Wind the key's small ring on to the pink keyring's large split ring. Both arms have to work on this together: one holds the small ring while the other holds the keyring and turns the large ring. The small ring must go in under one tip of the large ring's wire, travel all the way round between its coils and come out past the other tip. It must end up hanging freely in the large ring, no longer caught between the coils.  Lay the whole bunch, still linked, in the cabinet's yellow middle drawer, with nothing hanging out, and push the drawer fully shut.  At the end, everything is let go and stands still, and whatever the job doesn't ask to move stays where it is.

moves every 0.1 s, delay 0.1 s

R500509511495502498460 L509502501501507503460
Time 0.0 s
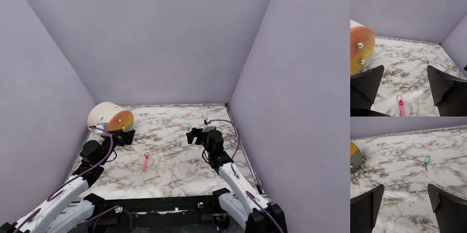C549 R529667363468525592593526525089 L437650356530497595588463471089

R500518523489503497460 L518505503502513506460
R500533542481506494460 L533508505503524511460
R501534557477508492487 L544506506506533514462
R503536564475510490492 L552501505509540515466
R505538566474512490500 L557490504512544514481
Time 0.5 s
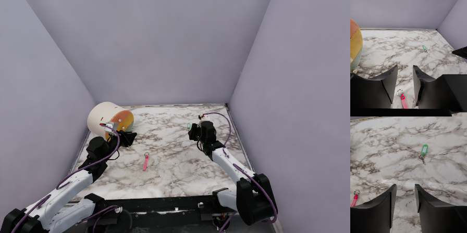C549 R527682378475551583596523515038 L447660358552509585583471453014

R506542563472512489500 L558485503515546514500
R508546559470513489500 L558486501515547514500
R509548556468513488500 L556491500515547514500
R511550553467514488500 L555498498512547515500
R513544540470513489500 L547502494510541514500
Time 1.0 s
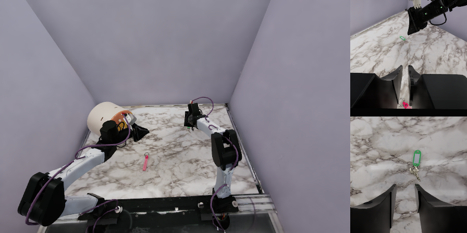C549 R524700407492578562599511499038 L467660364585514550552489415013

R515539526472511490500 L541505490507537513500
R517524503479509492500 L525504487505525508500
R517509492486507494500 L513502488503516505500
R516500484491505496500 L505501489501509502500
R513493491496504497500 L503497492501506500500
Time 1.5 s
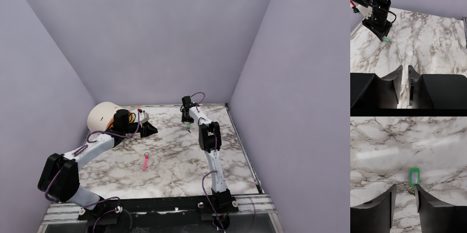C549 R525712414502590543600502491038 L476663363594523526527498404013

R511491498499504498500 L504495495501505499500
R510490501501504498500 L504494496501505499500
R509489503501503499500 L503494497501504499500
R505490503502502499500 L503495498
R502492503 L502499499
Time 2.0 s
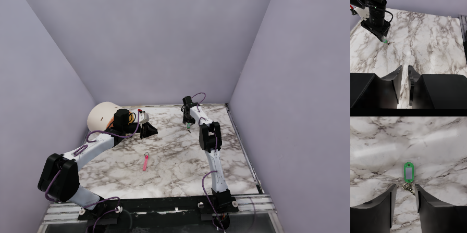C549 R528710414505591541599500488038 L477661362595522522523499403013

R499496501
R498497500
R498497500
R498497500
R498497500
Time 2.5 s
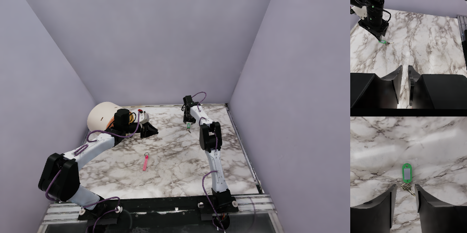C549 R528710414506591542599499487038 L477661362595522521522498402013

R498497500
R498497500
R498497500
R498498500
R498498500
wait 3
R500502500
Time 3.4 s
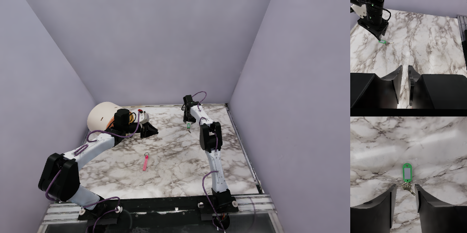C549 R528709414506591542599500487038 L477661362595522521522498402013

R500502500
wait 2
R500505502
R500507504
R501513506
R501517508
R501518508
R501522508
R502525508
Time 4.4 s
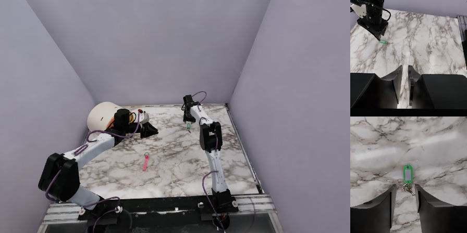C549 R528709415505590544599500487038 L477662362595522521522498403013

R502528508
R503528508
R503527507
R503526507
R503524507
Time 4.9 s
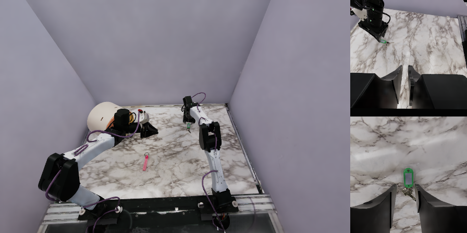C549 R527712416505590544599500487038 L477662362595522522522498403013

R503523505
R504523503
R504522503
R504522502497500500500
R504522502497500500500
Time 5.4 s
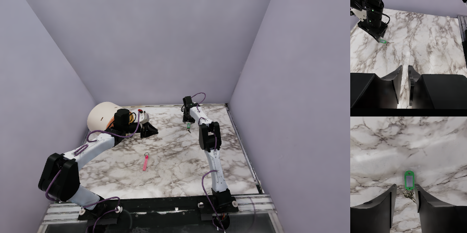C549 R527713417505589545599501487038 L477662362595522522522498403013

R504520501497500500500
R503512501
R500500502
R499497502
R498498501
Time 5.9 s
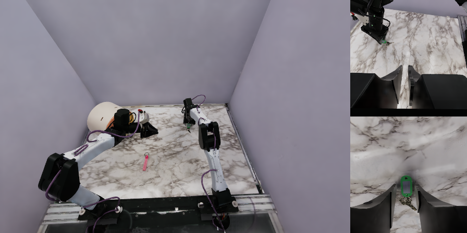C549 R529719417506591542599500487038 L477662362595522522522498403013

R498498501
hold
R499500499499500500491
R500501498499500500491
R500501498499500499482
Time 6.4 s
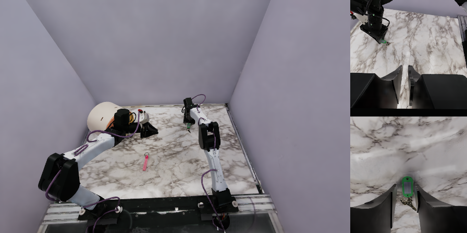C549 R528718418505590543599501487030 L477662362595522522522498403013

R500502497499500499482
R500502497499500499483
R500502497499500499492
R500502497
R500502497
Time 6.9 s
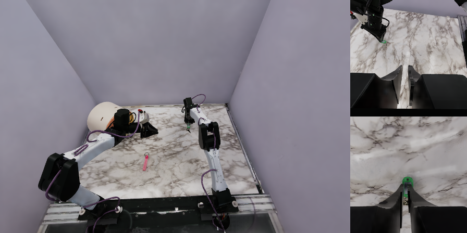C549 R528718418505590543599501487009 L477662362595522522522498403013

R500502497
R500502497
R501502497
R501502497
R502501497
R501501498
R502501498
R501501498
R502501498
R502501498
R501500498499500500525
R501499498499500500525
R501500497499500500519
R501498499
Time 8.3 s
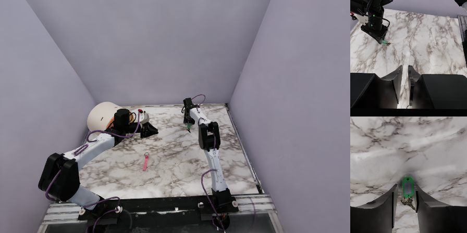C549 R528719417506591542599500487033 L477661362595522522522498403013

R501497502
R501499502
R501499502
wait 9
R501500502501500500491
R501500502501500500491
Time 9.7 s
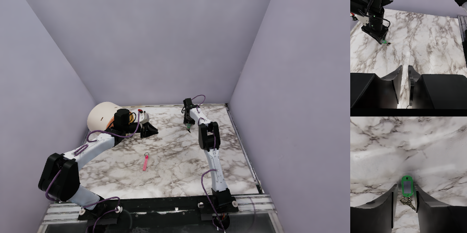C549 R529719417506591542599499487031 L477661362595522522522499403013

R500499502501500501482
R499499502500500501483
R499500501500500501487
R499499501500500501489
R499500501500500501491
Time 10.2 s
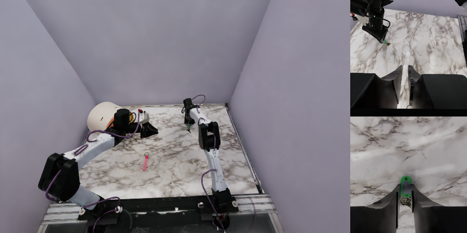C549 R529719417507591542599499487020 L477661362595522522522499403013

R499499501500500501491
hold
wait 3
R499485499
R500471497
R495449489502497506490
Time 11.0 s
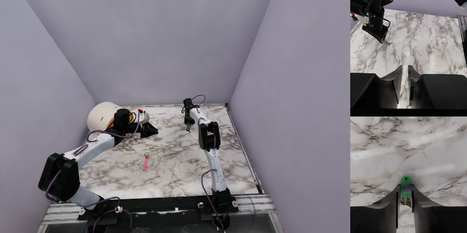C549 R529718416506591541599499488020 L477661362595522522522499403013

R490430482503493511490
R479421471505487521490
R470414466508482529490
R463420462510478535490
R457429465511476539490
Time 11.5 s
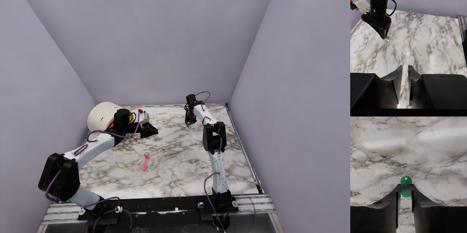C549 R524698404481591538598521499020 L477661362595522522522499403013

R453437466511474541490
R451440466511473542490
R451438464512472543490
R451432462513472544490
R452428461514472544490
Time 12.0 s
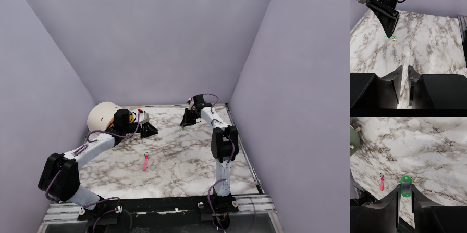C549 R510684389434570528575562521020 L477661362595522522522499403013

R453425459515472545490
R448427456515473544490
R443429453513473543490
R442441460511479533490
R442450467511484523490
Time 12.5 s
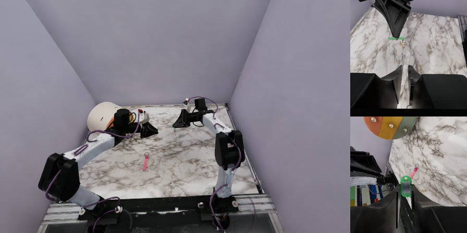C549 R494668375406531511533586539020 L477661362595522522522499403013

R461461479510490514490
R480468488508495510490
R493473493507497507490
R500478494506499505490
R500480493506498504490
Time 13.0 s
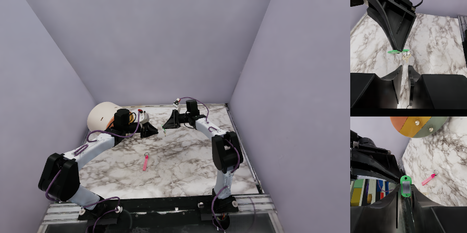C549 R484663371403522506522587543020 L477661362595522522522499403013

R501481492505498504490
R501482494505498503490
R500488496504498502490
R500496498
R500503500
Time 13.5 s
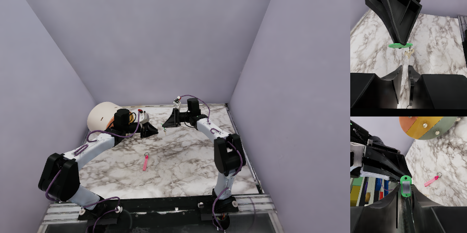C549 R484658369402518505518586549020 L477661362595522522522499403013

R500504501
R500504501
R500504501
R500504501
R500504502
R500504501
R500504501
R500504501
R500504501
R500503501
R500503502
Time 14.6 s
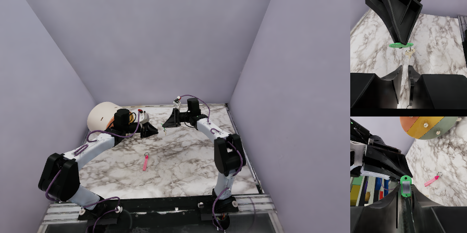C549 R484658369402518504518586549020 L477661362595522522522499403013

R500503502
R500502502
R500501502
hold
hold
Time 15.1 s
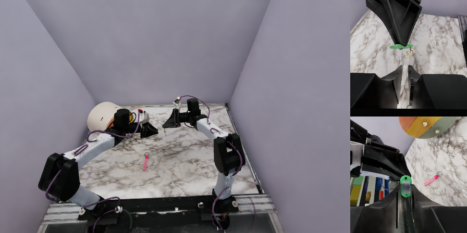C549 R484659369402518504518586548020 L477661362595522522522499403013

hold
R500499501 L506498499
L512497498
L511497499
L512498500
L510500503
L511501503499497501500
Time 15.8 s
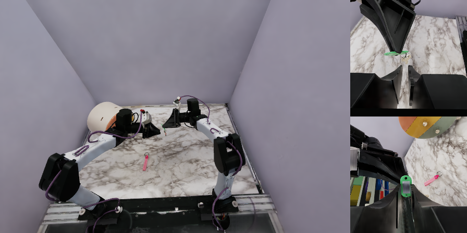C549 R484659369402518504518586548020 L481660360596521520521500402013

L509501503
L508501505
L506502506
L508504506
L509504505
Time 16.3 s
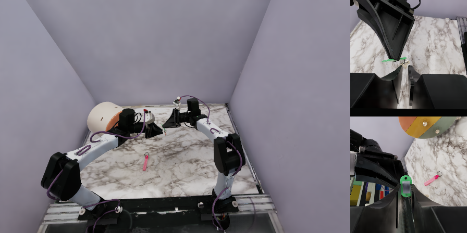C549 R484659369402518504518586548020 L484660361595522521521500402013

L508504505
L505501505
L502501505
L500500504
L500501504
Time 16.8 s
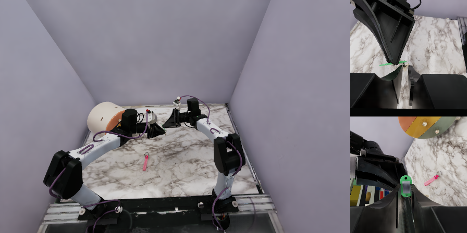C549 R484659369402518504518586548020 L486661361595522521522499402013

L500501504
L500501503
L500501503
hold
hold
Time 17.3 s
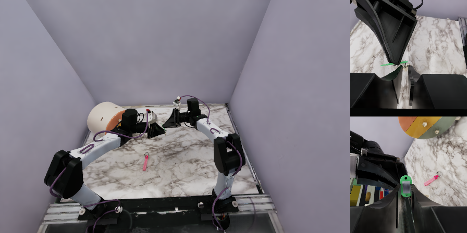C549 R484659369402518504518586548020 L486661362595522522523499403013

hold
hold
L500500500500500500487
L500500500500500500487
L500500500500500500493
hold
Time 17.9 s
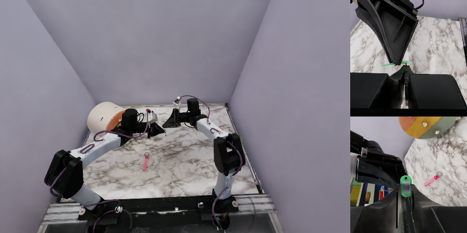C549 R484659369402518504518586548020 L486661362595522522523499403002

hold
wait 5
R500499500500500500522
R500499500500500500522
R500499500500500500519
hold
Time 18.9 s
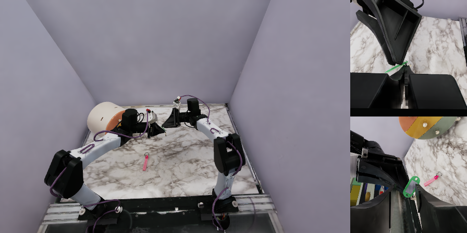C549 R484658370402518504518586548041 L486661362595522522523499403002

hold
hold
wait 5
R512499499 L490493498
R525496497 L481486496
R522509488506500490500 L463476492500499500499
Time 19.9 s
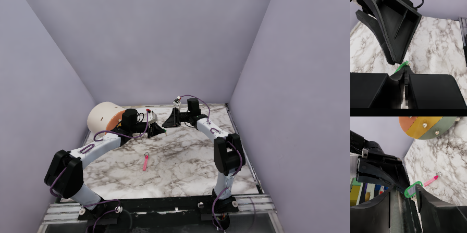C549 R486659371402519506519586548041 L486661362595523521523498403002

R511520475512498480500 L448465489501496499499
R488529464518496472500 L435461486503490499499
R472536460521496467500 L432468482503487499499
R466544462522497464500 L431486480500483501499
R469554466521499462500 L431501483497480502499
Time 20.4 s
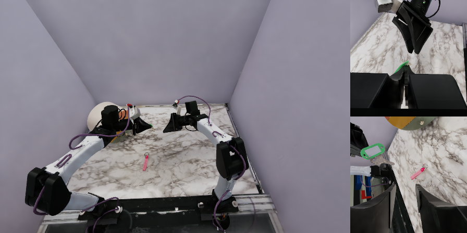C549 R482667362410542510538567564041 L464646360591518537537502407002

R474561471520502460500 L431507486495478502499
R477561474521504460500 L430506488495477502499
R477559481518506460500 L430504489495476502499
R476559487514510459500 L430504488495475502499
R478558502504516460500 L441508488495479501499
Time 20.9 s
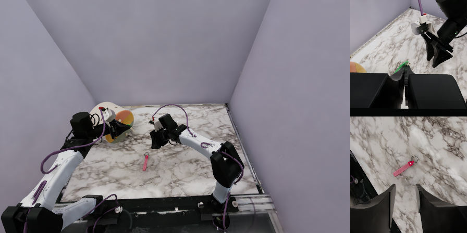C549 R467686349435572522558529577041 L436642356576518562563502422002

R479553514496522462500 L451511489494482501499
R482546519489528465500 L472514491494490501499
R486543518485531467500 L487516493494495501499
R494543507486526473500 L496515494496499501499
R502545495487520477500 L498513495497499501499
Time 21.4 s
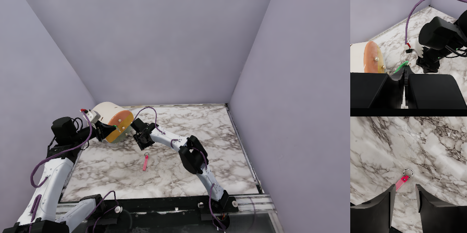C549 R450702360469590529581509559041 L425642354566520572574499432002

R513534483489512482500 L498512495
R513517484493507487500 L498512495
R511506487496504492500 L498510496
R508501491498503494500 L498505498
R505502492499502495500 L498501500
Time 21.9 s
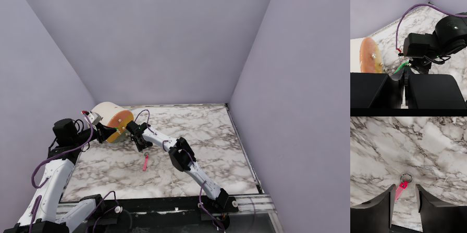C549 R452710357483596523586503551041 L425645353566522571573498432002

R504502493499502496500
R504505493499501496500
R503506494499501497500
R502505497
R502505499
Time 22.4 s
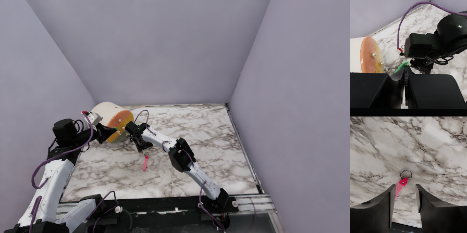C549 R453709355486596523587500549041 L424645353566522572574499433002

R502505500
R502503500
R501502500
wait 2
R500508499498500499500
R500514498497500498500
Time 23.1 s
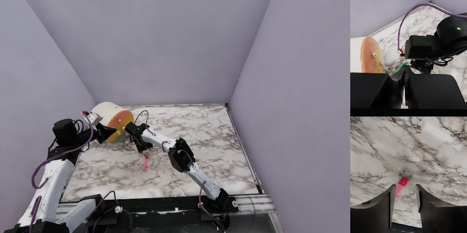C549 R453710355488597523587500549041 L424645353566522572574499433002

R499513498497499499500
R498512498496499499500
R496507499497500500500
R494504499497499501500
R494502498497499502500
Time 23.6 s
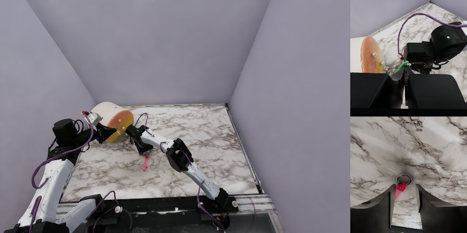C549 R454717355492598520587497549041 L424645353566522572574499433002

R495501498497499502500
R495500498498499503500
R494502498498499503500
R494504498499499503500
R494504499499499503500
R494504499499499503500
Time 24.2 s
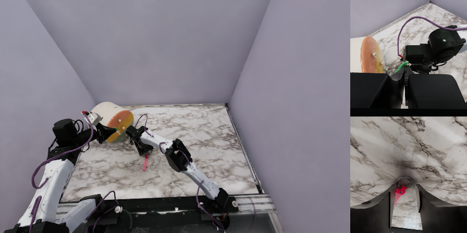C549 R454719354493598518587497549041 L424645353566522572574499433002

R494501500499500503500
R494502499499500503500
R494502499499500503500
R494502500499500503500
R494501500499500503500
R494501500499500503500
R494501499499500503500
R494500499499500503500
R494498500499500503500
R494498500499500503500
R493499501499500503500
R493499500499500503500
R493500500499500503500
R494500500499499503500
R494500500499500503500
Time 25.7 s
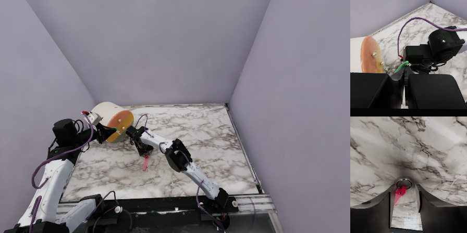C549 R454719354493598518587497549041 L424645353566522572574499433002

R494500500499500503500
R493500500499499503500
R494500500499499503500
R494500500499500503500
R496500501
R496500501
R497500501
R497499501
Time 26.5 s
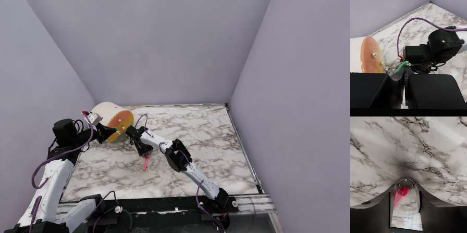C549 R453719354491598517587499550041 L424645353566522572574499433002

hold
hold
hold
hold
hold
R500499500500500500473
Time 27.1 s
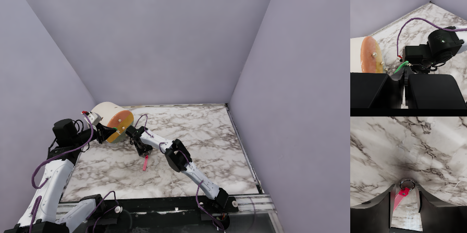C549 R452719354491598517587500550041 L424645353566522572574499433002

R500499500500500500473
R500499500500500500481
R501500500500500500486
R501500500500499500486
R501500500500499500486
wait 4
R506486497503500501490
R511473494506500503490
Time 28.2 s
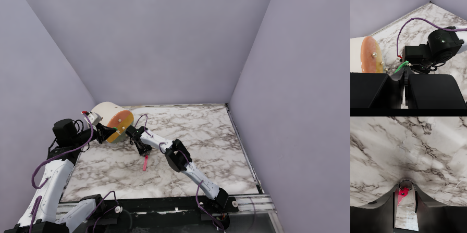C549 R452719354490598517587500550029 L424645353566522572574499433002

R527453494512496507490
R539433498518492512490
R545418512525487521490
R545409529532483528490
R547415538533480531490 L511501502500505500499
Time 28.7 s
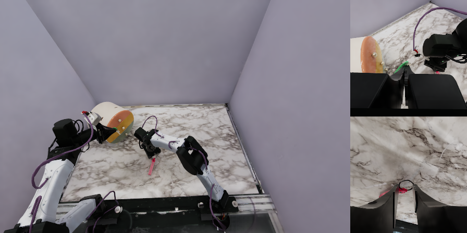C549 R471705348478594526582503557029 L424645353566522572574499433002

R549426536533477529490 L522502503500509499499
R548434530531474527490 L541503506500516499499
R547435524531472526490 L557503508501522499499
R541432521532470528490 L565501510502525498499
R537431518532468530490 L566499510503526498499
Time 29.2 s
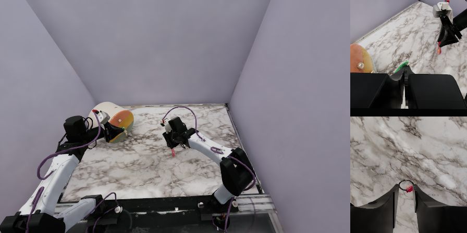C549 R497684359444571544568508573029 L438648356578523558561497420002

R516436512530467534490 L565497510503526498499
R499442506528466536490 L565496509503526497499
R482448500525465538490 L565496508504527497499
R477448497524465540490 L565498507504527497499
R474446499523466541490 L565498505503524498499
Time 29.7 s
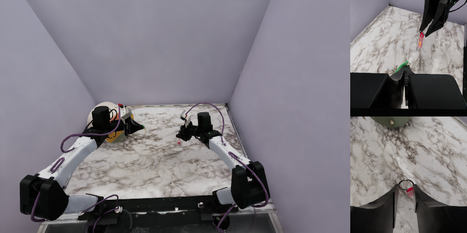C549 R502668365411529536540509591029 L463650362593521531532496406002

R475448500521468542490 L565497504503521498499
R469453497518474533490 L556496501503515498499
R464456496517479527490 L547496500503509498499
R470464493514484520490 L528497499502504499499
R478471490511488513490 L515496500
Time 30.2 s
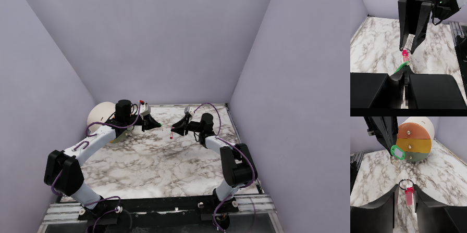C549 R494661368402493516515508599029 L483650364597519513513498401002

R488473491509493508490 L506496502
R497473495508497505490 L503498502
R499479499506499504490 L502499502
R499483501504500503490 L502500501
R499485502503500502490 L502500501
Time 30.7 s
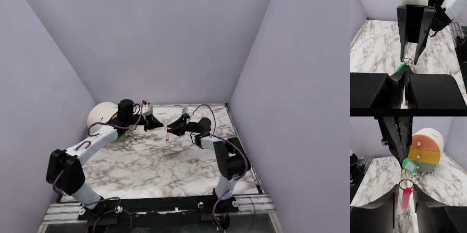C549 R490657364401486508508503600029 L484649364597518513514500401002

R499489502 L502501501
R499493502 L502501500
R500497501 L502501499
R500498500 L501501498
hold
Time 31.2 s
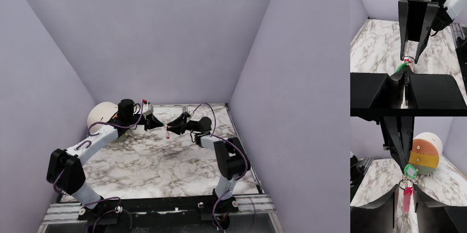C549 R490655365401485507507501600029 L485649364597519514514499401002

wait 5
R498499501
R496500501
R494501501
R493501502
R494501502
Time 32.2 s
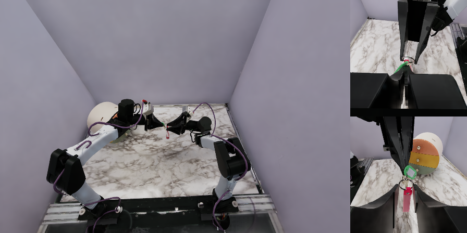C549 R489654365401485507507502600029 L485649364597519514514499401002

R496500503
R498500503
R499501503
R499501503
R499500502
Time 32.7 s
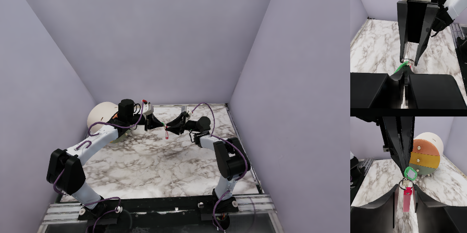C549 R489654365401485507507502600029 L485649364597519514514499401002

R499500502
R499501501
hold
hold
hold
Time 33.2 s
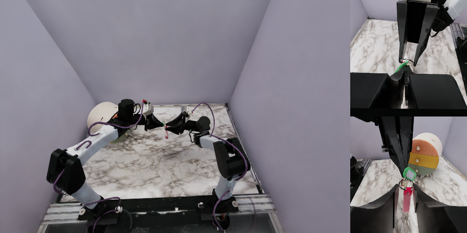C549 R489654365402485508508501600029 L485649364597519514514499401002

hold
R499501500496500501490
R497501501492500501490
R497501501492500501490
R498501501493500501490
R499502500494500501490
R499502500496500500490
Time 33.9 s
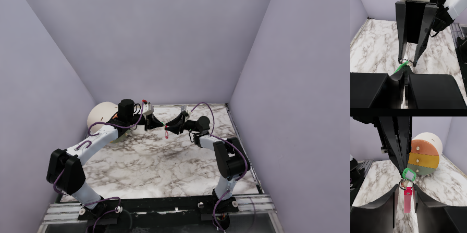C549 R488654365402485509509505600029 L485649364597519514514499401002

R499501500496500500490
R499502500496500500490
R499501500497500500490
hold
hold
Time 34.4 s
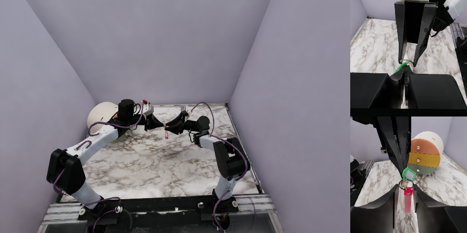C549 R488655365402485509508508599029 L485650364597519514515498401002

hold
hold
hold
hold
R500499501494500501490
R501499501488501502490
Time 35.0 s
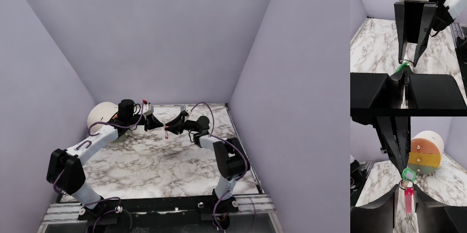C549 R488655365402485510508509599029 L485650364597519514515498401002

R500500501482501503490
R501500502479502503490
R501500502477502503490
R501500502477502503490
R502499503477502503490
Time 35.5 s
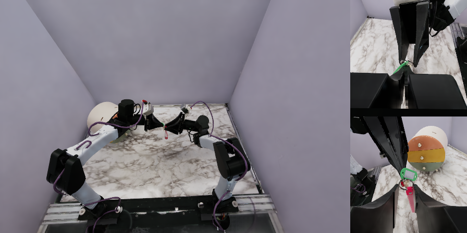C549 R487655365402486515509532594029 L485650364597519514515498401002

R502500503477502503490
R502500502483501502490
R502499500489500501490
R502497499495500501490
R502496499
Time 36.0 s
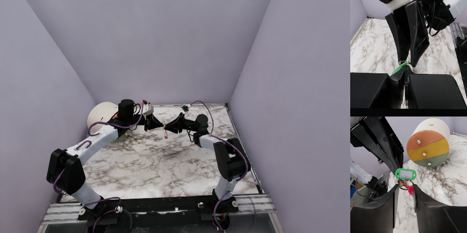C549 R487656366403488519511552585029 L485650364597519514514498401002

R502496499
R502496499
R502496499
R502496499
R502497498
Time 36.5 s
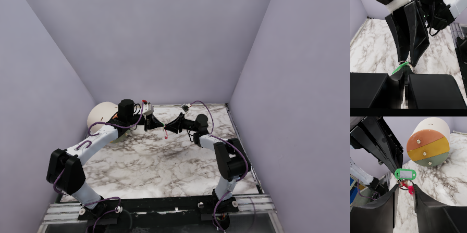C549 R487656366403488520511553584029 L485650364597519514514498401002

R501497498
R500498498
R500499498
R500499498
R500499498
hold
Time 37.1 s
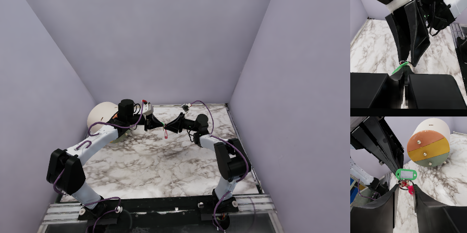C549 R487655366403488520511552584029 L485649364597519514514499401002

hold
hold
hold
R500503500
R500503500
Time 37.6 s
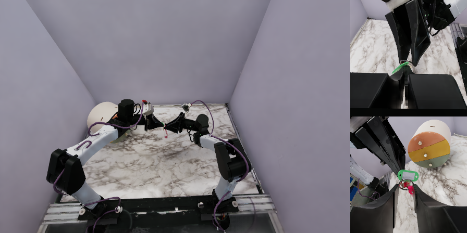C549 R488654366403487519510551586029 L485649364597519514514499401002

R500503500
R500503500
R500503501494500500490
R501503501489500501490
R501503501485500501490
R502504502481501502490
R502504503479501502490
R502503504478502502490
R502502505477503502490
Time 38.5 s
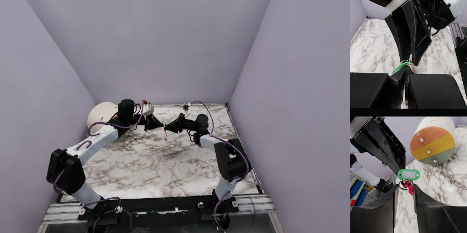C549 R487655365402489519508565576029 L485650364597519513514498401002

R502501505476503502490
R502500507477504502490
R502500508477505502490
R504499508483505502490
R506499507488504501490
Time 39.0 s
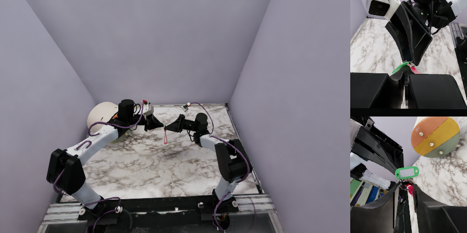C549 R487656365403494522508581558029 L485650364597519513514498401002

R505498507493504501490
R505498507496504501490
R505498507497504501490
R505499507498504500490
R505499507499504500490
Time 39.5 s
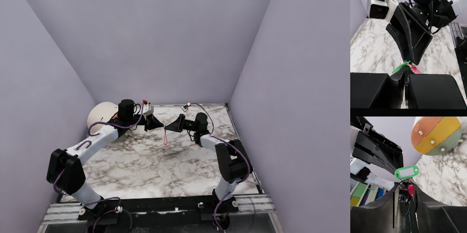C549 R488656365403494522507584554029 L485650364597519513514498401002

R504499507499504500490
R504499507499503500490
R503500507
R503500506
R502501504
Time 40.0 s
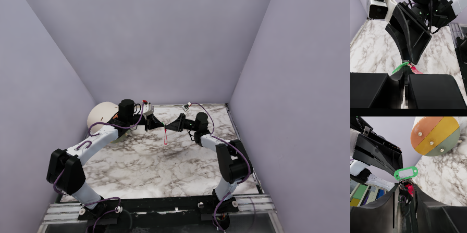C549 R489655366403495525509585553029 L486649364597518513513499401002

hold
hold
hold
R500501501500500500521
R500501501500500500521
R500501501500500500519
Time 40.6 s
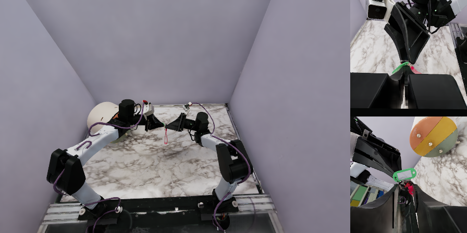C549 R490655367404495527510585552048 L486649364597519513513499401002

R496501497
R495501494500497500500
R495502494500497500500
R496502495
R497502496
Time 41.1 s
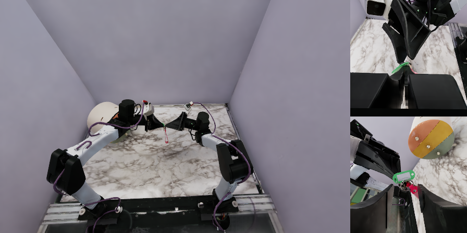C549 R490655368404495528510585552049 L485650364597519513513498401002

R497502496
R497501496520496498500
R496500496541494497500
R496501496559494495500
R496501495569495494500
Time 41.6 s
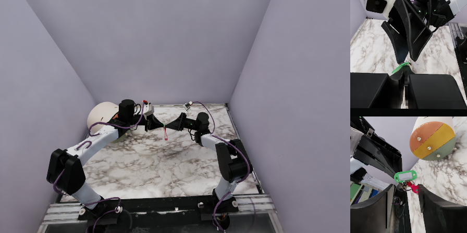C549 R489655367403490522509571570049 L485650364597519513514498401002

R497499494575498493500
R497498493577500493500
R498502493577505492500
R498508494576508491500
R498511495574512491500
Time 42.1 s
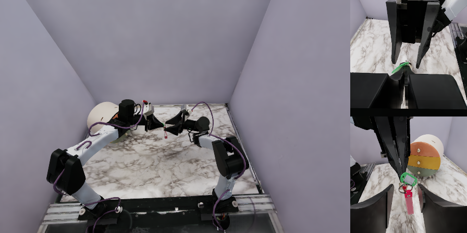C549 R487655365402482508509492599049 L485650364597519513514498401002

R498506496576515492500
R500499497557512495500
R503494500538510498500
R505492504521508500500
R505494503511506501500
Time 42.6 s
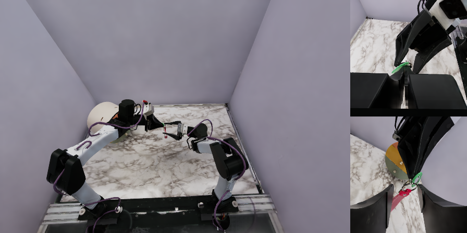C549 R485657363402483504514436575049 L485650364597519513514498401002

R505497502505505501500
R505499502502505501500
R504499501501504501500
R503499501
hold
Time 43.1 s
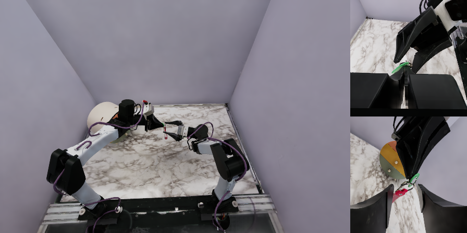C549 R486656364402481507518432571049 L485650364597519513514498401002

hold
hold
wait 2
R500502499499496496500
R501502499499493492500
R501502498498489488500
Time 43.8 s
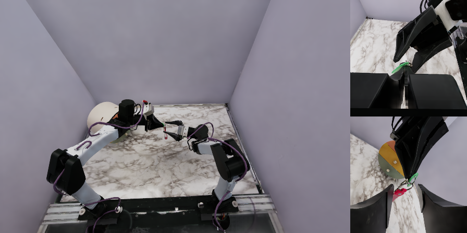C549 R486657364402483507517433572049 L485650364597519513514498401002

R502500499499487486500
R501500499499489489500
R500505497498491492500
R500509496496493494500
R500507498497495496500
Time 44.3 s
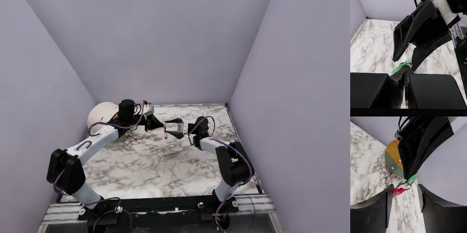C549 R487656364400493499504431572049 L485650364597519513514498401002

R500502499498496497500
R500498500500496499500
R501497500500497499500
R501498500
hold
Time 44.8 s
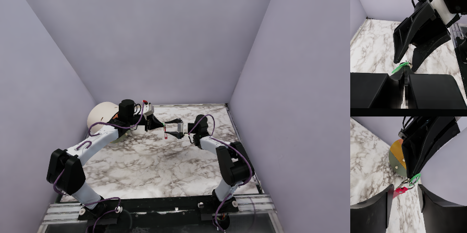C549 R487656363400495496500431573049 L485650364597519513514498401002

hold
hold
hold
hold
R500500501500500500465
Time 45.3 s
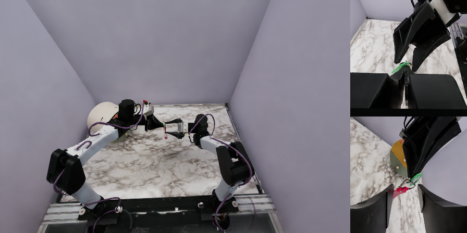C549 R487657363400495495500432573049 L485650364597519513514498401002

R500500500500500500465
R500500500500500500475
R499501500500500500486
R499501500500500500486
R500501500500500500486
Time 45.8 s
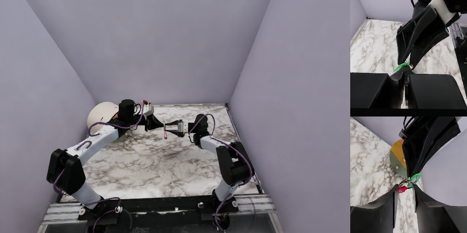C549 R487656363400495495500432573029 L485650364597519513514499401002

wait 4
R500500501491500498490
R500499502481500496490
R501498503473500494490
R502497501467500493490
R503497499464500493490 L502500498
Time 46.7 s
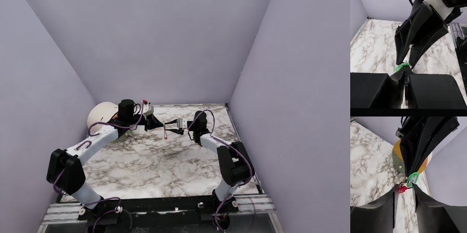C549 R486656365400499495497444583029 L485650364597519514514499401002

R503498498463501493490 L502500498
R503499497461501494490 L501500499
R503501497459502496490
R502502497458502497490
R502505498457502498490
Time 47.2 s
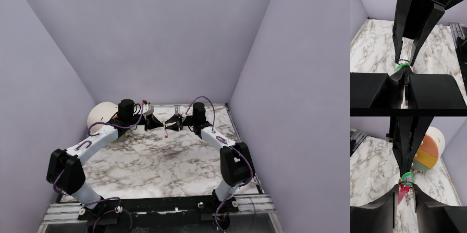C549 R487654366400504496495481598029 L485649364597519514514499401002

R502506501457503498490
R502506502457503499490
R502505501457502499490
R501504501457502499490
R501503501458502499490
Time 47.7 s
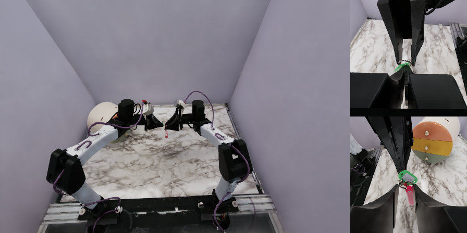C549 R487655366400506497498526597029 L485649364597519514514499401002

R501502500458502499490
R501502500458502499490
R501502500458502500490
R501502501458502500490
R501503500458502500490
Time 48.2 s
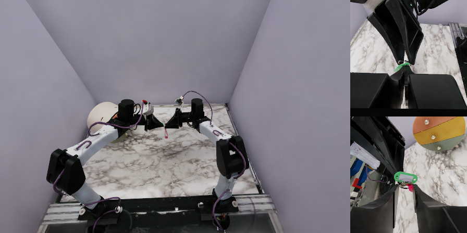C549 R487655367400507497503567575029 L485650364597519513514498401002

R501500501470501500490
R502499500481500501490
R502498501490500501490
R502498501495500501490
hold
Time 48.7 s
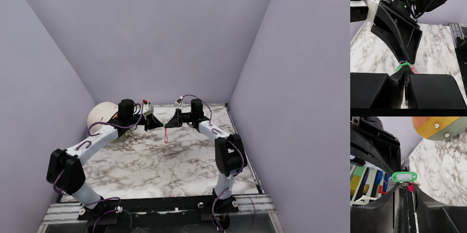C549 R487656367400508497505583556029 L485649364597519514514499401002

hold
hold
hold
hold
hold
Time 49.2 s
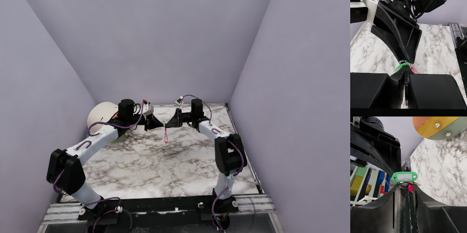C549 R487655367400507497504584555029 L485649364597519514514499401002

hold
hold
R500500501500500500519
R500501501500500500519
R500500500500500500517
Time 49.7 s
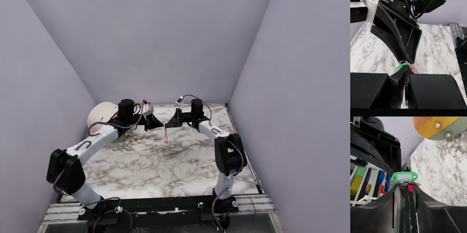C549 R488655367400507497504583555046 L485649364597519514514499401002

hold
R498499498
R498499498
R498499498
R498499498
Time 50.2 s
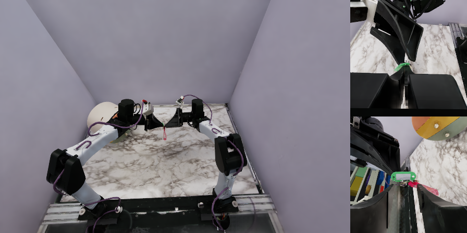C549 R488656368400507497504584555047 L485649364597519514514499401002

R498499498
R498499497520498501500
R498498497540497502500
R498498496558497504500
R498497492568497505500
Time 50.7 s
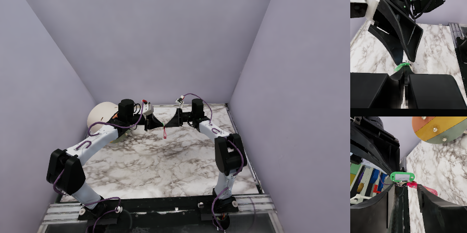C549 R488656369400506497502570572047 L485649364597519514514499401002

R499495490574497505500
R499491492578498506500
R499491493580499506500
R499494493580500506500
R498495494579502506500
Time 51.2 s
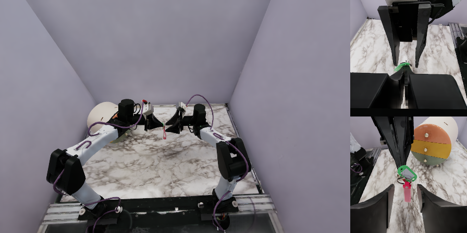C549 R487657366400500496496495600047 L485649364597519514514499401002

R498494495580503506500
R499492497560503505500
R500490499540503504500
R501489500522503503500
R501494498512503502500
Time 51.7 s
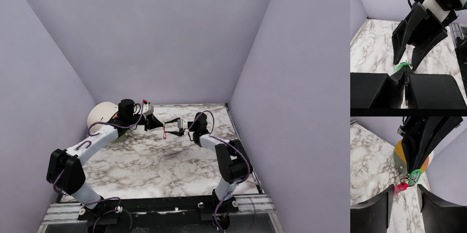C549 R487657365400495493498436576047 L485649364597519514514499401002

R501498497506503501500
R502501497503503500500
R501501498
hold
R500501502498502500500
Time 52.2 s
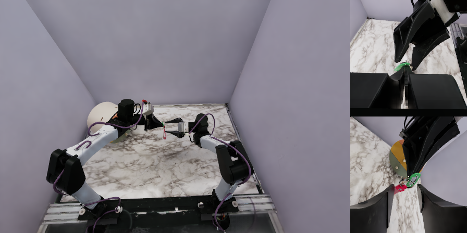C549 R487655364400495494499429571047 L485649364597519514514499401002

R500504502496502500500
R500505502496501499500
R500504501496501499500
R500502501
hold
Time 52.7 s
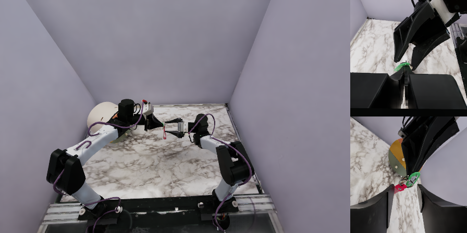C549 R487657364400495496500432573047 L485649364597519514514499401002

hold
R500497500
R500497499
R500497499
R500497500
R500497500
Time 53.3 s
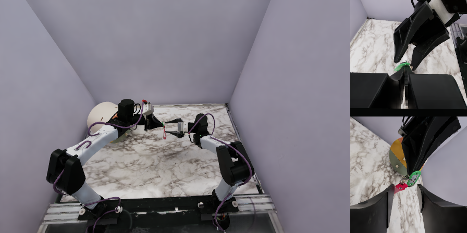C549 R487657364400495496500433574047 L485649364597519514514499401002

R500498500
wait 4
R497498500502503505500
R494497499502507509500
R495499499501507508500
R497506501497506505500
R500508505496505503500
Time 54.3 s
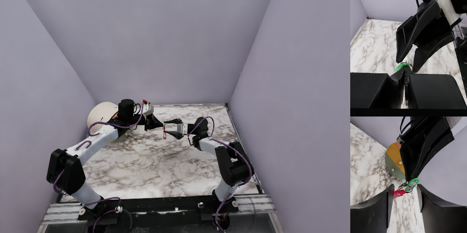C549 R485653362401489498507428569047 L485649364597519514514499401002

R501511506495504502500
R502513505494503501500
R501514505493502500500
R501514504494502500500
R500510503496501500500
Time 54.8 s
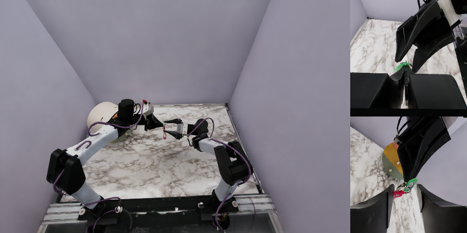C549 R485655364401488501510430571047 L485649364597519514514499401002

R501505501
hold
hold
hold
hold
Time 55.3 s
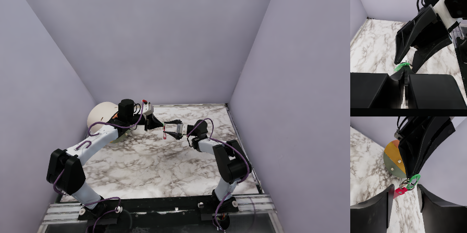C549 R485656364401488502510432573047 L485649364597519514514499401002

hold
R500499499500500499467
R500499500500500500467
R500499499500500500477
R500499499500500499486
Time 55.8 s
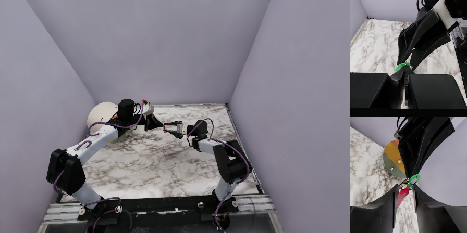C549 R485656364401488502510432573030 L485649364597519513514498401002

R500499499500500499486
R500499499500500500486
hold
hold
hold
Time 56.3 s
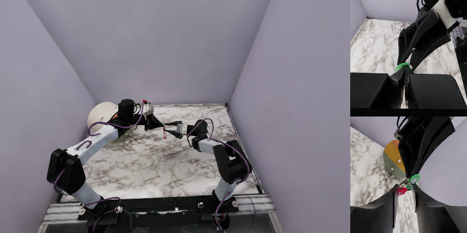C549 R485656364401488503510432573030 L485650364597519513514498401002

hold
R501498500491499497490
R502497501481498495490
R502497502473497493490
R502497504468497492490
R502497504466497492490
R503498503464498492490
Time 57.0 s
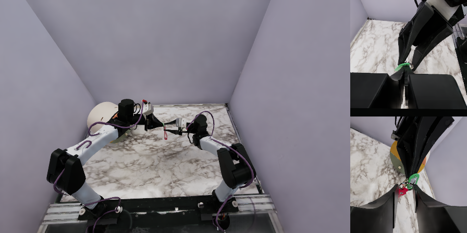C549 R486655364400497503505452588030 L485649365597518514514499401002

R503499502463499494490
R502498501462499497490 L500501498
R502499501461500500490 L500501498
R502499502461500501490 L500501498
R502499504461501502490 L500501498
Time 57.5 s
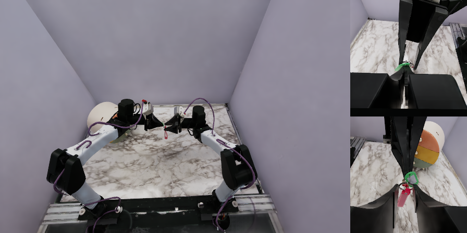C549 R486655364400504504504492600030 L485649365597518514514499401002

R502501506460500502490
R502501506460500502490
R501501506460500502490
R501500505460500502490
R501499504461500503490
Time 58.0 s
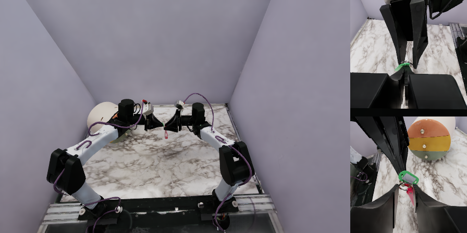C549 R486655366400506506507537593030 L485649364597519514514499401002

R501499504461500503490
R501499504461500503490
R501499505462500503490
R501499505462500503490
R501498504472499503490
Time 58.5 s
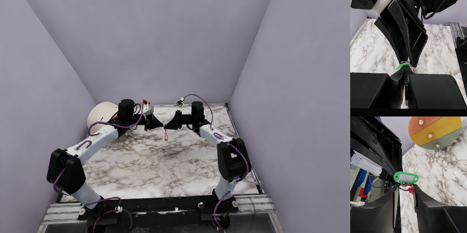C549 R486656366400508506510574567030 L485650364597519514515498401002

R501498504482498502490
R501498505491498502490
R501498505496498502490
R501497505
R501498506
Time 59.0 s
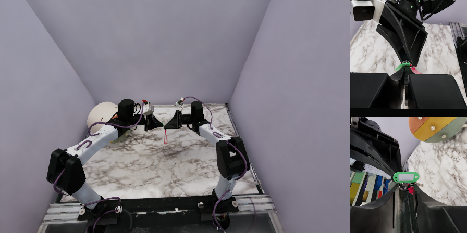C549 R486656366401509505510584553030 L485650364597519514515498401002

R501497505502498501490
R501496504503498501490
R501495502504499501490
R501497502503500501490
hold
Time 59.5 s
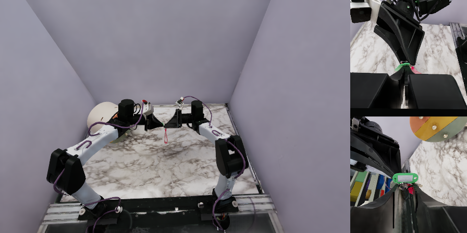C549 R486655367400507503508584553030 L485649364597519514514499401002

hold
hold
hold
hold
R500502500
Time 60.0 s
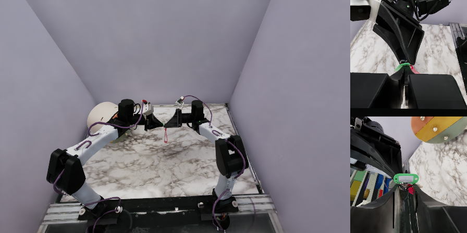C549 R486655367400507502507583555030 L485649364597519514514499401002

R500502500
R500502500
R500502500
R500502500
R500502500
R500502500
R500502500
R500502499
R500502499
R500502499499500499519
R500501500499500499519
R500501500499500500517
hold
L500498502
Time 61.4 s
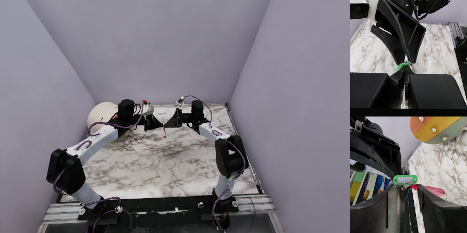C549 R486655367400507504508583555047 L485650364597519513514498401002

L500498502
L501498502
L501498502
L500498502
R499500498520499501500 L500498502
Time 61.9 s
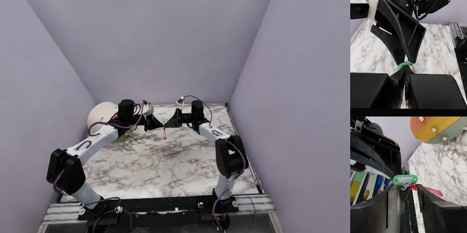C549 R486655367400507504508583555047 L485650364597519513514498401002

R499499496540498501500 L501498501
R498498495559498502500 L501498501
R498490495572498503500 L501498501
R496482494580498504500 L500498502
R496478495584500504500 L500498502
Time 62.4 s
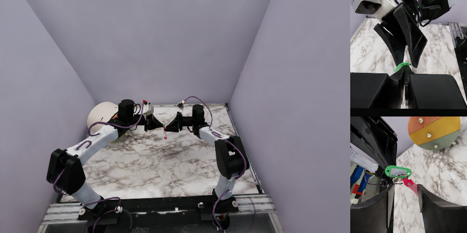C549 R488660366400503504505549587047 L485650364597519513514498401002

R495478495585501504500 L501498501
R494479495585502504500 L500498502
R495480496585505505500 L500498502
R495480497585507505500
R496478498565506505500
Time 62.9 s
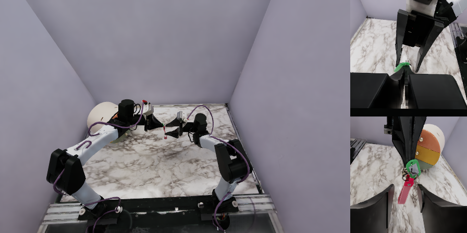C549 R487662364400494502504465594047 L485650364597519513514498401002

R496476501545505504500
R497478503527504504500
R498485502515503503500
R497489501509502502500
R497493501506502501500
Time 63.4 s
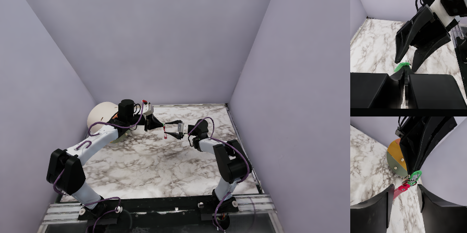C549 R487657364401489501508434575047 L485650364597519513514498401002

R497495501503502501500
R498496500
R500496500
R500497500
R501497499
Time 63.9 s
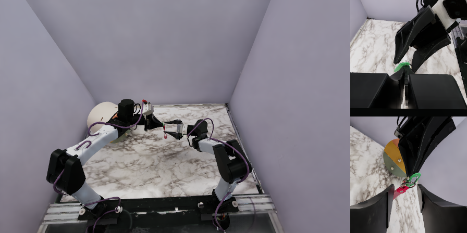C549 R486657364401488503510432573047 L485649364597519513514499401002

R500498498
R500498498
hold
hold
R500502500
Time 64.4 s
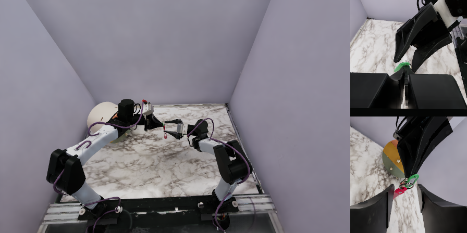C549 R486655364401488503511431572047 L485649364597519513514499401002

R500502500
R500502500
R500502500
R500502500
R500502500
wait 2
R500502500500496498500
R499502501500492496500
R499502501500492496500
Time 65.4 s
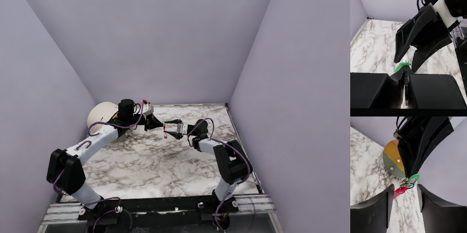C549 R486656364401489501508432573047 L485649364597519514514499401002

R498500502501493497500
R500502503501496498500
R501503504501497498500
R501502505
R501501506
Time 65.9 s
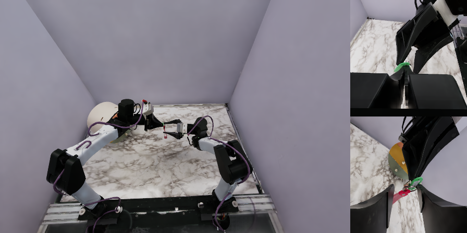C549 R485656362400491496503433574047 L485649364597519514514499401002

R501501506
R501502504
R501501502
hold
hold
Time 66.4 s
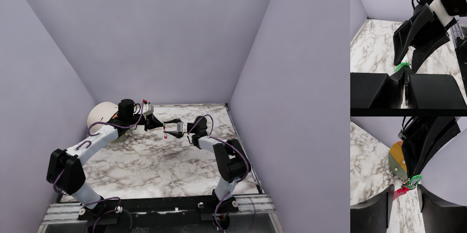C549 R485656364400492495502432573047 L485649364597519514514499401002

hold
hold
hold
R501499501
R502498502
R502498502
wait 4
R500501499499500500467
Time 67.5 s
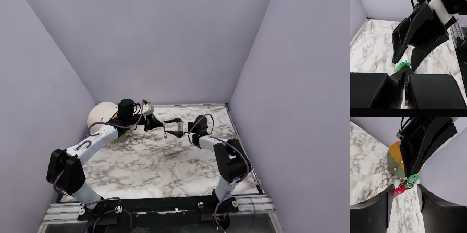C549 R486656365400492495502431572047 L485649364597519514514499401002

R500501499499500500467
R500500499499500501476
R500500499499500501486
R500500499500500500486
R500500499500500500486
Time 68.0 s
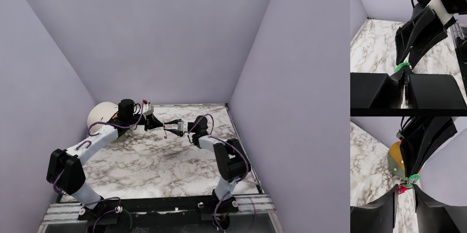C549 R486656365401491495502432573029 L485649364597519514514499401002

hold
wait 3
R501500500491500497490
R501499500481499495490
R502498501473499492490
R502496501468499491490
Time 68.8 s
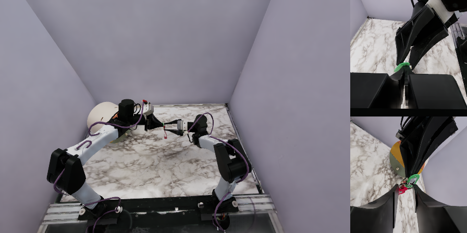C549 R486656365400494495499440580029 L485650365597519514515498401002

R503496500466500490490 L500499498
R503497498465500490490 L500499498
R503498498465501492490 L500500498
R503498498466501495490 L500500498
R503498498466502497490 L500500497
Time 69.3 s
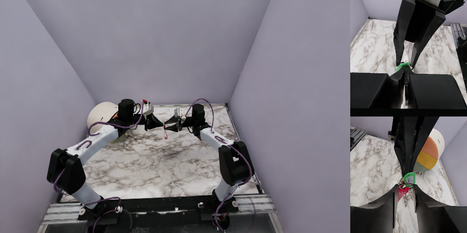C549 R486655366400504495494475597029 L485649365597519515515499401002

R502498499465502498490 L500500497
R501499501465502498490 L500500497
R500501503465502498490 L500501498
R500502503465502498490
R500501502465502499490
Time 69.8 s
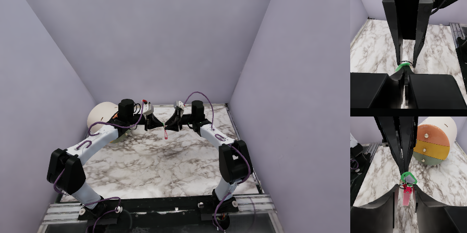C549 R486655366400506496497513599029 L485649365597519514514499401002

R501500502465502499490
R501499502464503500490
R501499503464503500490
R500499503464502500490
R500499504465502500490
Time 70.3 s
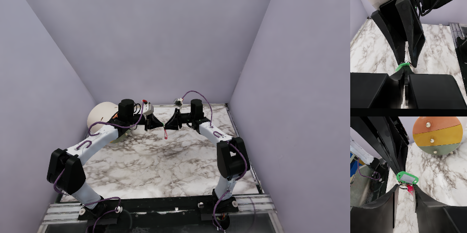C549 R486656366400507497501552585029 L485650364597519514514499401002

R500499504466502500490
R500498502475501500490
R500497502484501501490
R500497502492500501490
R500496502497500501490
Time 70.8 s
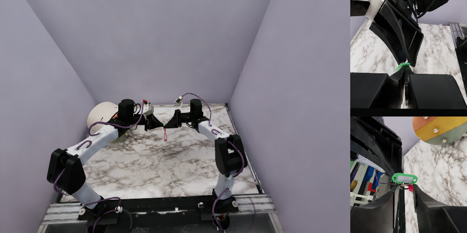C549 R486656367400508497504575566029 L485650364597519514514498401002

R499497502
R499497502
R499497502
R500497502
R499497502
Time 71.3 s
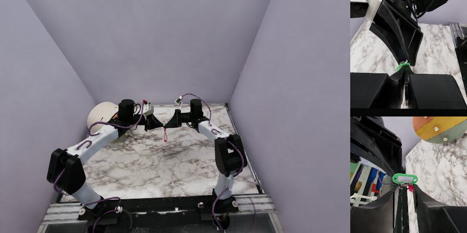C549 R486656367400507497504576565029 L485650364597519514514498401002

R499497501
R499497501
R500497501
R500498501
hold
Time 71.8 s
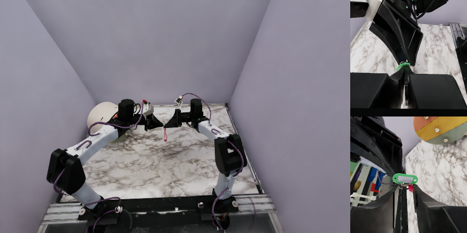C549 R486655367400507496503575566029 L485649364597518514514499401002

hold
hold
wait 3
R500500500500500500519
R500500500500500500519
R500500500500500500517
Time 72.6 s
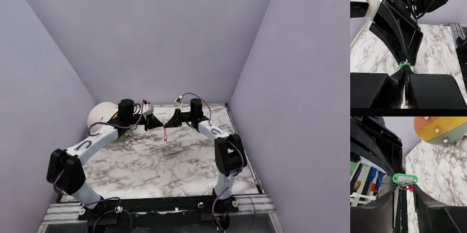C549 R486655367400507496503575566046 L485650364597519514514499401002

hold
R500503499
R500503499
R500503499
R500503499 L500498500
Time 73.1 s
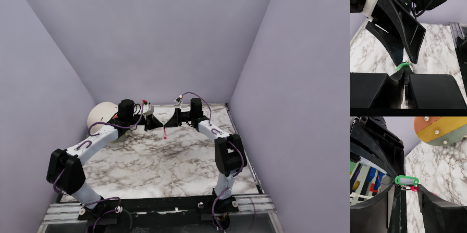C549 R486654367400506497503574567047 L485650364597519514514498401002

R500503499 L500498500
R500503498518499501500
R500502497538498502500
R500502495557497503500
R500498493568497504500
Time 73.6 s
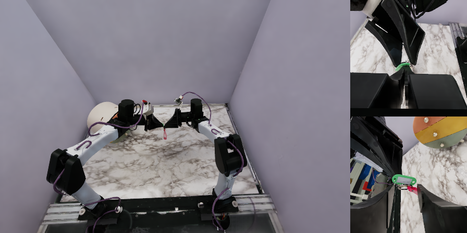C549 R486658368400506497501560580047 L485650364597519514514498401002

R500490492576497505500
R500487493580498506500
R498487495561498505500
R498488496540499504500
R498488498523499502500
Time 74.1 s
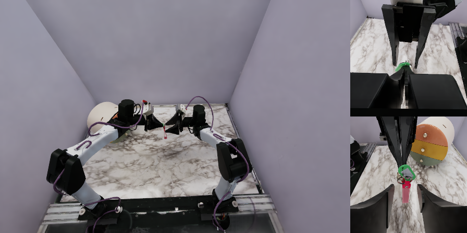C549 R487658367400501497497492600047 L485650364597519514514498401002

R498491496513499501500
R499494494508499501500
R499494493505499501500
R499495493503499501500
R499495494
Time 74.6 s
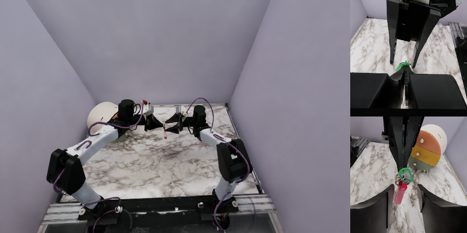C549 R487656366400500497497481598047 L485650364597519514514498401002

R499497497
hold
R500503500
R500503500
R500503500
R500502500
R500502500
R500502501
R500502501
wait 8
R499502499513501503500
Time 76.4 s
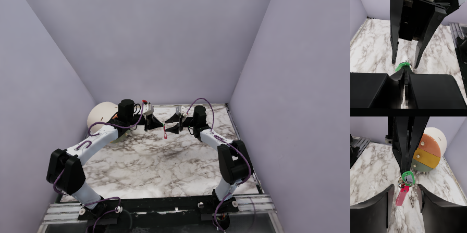C549 R487655366400499496496480598047 L485650364597519514514498401002

R498502498528501506500
R498502498526501505500
R498497501521501504500
R499491503515501503500
R500493503510501502500
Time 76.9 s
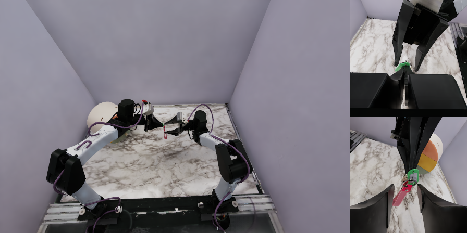C549 R486657364400496495497463593047 L485650364597519514514498401002

R500496502507501501500
R500499502504501501500
hold
hold
hold
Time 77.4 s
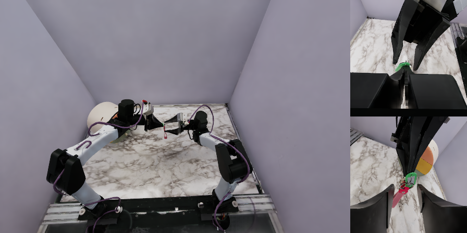C549 R486655365400494495498457590047 L485650364597519514514498401002

hold
hold
hold
hold
hold
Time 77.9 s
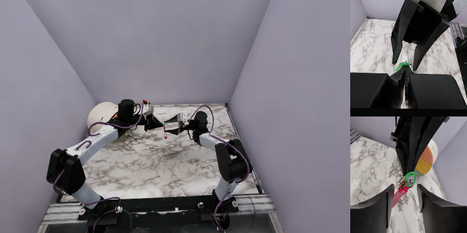C549 R486656365400494496499457590047 L485650364597519514514498401002

hold
R500500499500500499467
R500500499500500499467
R500500499500500499476
R500500499499500500486
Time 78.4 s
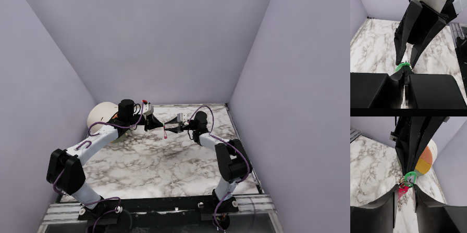C549 R486656365400494496499456590029 L485650364597519514514498401002

R500500499498500500486
R500500499498500500486
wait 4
R501499500491500498490
R501498500484499496490
R501497501478499495490
R502496502475499494490
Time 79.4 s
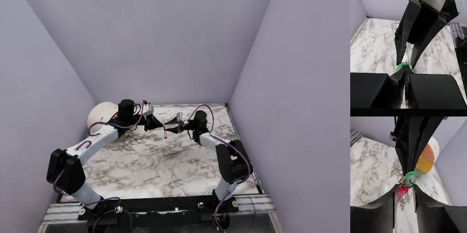C549 R486656365400497496498466594029 L485650364597519514515498401002

R502496501474499494490
R502495501473499494490
R502495500471499496490
R502496501469500497490
R502496502468500499490
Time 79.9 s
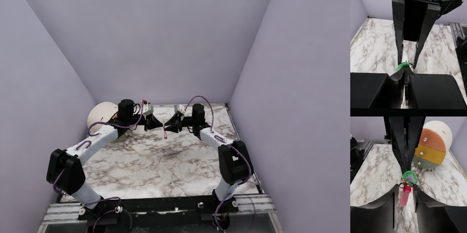C549 R486656365400503497497499600029 L484650364597519514515498401002

R501496504467500499490
R501497505467500500490
R501497506467500500490
R501497506467501500490
R502498506467501500490
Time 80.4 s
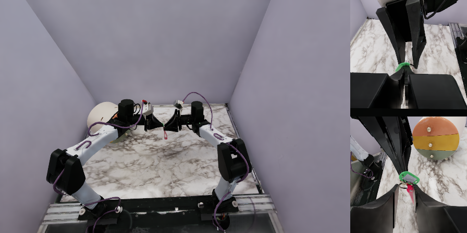C549 R486656365400505497499539592029 L485649364597519513514499401002

R502498506477500500490
R503497506486500501490
R503497506494499501490
R503497506
R503497507
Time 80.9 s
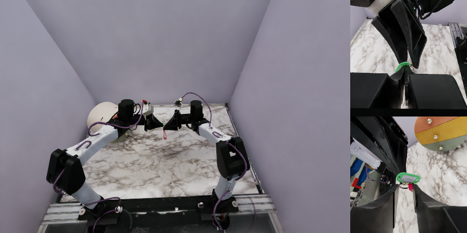C549 R485655365400506497501559581029 L485649364597519513514499401002

R503497507503499501490
R503497506503499501490
R503497505503500501490
R503497504503500501490
R502498504503501501490
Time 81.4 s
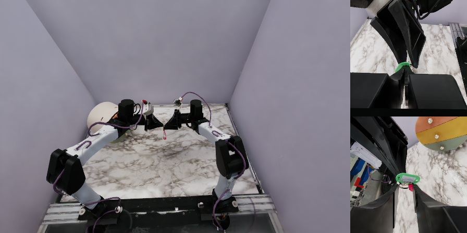C549 R486655365400506495499559581029 L485649364597519514514499401002

R502498504503501501490
R501499503
R501499503
hold
L499501501
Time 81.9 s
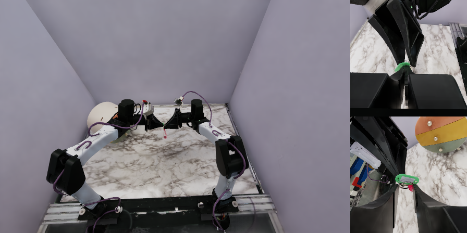C549 R486654366400505496499557582029 L485649364597519514514499401002

hold
hold
hold
R500502499
R500502498499500499515
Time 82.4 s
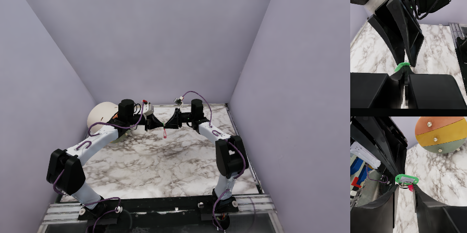C549 R486654366400504496499556583029 L485649364597518514514499401002

R500502499499500499515
R500502498499500499513
R498501497 L500502500
R497500496 L500502500
R497500496 L500502501
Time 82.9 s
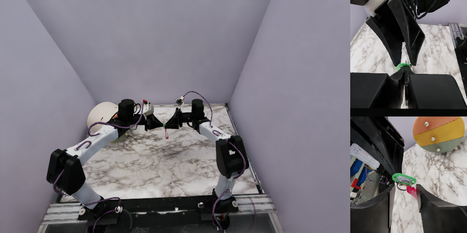C549 R487655367400505498501558582043 L485649364597519513514499401002

R497499496 L500502501
R497498497
R498497498
R502498498505500500500
R505498498509500500500
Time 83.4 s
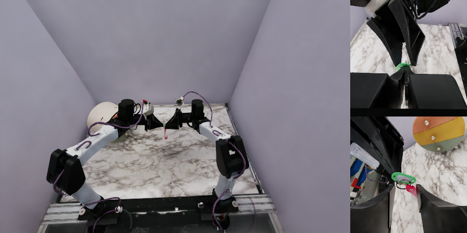C549 R487656367400506497501557582043 L485649364597519513514499401002

R511499498517501499500 L500502500
R516500497522501498500
R519501496526502496500
R522502498528504496500
R520508503528506494500 L492495500
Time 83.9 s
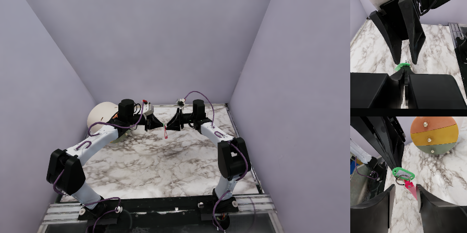C549 R490656367400508500502536593043 L485649364597519513514499401002

R517515508527508493500 L483488499
R509519512524510493500 L472480496
R502521512521512493500 L463470495501499500499
R498516511518511494500 L464466492
R484508510516511496500 L462468487503497499499
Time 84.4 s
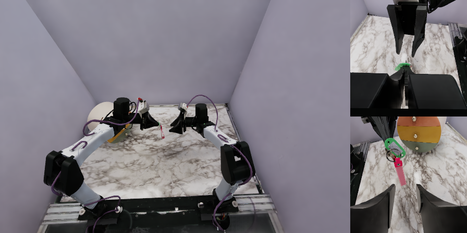C549 R493665370402515512514513598043 L476645365597520516517496402002

R469502507513511498500 L461477484502495500499
R466500505510511499500 L462487485500493501499
R463500505507512500500 L459496485499491502499
R464501508504514501500 L458503485497489502499
R467503509502514502500 L461508486496489503499
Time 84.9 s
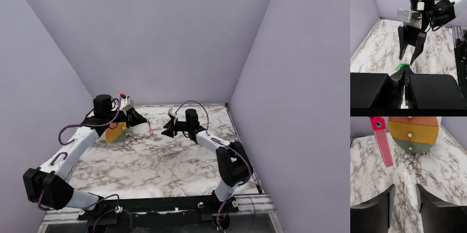C549 R480668369404517522522501598043 L462636360595518526527500404002

R465508508500515502500 L459507487497488503499
R463514509499515502500 L458505487497487503499
R466514509499515502500 L460508489497487503499
R465512509499515502500 L458508489497485503499
R464508511500515502500 L458509489497485503499
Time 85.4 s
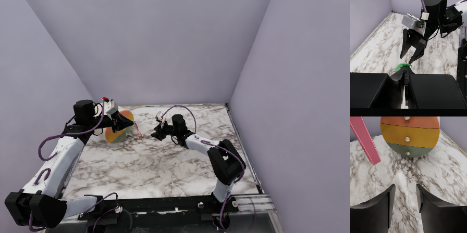C549 R464674367407520532532501595043 L447634355589520541541499409002

R466502513501515503500 L460510491496486503499
R462497514502515505500 L458509491496486503499
R460495514503515505500 L458510490496486503499
R463493514503515506500 L461511490496487503499
R461494516503514506500 L460510487496487503499
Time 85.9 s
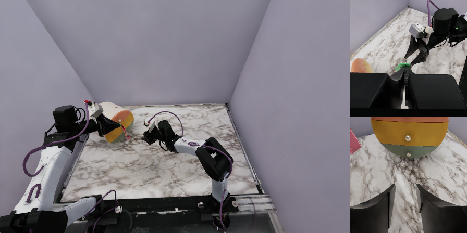C549 R449680366412524542543499590043 L430633352579522558559500419002

R461495518502514506500 L460510485496487502499
R464493520502513507500 L463510486495489502499
R466494522502510507500 L471508488496492501499
R472494523501508506500 L481507489497496500499
R475493525501506506500 L487503491498498500499
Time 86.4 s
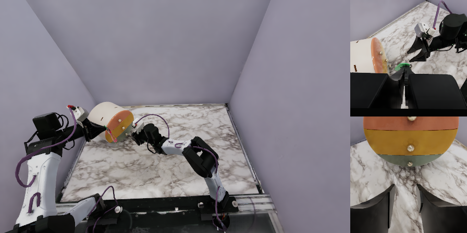C549 R435683370416522550551498586043 L416635348567526569572498431002

R479494522500505505500 L489499492500498500499
R485496516500504505500 L493498493
R488497513499503504500 L497497495
R489498510499502504500 L500497496
R488496510499502504500 L502497497
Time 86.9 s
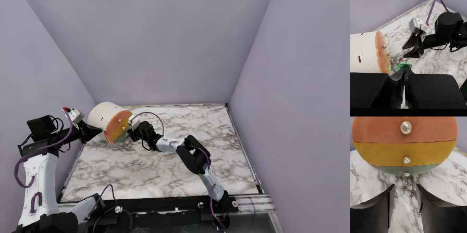C549 R429683376418521553553497585043 L412635346565527571574498433002

R488496509499502504500 L501497497
R489497508499502504500 L501497497
R489497508499502504500 L501497498
R490497507499502504500 L501498499
R492496505499502504500
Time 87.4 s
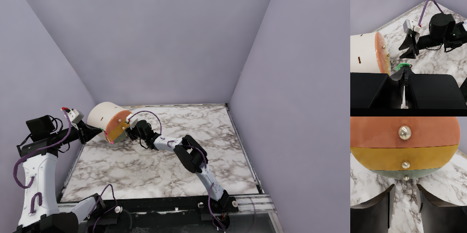C549 R426684378418521553554497584043 L413634346566526571573498432002

R494496503499502504500
R496495503499502504500
R496494503499501505500
R496494503499501505500
R496494503499501505500
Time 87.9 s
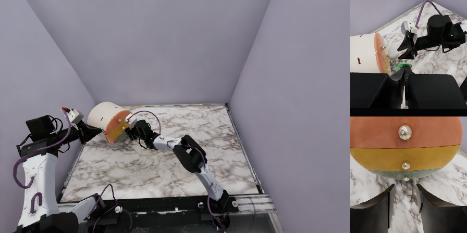C549 R426684378418522553554498584043 L413634345566526570573498432002

R496494503500501504500
R497494503500501504500
R498493502501501503500
R499494502501501503500
R499495502
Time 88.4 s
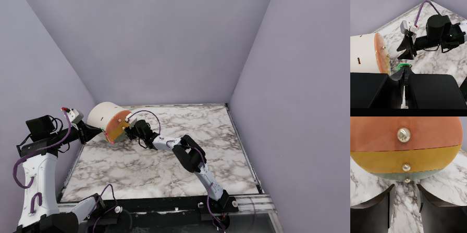C549 R425683379418520553555501584043 L413634345566526570573498432002

R500497501
hold
hold
hold
hold
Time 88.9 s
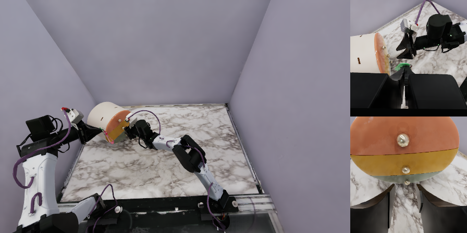C549 R424682379418518554555501583043 L413634345566526570573498432002

hold
R493503504500500499494
R487504508500501499494
R487504507
R487509506499501497500
R489512504498501496500
R488511506498502497500
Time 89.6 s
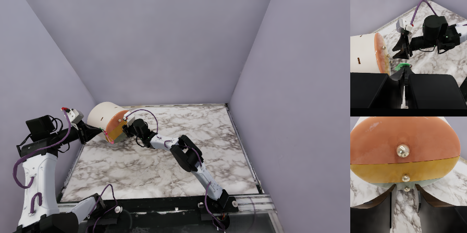C549 R419681382418515555556500583038 L413634345566526570573498432002

R493512503498501496500
R495512502497501496500
R496511502497500496500
R494509504498500497500
R493509503498500497500
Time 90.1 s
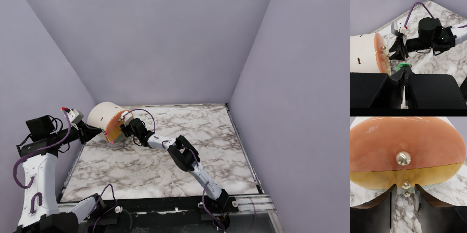C549 R416682384419515556557500582038 L413634345566526570573498432002

R494511503497500497500
R495512502497500496500
R497511500497500496500
R499510498497500497500
R500509498498500497500
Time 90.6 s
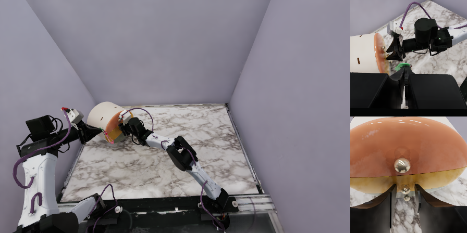C549 R414682386419516556557500582038 L413634345566526570573498432002

R500510498498500497500
R500509498498500497500
R500509498498500497500
R500509498498500497500
R500506498
hold
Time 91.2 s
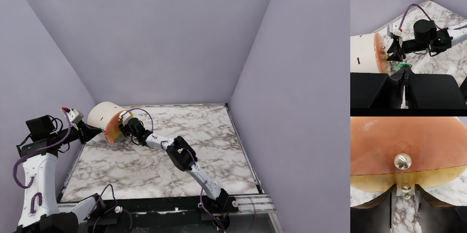C549 R414685385420519556557500582038 L413634345566526570573498432002

hold
R500497501
R500497501
R500497501
R500498500
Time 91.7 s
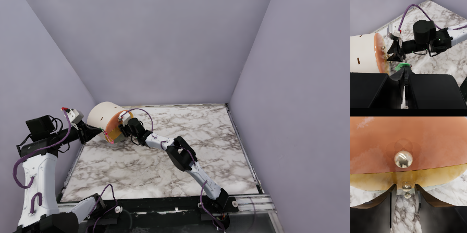C549 R414685385420519556557500582038 L413634346566526570573498432002

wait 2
R501499500500500500491
R501499500500500500491
R500499500500500501482
R501499500500500501482
R500499500500500500483
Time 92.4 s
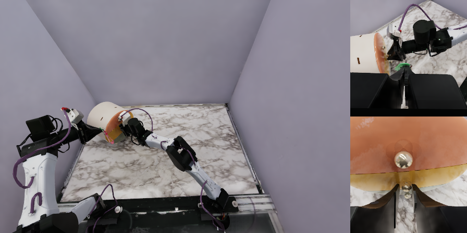C549 R414685385420519556558500582018 L413634346566526570573498432002

R500499500500500500490
R500499500500499501492
R500499500500499501492
hold
hold
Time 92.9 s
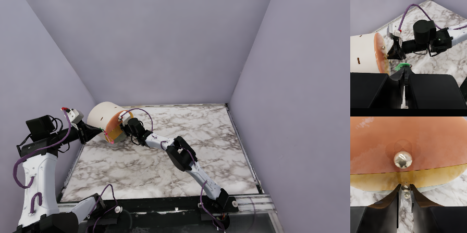C549 R414685385420519556558500582018 L413634346566526570573498432002

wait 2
R506499496
R511499492
R522499485
R530499479
R535499476
R535499475
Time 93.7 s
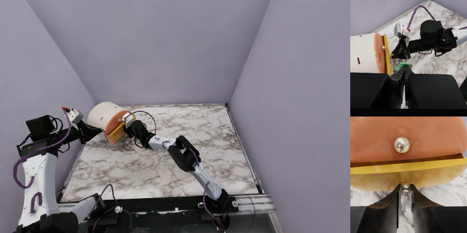C549 R421685381420517557558500581018 L413634346566526570573498432002

R535499476
R534498477
R525498483
R522498485
R518498487
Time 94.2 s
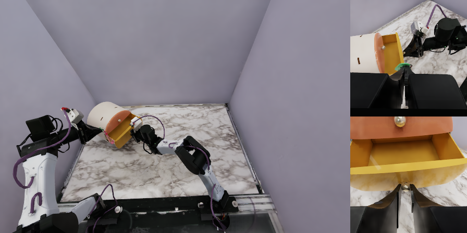C549 R433685374420518557558500581018 L413634346566526570573498432002

R519498487
R517498488
R514498490
R512497491
R511498491
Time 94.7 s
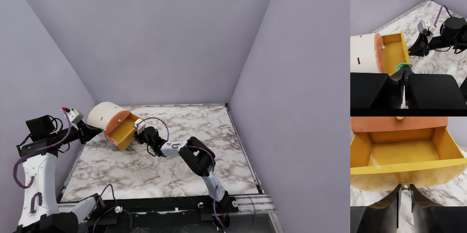C549 R438685371420518557558500581018 L413634346566526570573498432002

R512497491
R512497491
R511497492
R508497493
R506497495
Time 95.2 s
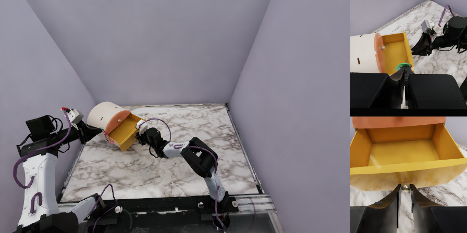C549 R441685369420518557558500581018 L413634346566526570573498432002

R505498496
R505497496
R505497496
R505497496
R504498496
R502497498
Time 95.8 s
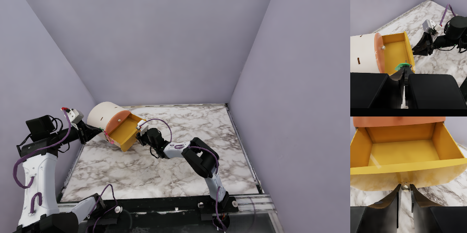C549 R442685369420518557558500582018 L413634346566526570573498432002

R500497498
R499498499
R499498499
R499498499
R498497499
R498498499
R498498499
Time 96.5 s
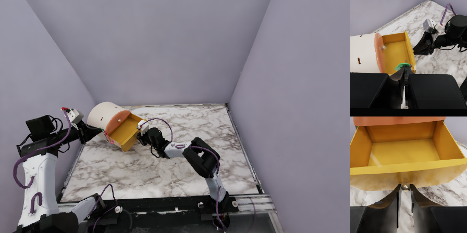C549 R442685369420519556557500582018 L413634346566526570573498432002

R498498499
R498498499
R498498499
R499497500
R499498500
R499498500
R499498500
R499498501
R500498501
R499498501
R499498500 L505501509500497500499
R499498500 L510501518500495500499
R499498500 L516503531499492500499
R500498501 L519505538499489499499
R500498501 L514505539499487499499
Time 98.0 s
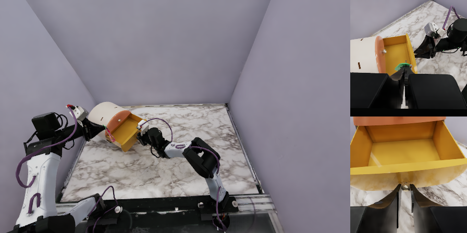C549 R442685369420519556557500582018 L418634351564527572574500433002

R500498501 L512506543499485499499
R499498500 L511506545499485499499
R499498500 L511505542499486500499
R499498500 L513503543499486500499
R499498501 L513498544500486500499
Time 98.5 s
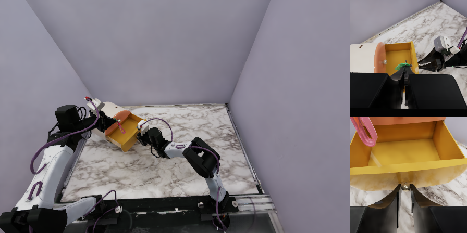C549 R442685369420519556557500582018 L425639366556531577581497442002

R499498500 L513491540502488501499
R499498500 L514490541503488501499
R499498500 L515491541503488501499
R500498501 L515491538503489500499
R500498501 L514503536500490501499
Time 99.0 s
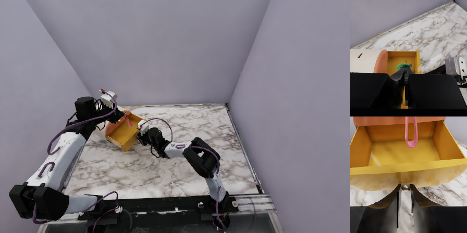C549 R442685369420519556557500582018 L433640380548535581587498450002

R500498501 L512513533498491502499
R499498500 L509514527498492503499
R499498500 L507522520497494503499
L503527513496496504499
R500498501 L501525510497497503499
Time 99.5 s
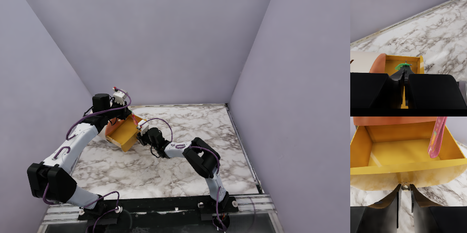C549 R442685369420519556557500582018 L436650389541543580590498456002

L502528508496498504499
R500498501 L503532507496498504499
R500498500 L501530500496499504499
L498525495496499504499
L493521488495499504499
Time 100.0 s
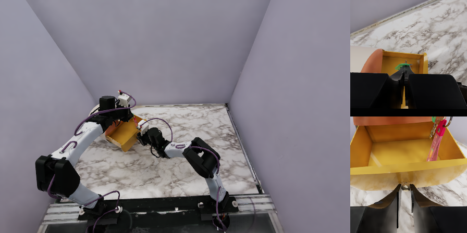C549 R442685369420519556557500582018 L436660390538551577590498457002

L490519484495500505499
L486523478492500506499
L484523473491500507499
L482522470489500508499
L480520470489500508499
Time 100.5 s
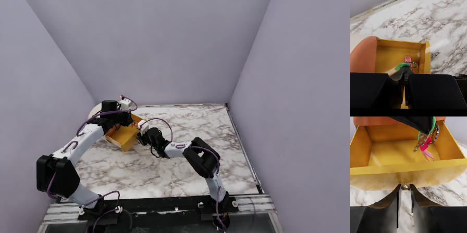C549 R442685369420519556557500582018 L435668385536559572590497457002

L479519470489500509499
L479521469488500509499
L480524469487500509499
L481523471487500509499
L484518476490500507499
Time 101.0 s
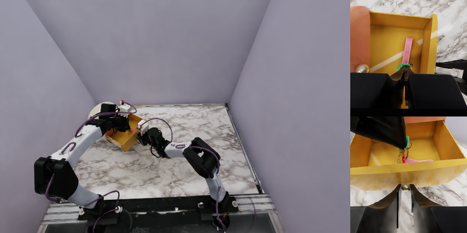C549 R442685369420519556557500582018 L430675377532571562590497457002

L485515477491500507499
L486514479492500506499
L486513479492500506499
L487512481493499506499
L488510483494499505499
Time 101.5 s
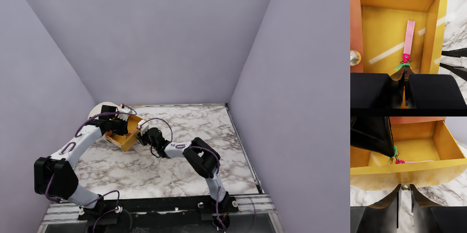C549 R442685369420519556557500582018 L427679372529578556590498457002

L489509484494500505499
L488509483495500505499
L488509483494500505499
L488508484495500504499
L490506486496500504499
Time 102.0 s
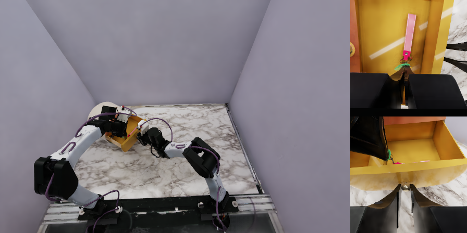C549 R442685369420519556557500582018 L426681369527581552590498457002

L491504488497500503499
L493503489498500503499
L493503490498500502499
L493503491
L494503491
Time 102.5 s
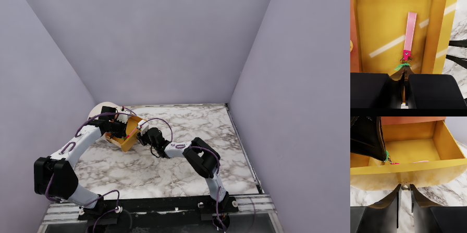C549 R442685369420519556557500582018 L425681369526582551590498457002

L495502492
L497499494
L498497497
hold
hold
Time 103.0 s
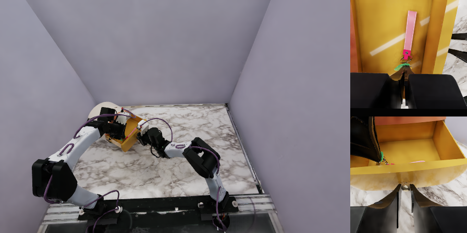C549 R442685369419519556557500582018 L424681366525583550590499457002

L500502501
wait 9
L500501501500500500519
L500501501500500500519
L500501501500500500516
hold
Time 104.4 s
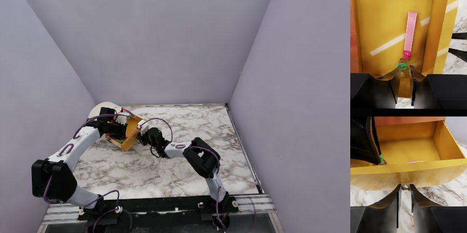C549 R442685369419519556557500582018 L423681366525583550590499457019

hold
hold
hold
hold
hold
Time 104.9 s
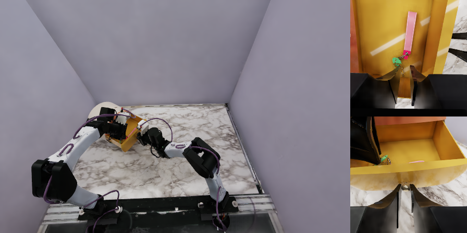C549 R442685369419519556557500582018 L423681366525583550590499457019

hold
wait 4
L499491497501500500500
L498483494503500499500
L494468488506500497500
L492453481509500496500
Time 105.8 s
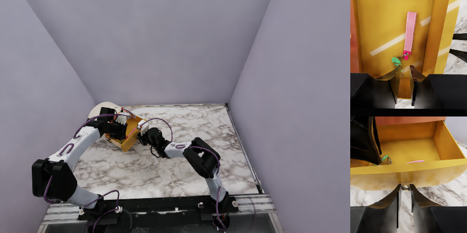C549 R442685369419519556557500582018 L423681366525583551590499457019

L489444472513501493500
L489443465516502492500
L488451459517503490500
L487461455516503490500
L491470460513504491500
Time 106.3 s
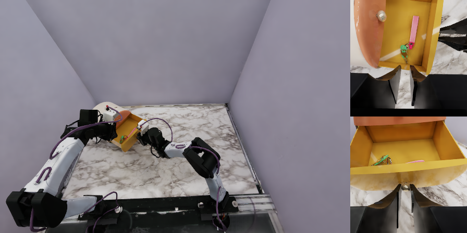C549 R442685369419519556557500582018 L415662355528568567592501461019

L495474468512505492500
L503483480507506494500
L507493487503506496500
L509498493500505497500
L508500494499504498500
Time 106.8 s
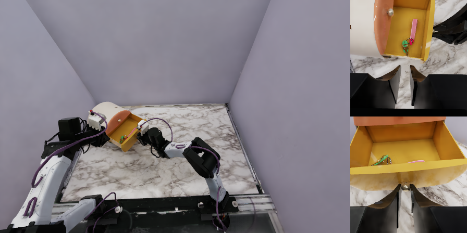C549 R442685369419519556557500582018 L413656349532559574592501460019

L507498494499504498500
L506498494500504498500
L506498495500503499500
L504497497
L502497498
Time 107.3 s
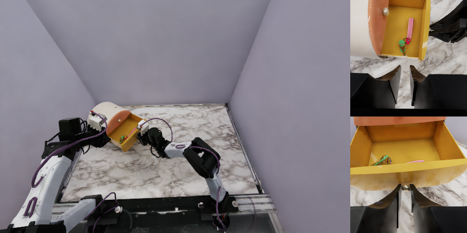C549 R442685369419519556557500582018 L414656348535559573591499458019

L500497499
L500497499
L500498500
L500498500
hold
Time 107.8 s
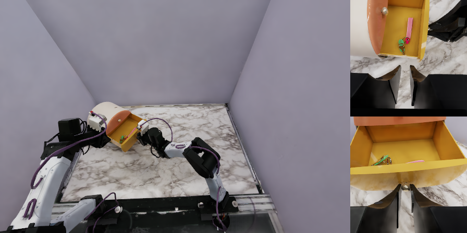C549 R442685369419519556557500582018 L414656347535559573591499457019

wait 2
R493500505
R486500509
R474500517
R463501525
R456509528
R457524527496501495490
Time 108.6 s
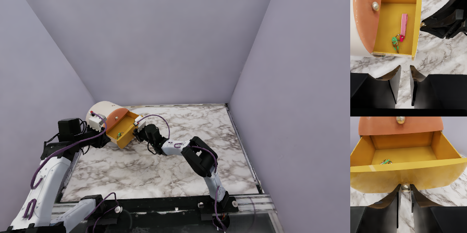C549 R434676374418511556557500582018 L414656347535559573591499457019

R471534517494502493490
R474537515493502492490
R477537513493502492490
R475536515493502492490
R481537511494502492490
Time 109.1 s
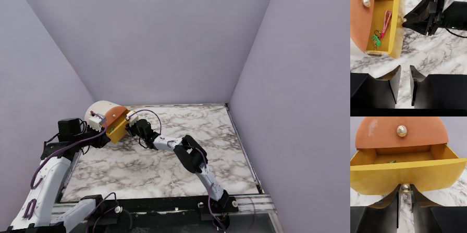C549 R423676381418510556556500583018 L414656347535559573591499457019

R485536509494502492490
R486536508494502492490
R485536508494502492490
R487536507494502493490
R489535506494502493490
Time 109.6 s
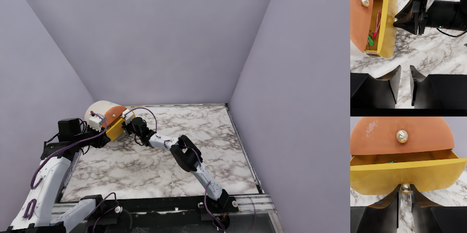C549 R418676383418511556556500583018 L414656347535559573591499457019

R490535506494501493490
R489535506494501493490
R489534506494502493490
R492534505494502493490
R495534503494502493490
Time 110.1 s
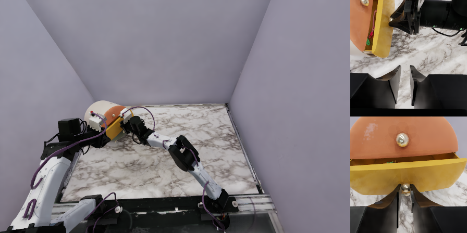C549 R415677385418512556556500583018 L414656347535559573591499458019

R496534502495502493490
R497534502495502493490
R497534502495502493490
R497534501495502493490
R498534500495501494490
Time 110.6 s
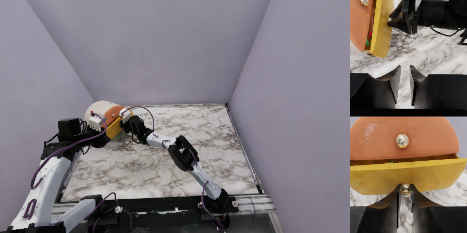C549 R414677386418511556556500583018 L414656347535559573591499458019

R500532499494501493490
R502531498494501493490
R503528498495501494490
R504524497495501494490
R503518497496500495490
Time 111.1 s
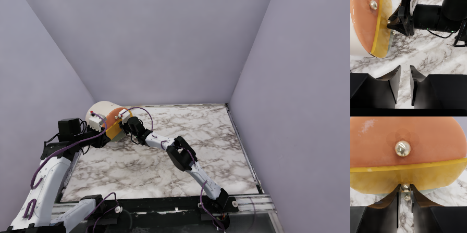C549 R413682386419515557557500582018 L414656347535559573591499458019

R503511498497500497490
R501505499
R500501499
hold
hold
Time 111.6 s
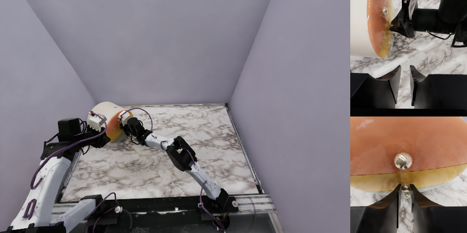C549 R414685386420520557558500582018 L414656347535559573591499458019

R500500500500499501518
R500500500500500501518
R501499500500500501516
R500498500
R500497501
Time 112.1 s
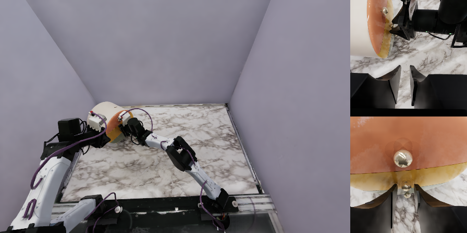C549 R414686385420520557558500582035 L414656347535559573591499458019

R500496501
R500496501
R500497501
R500497501
R500497500
R500497501
R500498500
R500497500
R500497500
R500497500
R500498500
R500498500
R500498500
R500498500
R500498500
R500498500
R500498500
R500498500
R500498500
R500498500
R500498500
R500498500
R500498500
R500498500
R500498500
hold
R500498500
R511496493
R522494485
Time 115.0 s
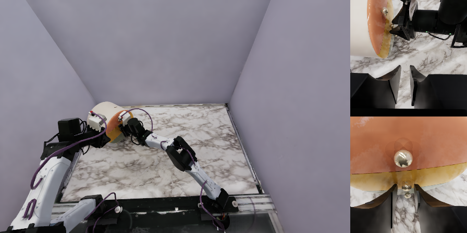C549 R414686385420520556558500582035 L414656347535559573591499458019

R530491480
R528479482502500502500
R521471487504500505500
R514476493504500504500
R513486495503500503500
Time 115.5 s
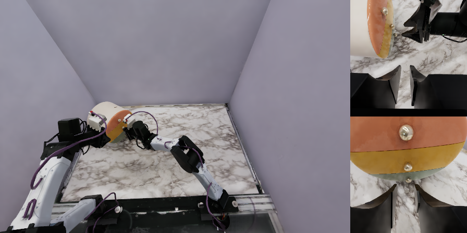C549 R424683378420520556557500582035 L414656347535559573591499458019

R513494497
R514499496
R514496497
R513492499
R514491499
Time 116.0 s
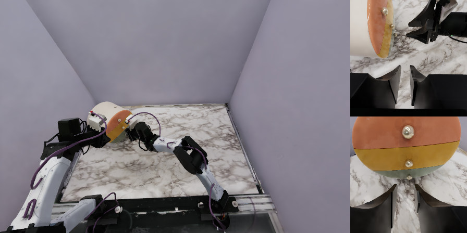C549 R427682375419520555557500582035 L414656347535559573591499458019

R514492500
R513494500
R510496501
R507497502
R506499503
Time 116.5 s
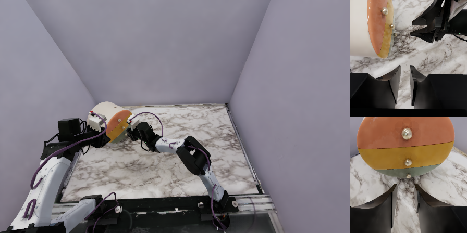C549 R429680374419519556557500582035 L414656347535559573591499458019

R506500503
R506500503
R506500503
R506499503
R504498502
R501497501
hold
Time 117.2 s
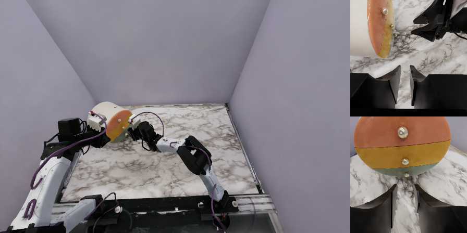C549 R431680375420519556557501582035 L414656347535559573591499458019

hold
hold
hold
hold
hold
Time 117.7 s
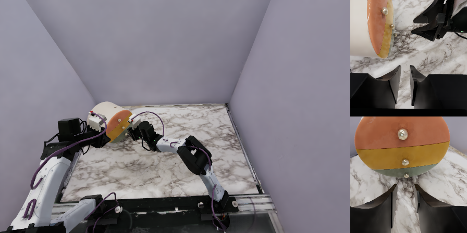C549 R431680375419518556557501582035 L414656347535559573591499458019

hold
hold
hold
hold
hold
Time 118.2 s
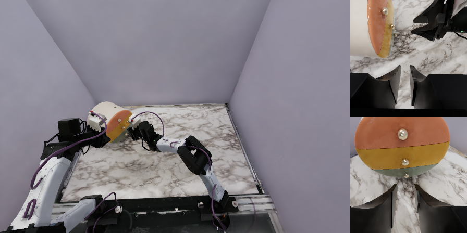C549 R431680375419518556557500582035 L414656347535559573591499458019

hold
hold
hold
hold
hold
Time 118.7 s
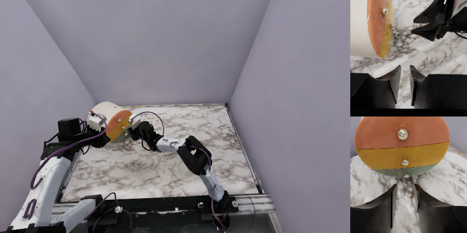C549 R431680375419518556557500582035 L414656347535559573591499458019

done
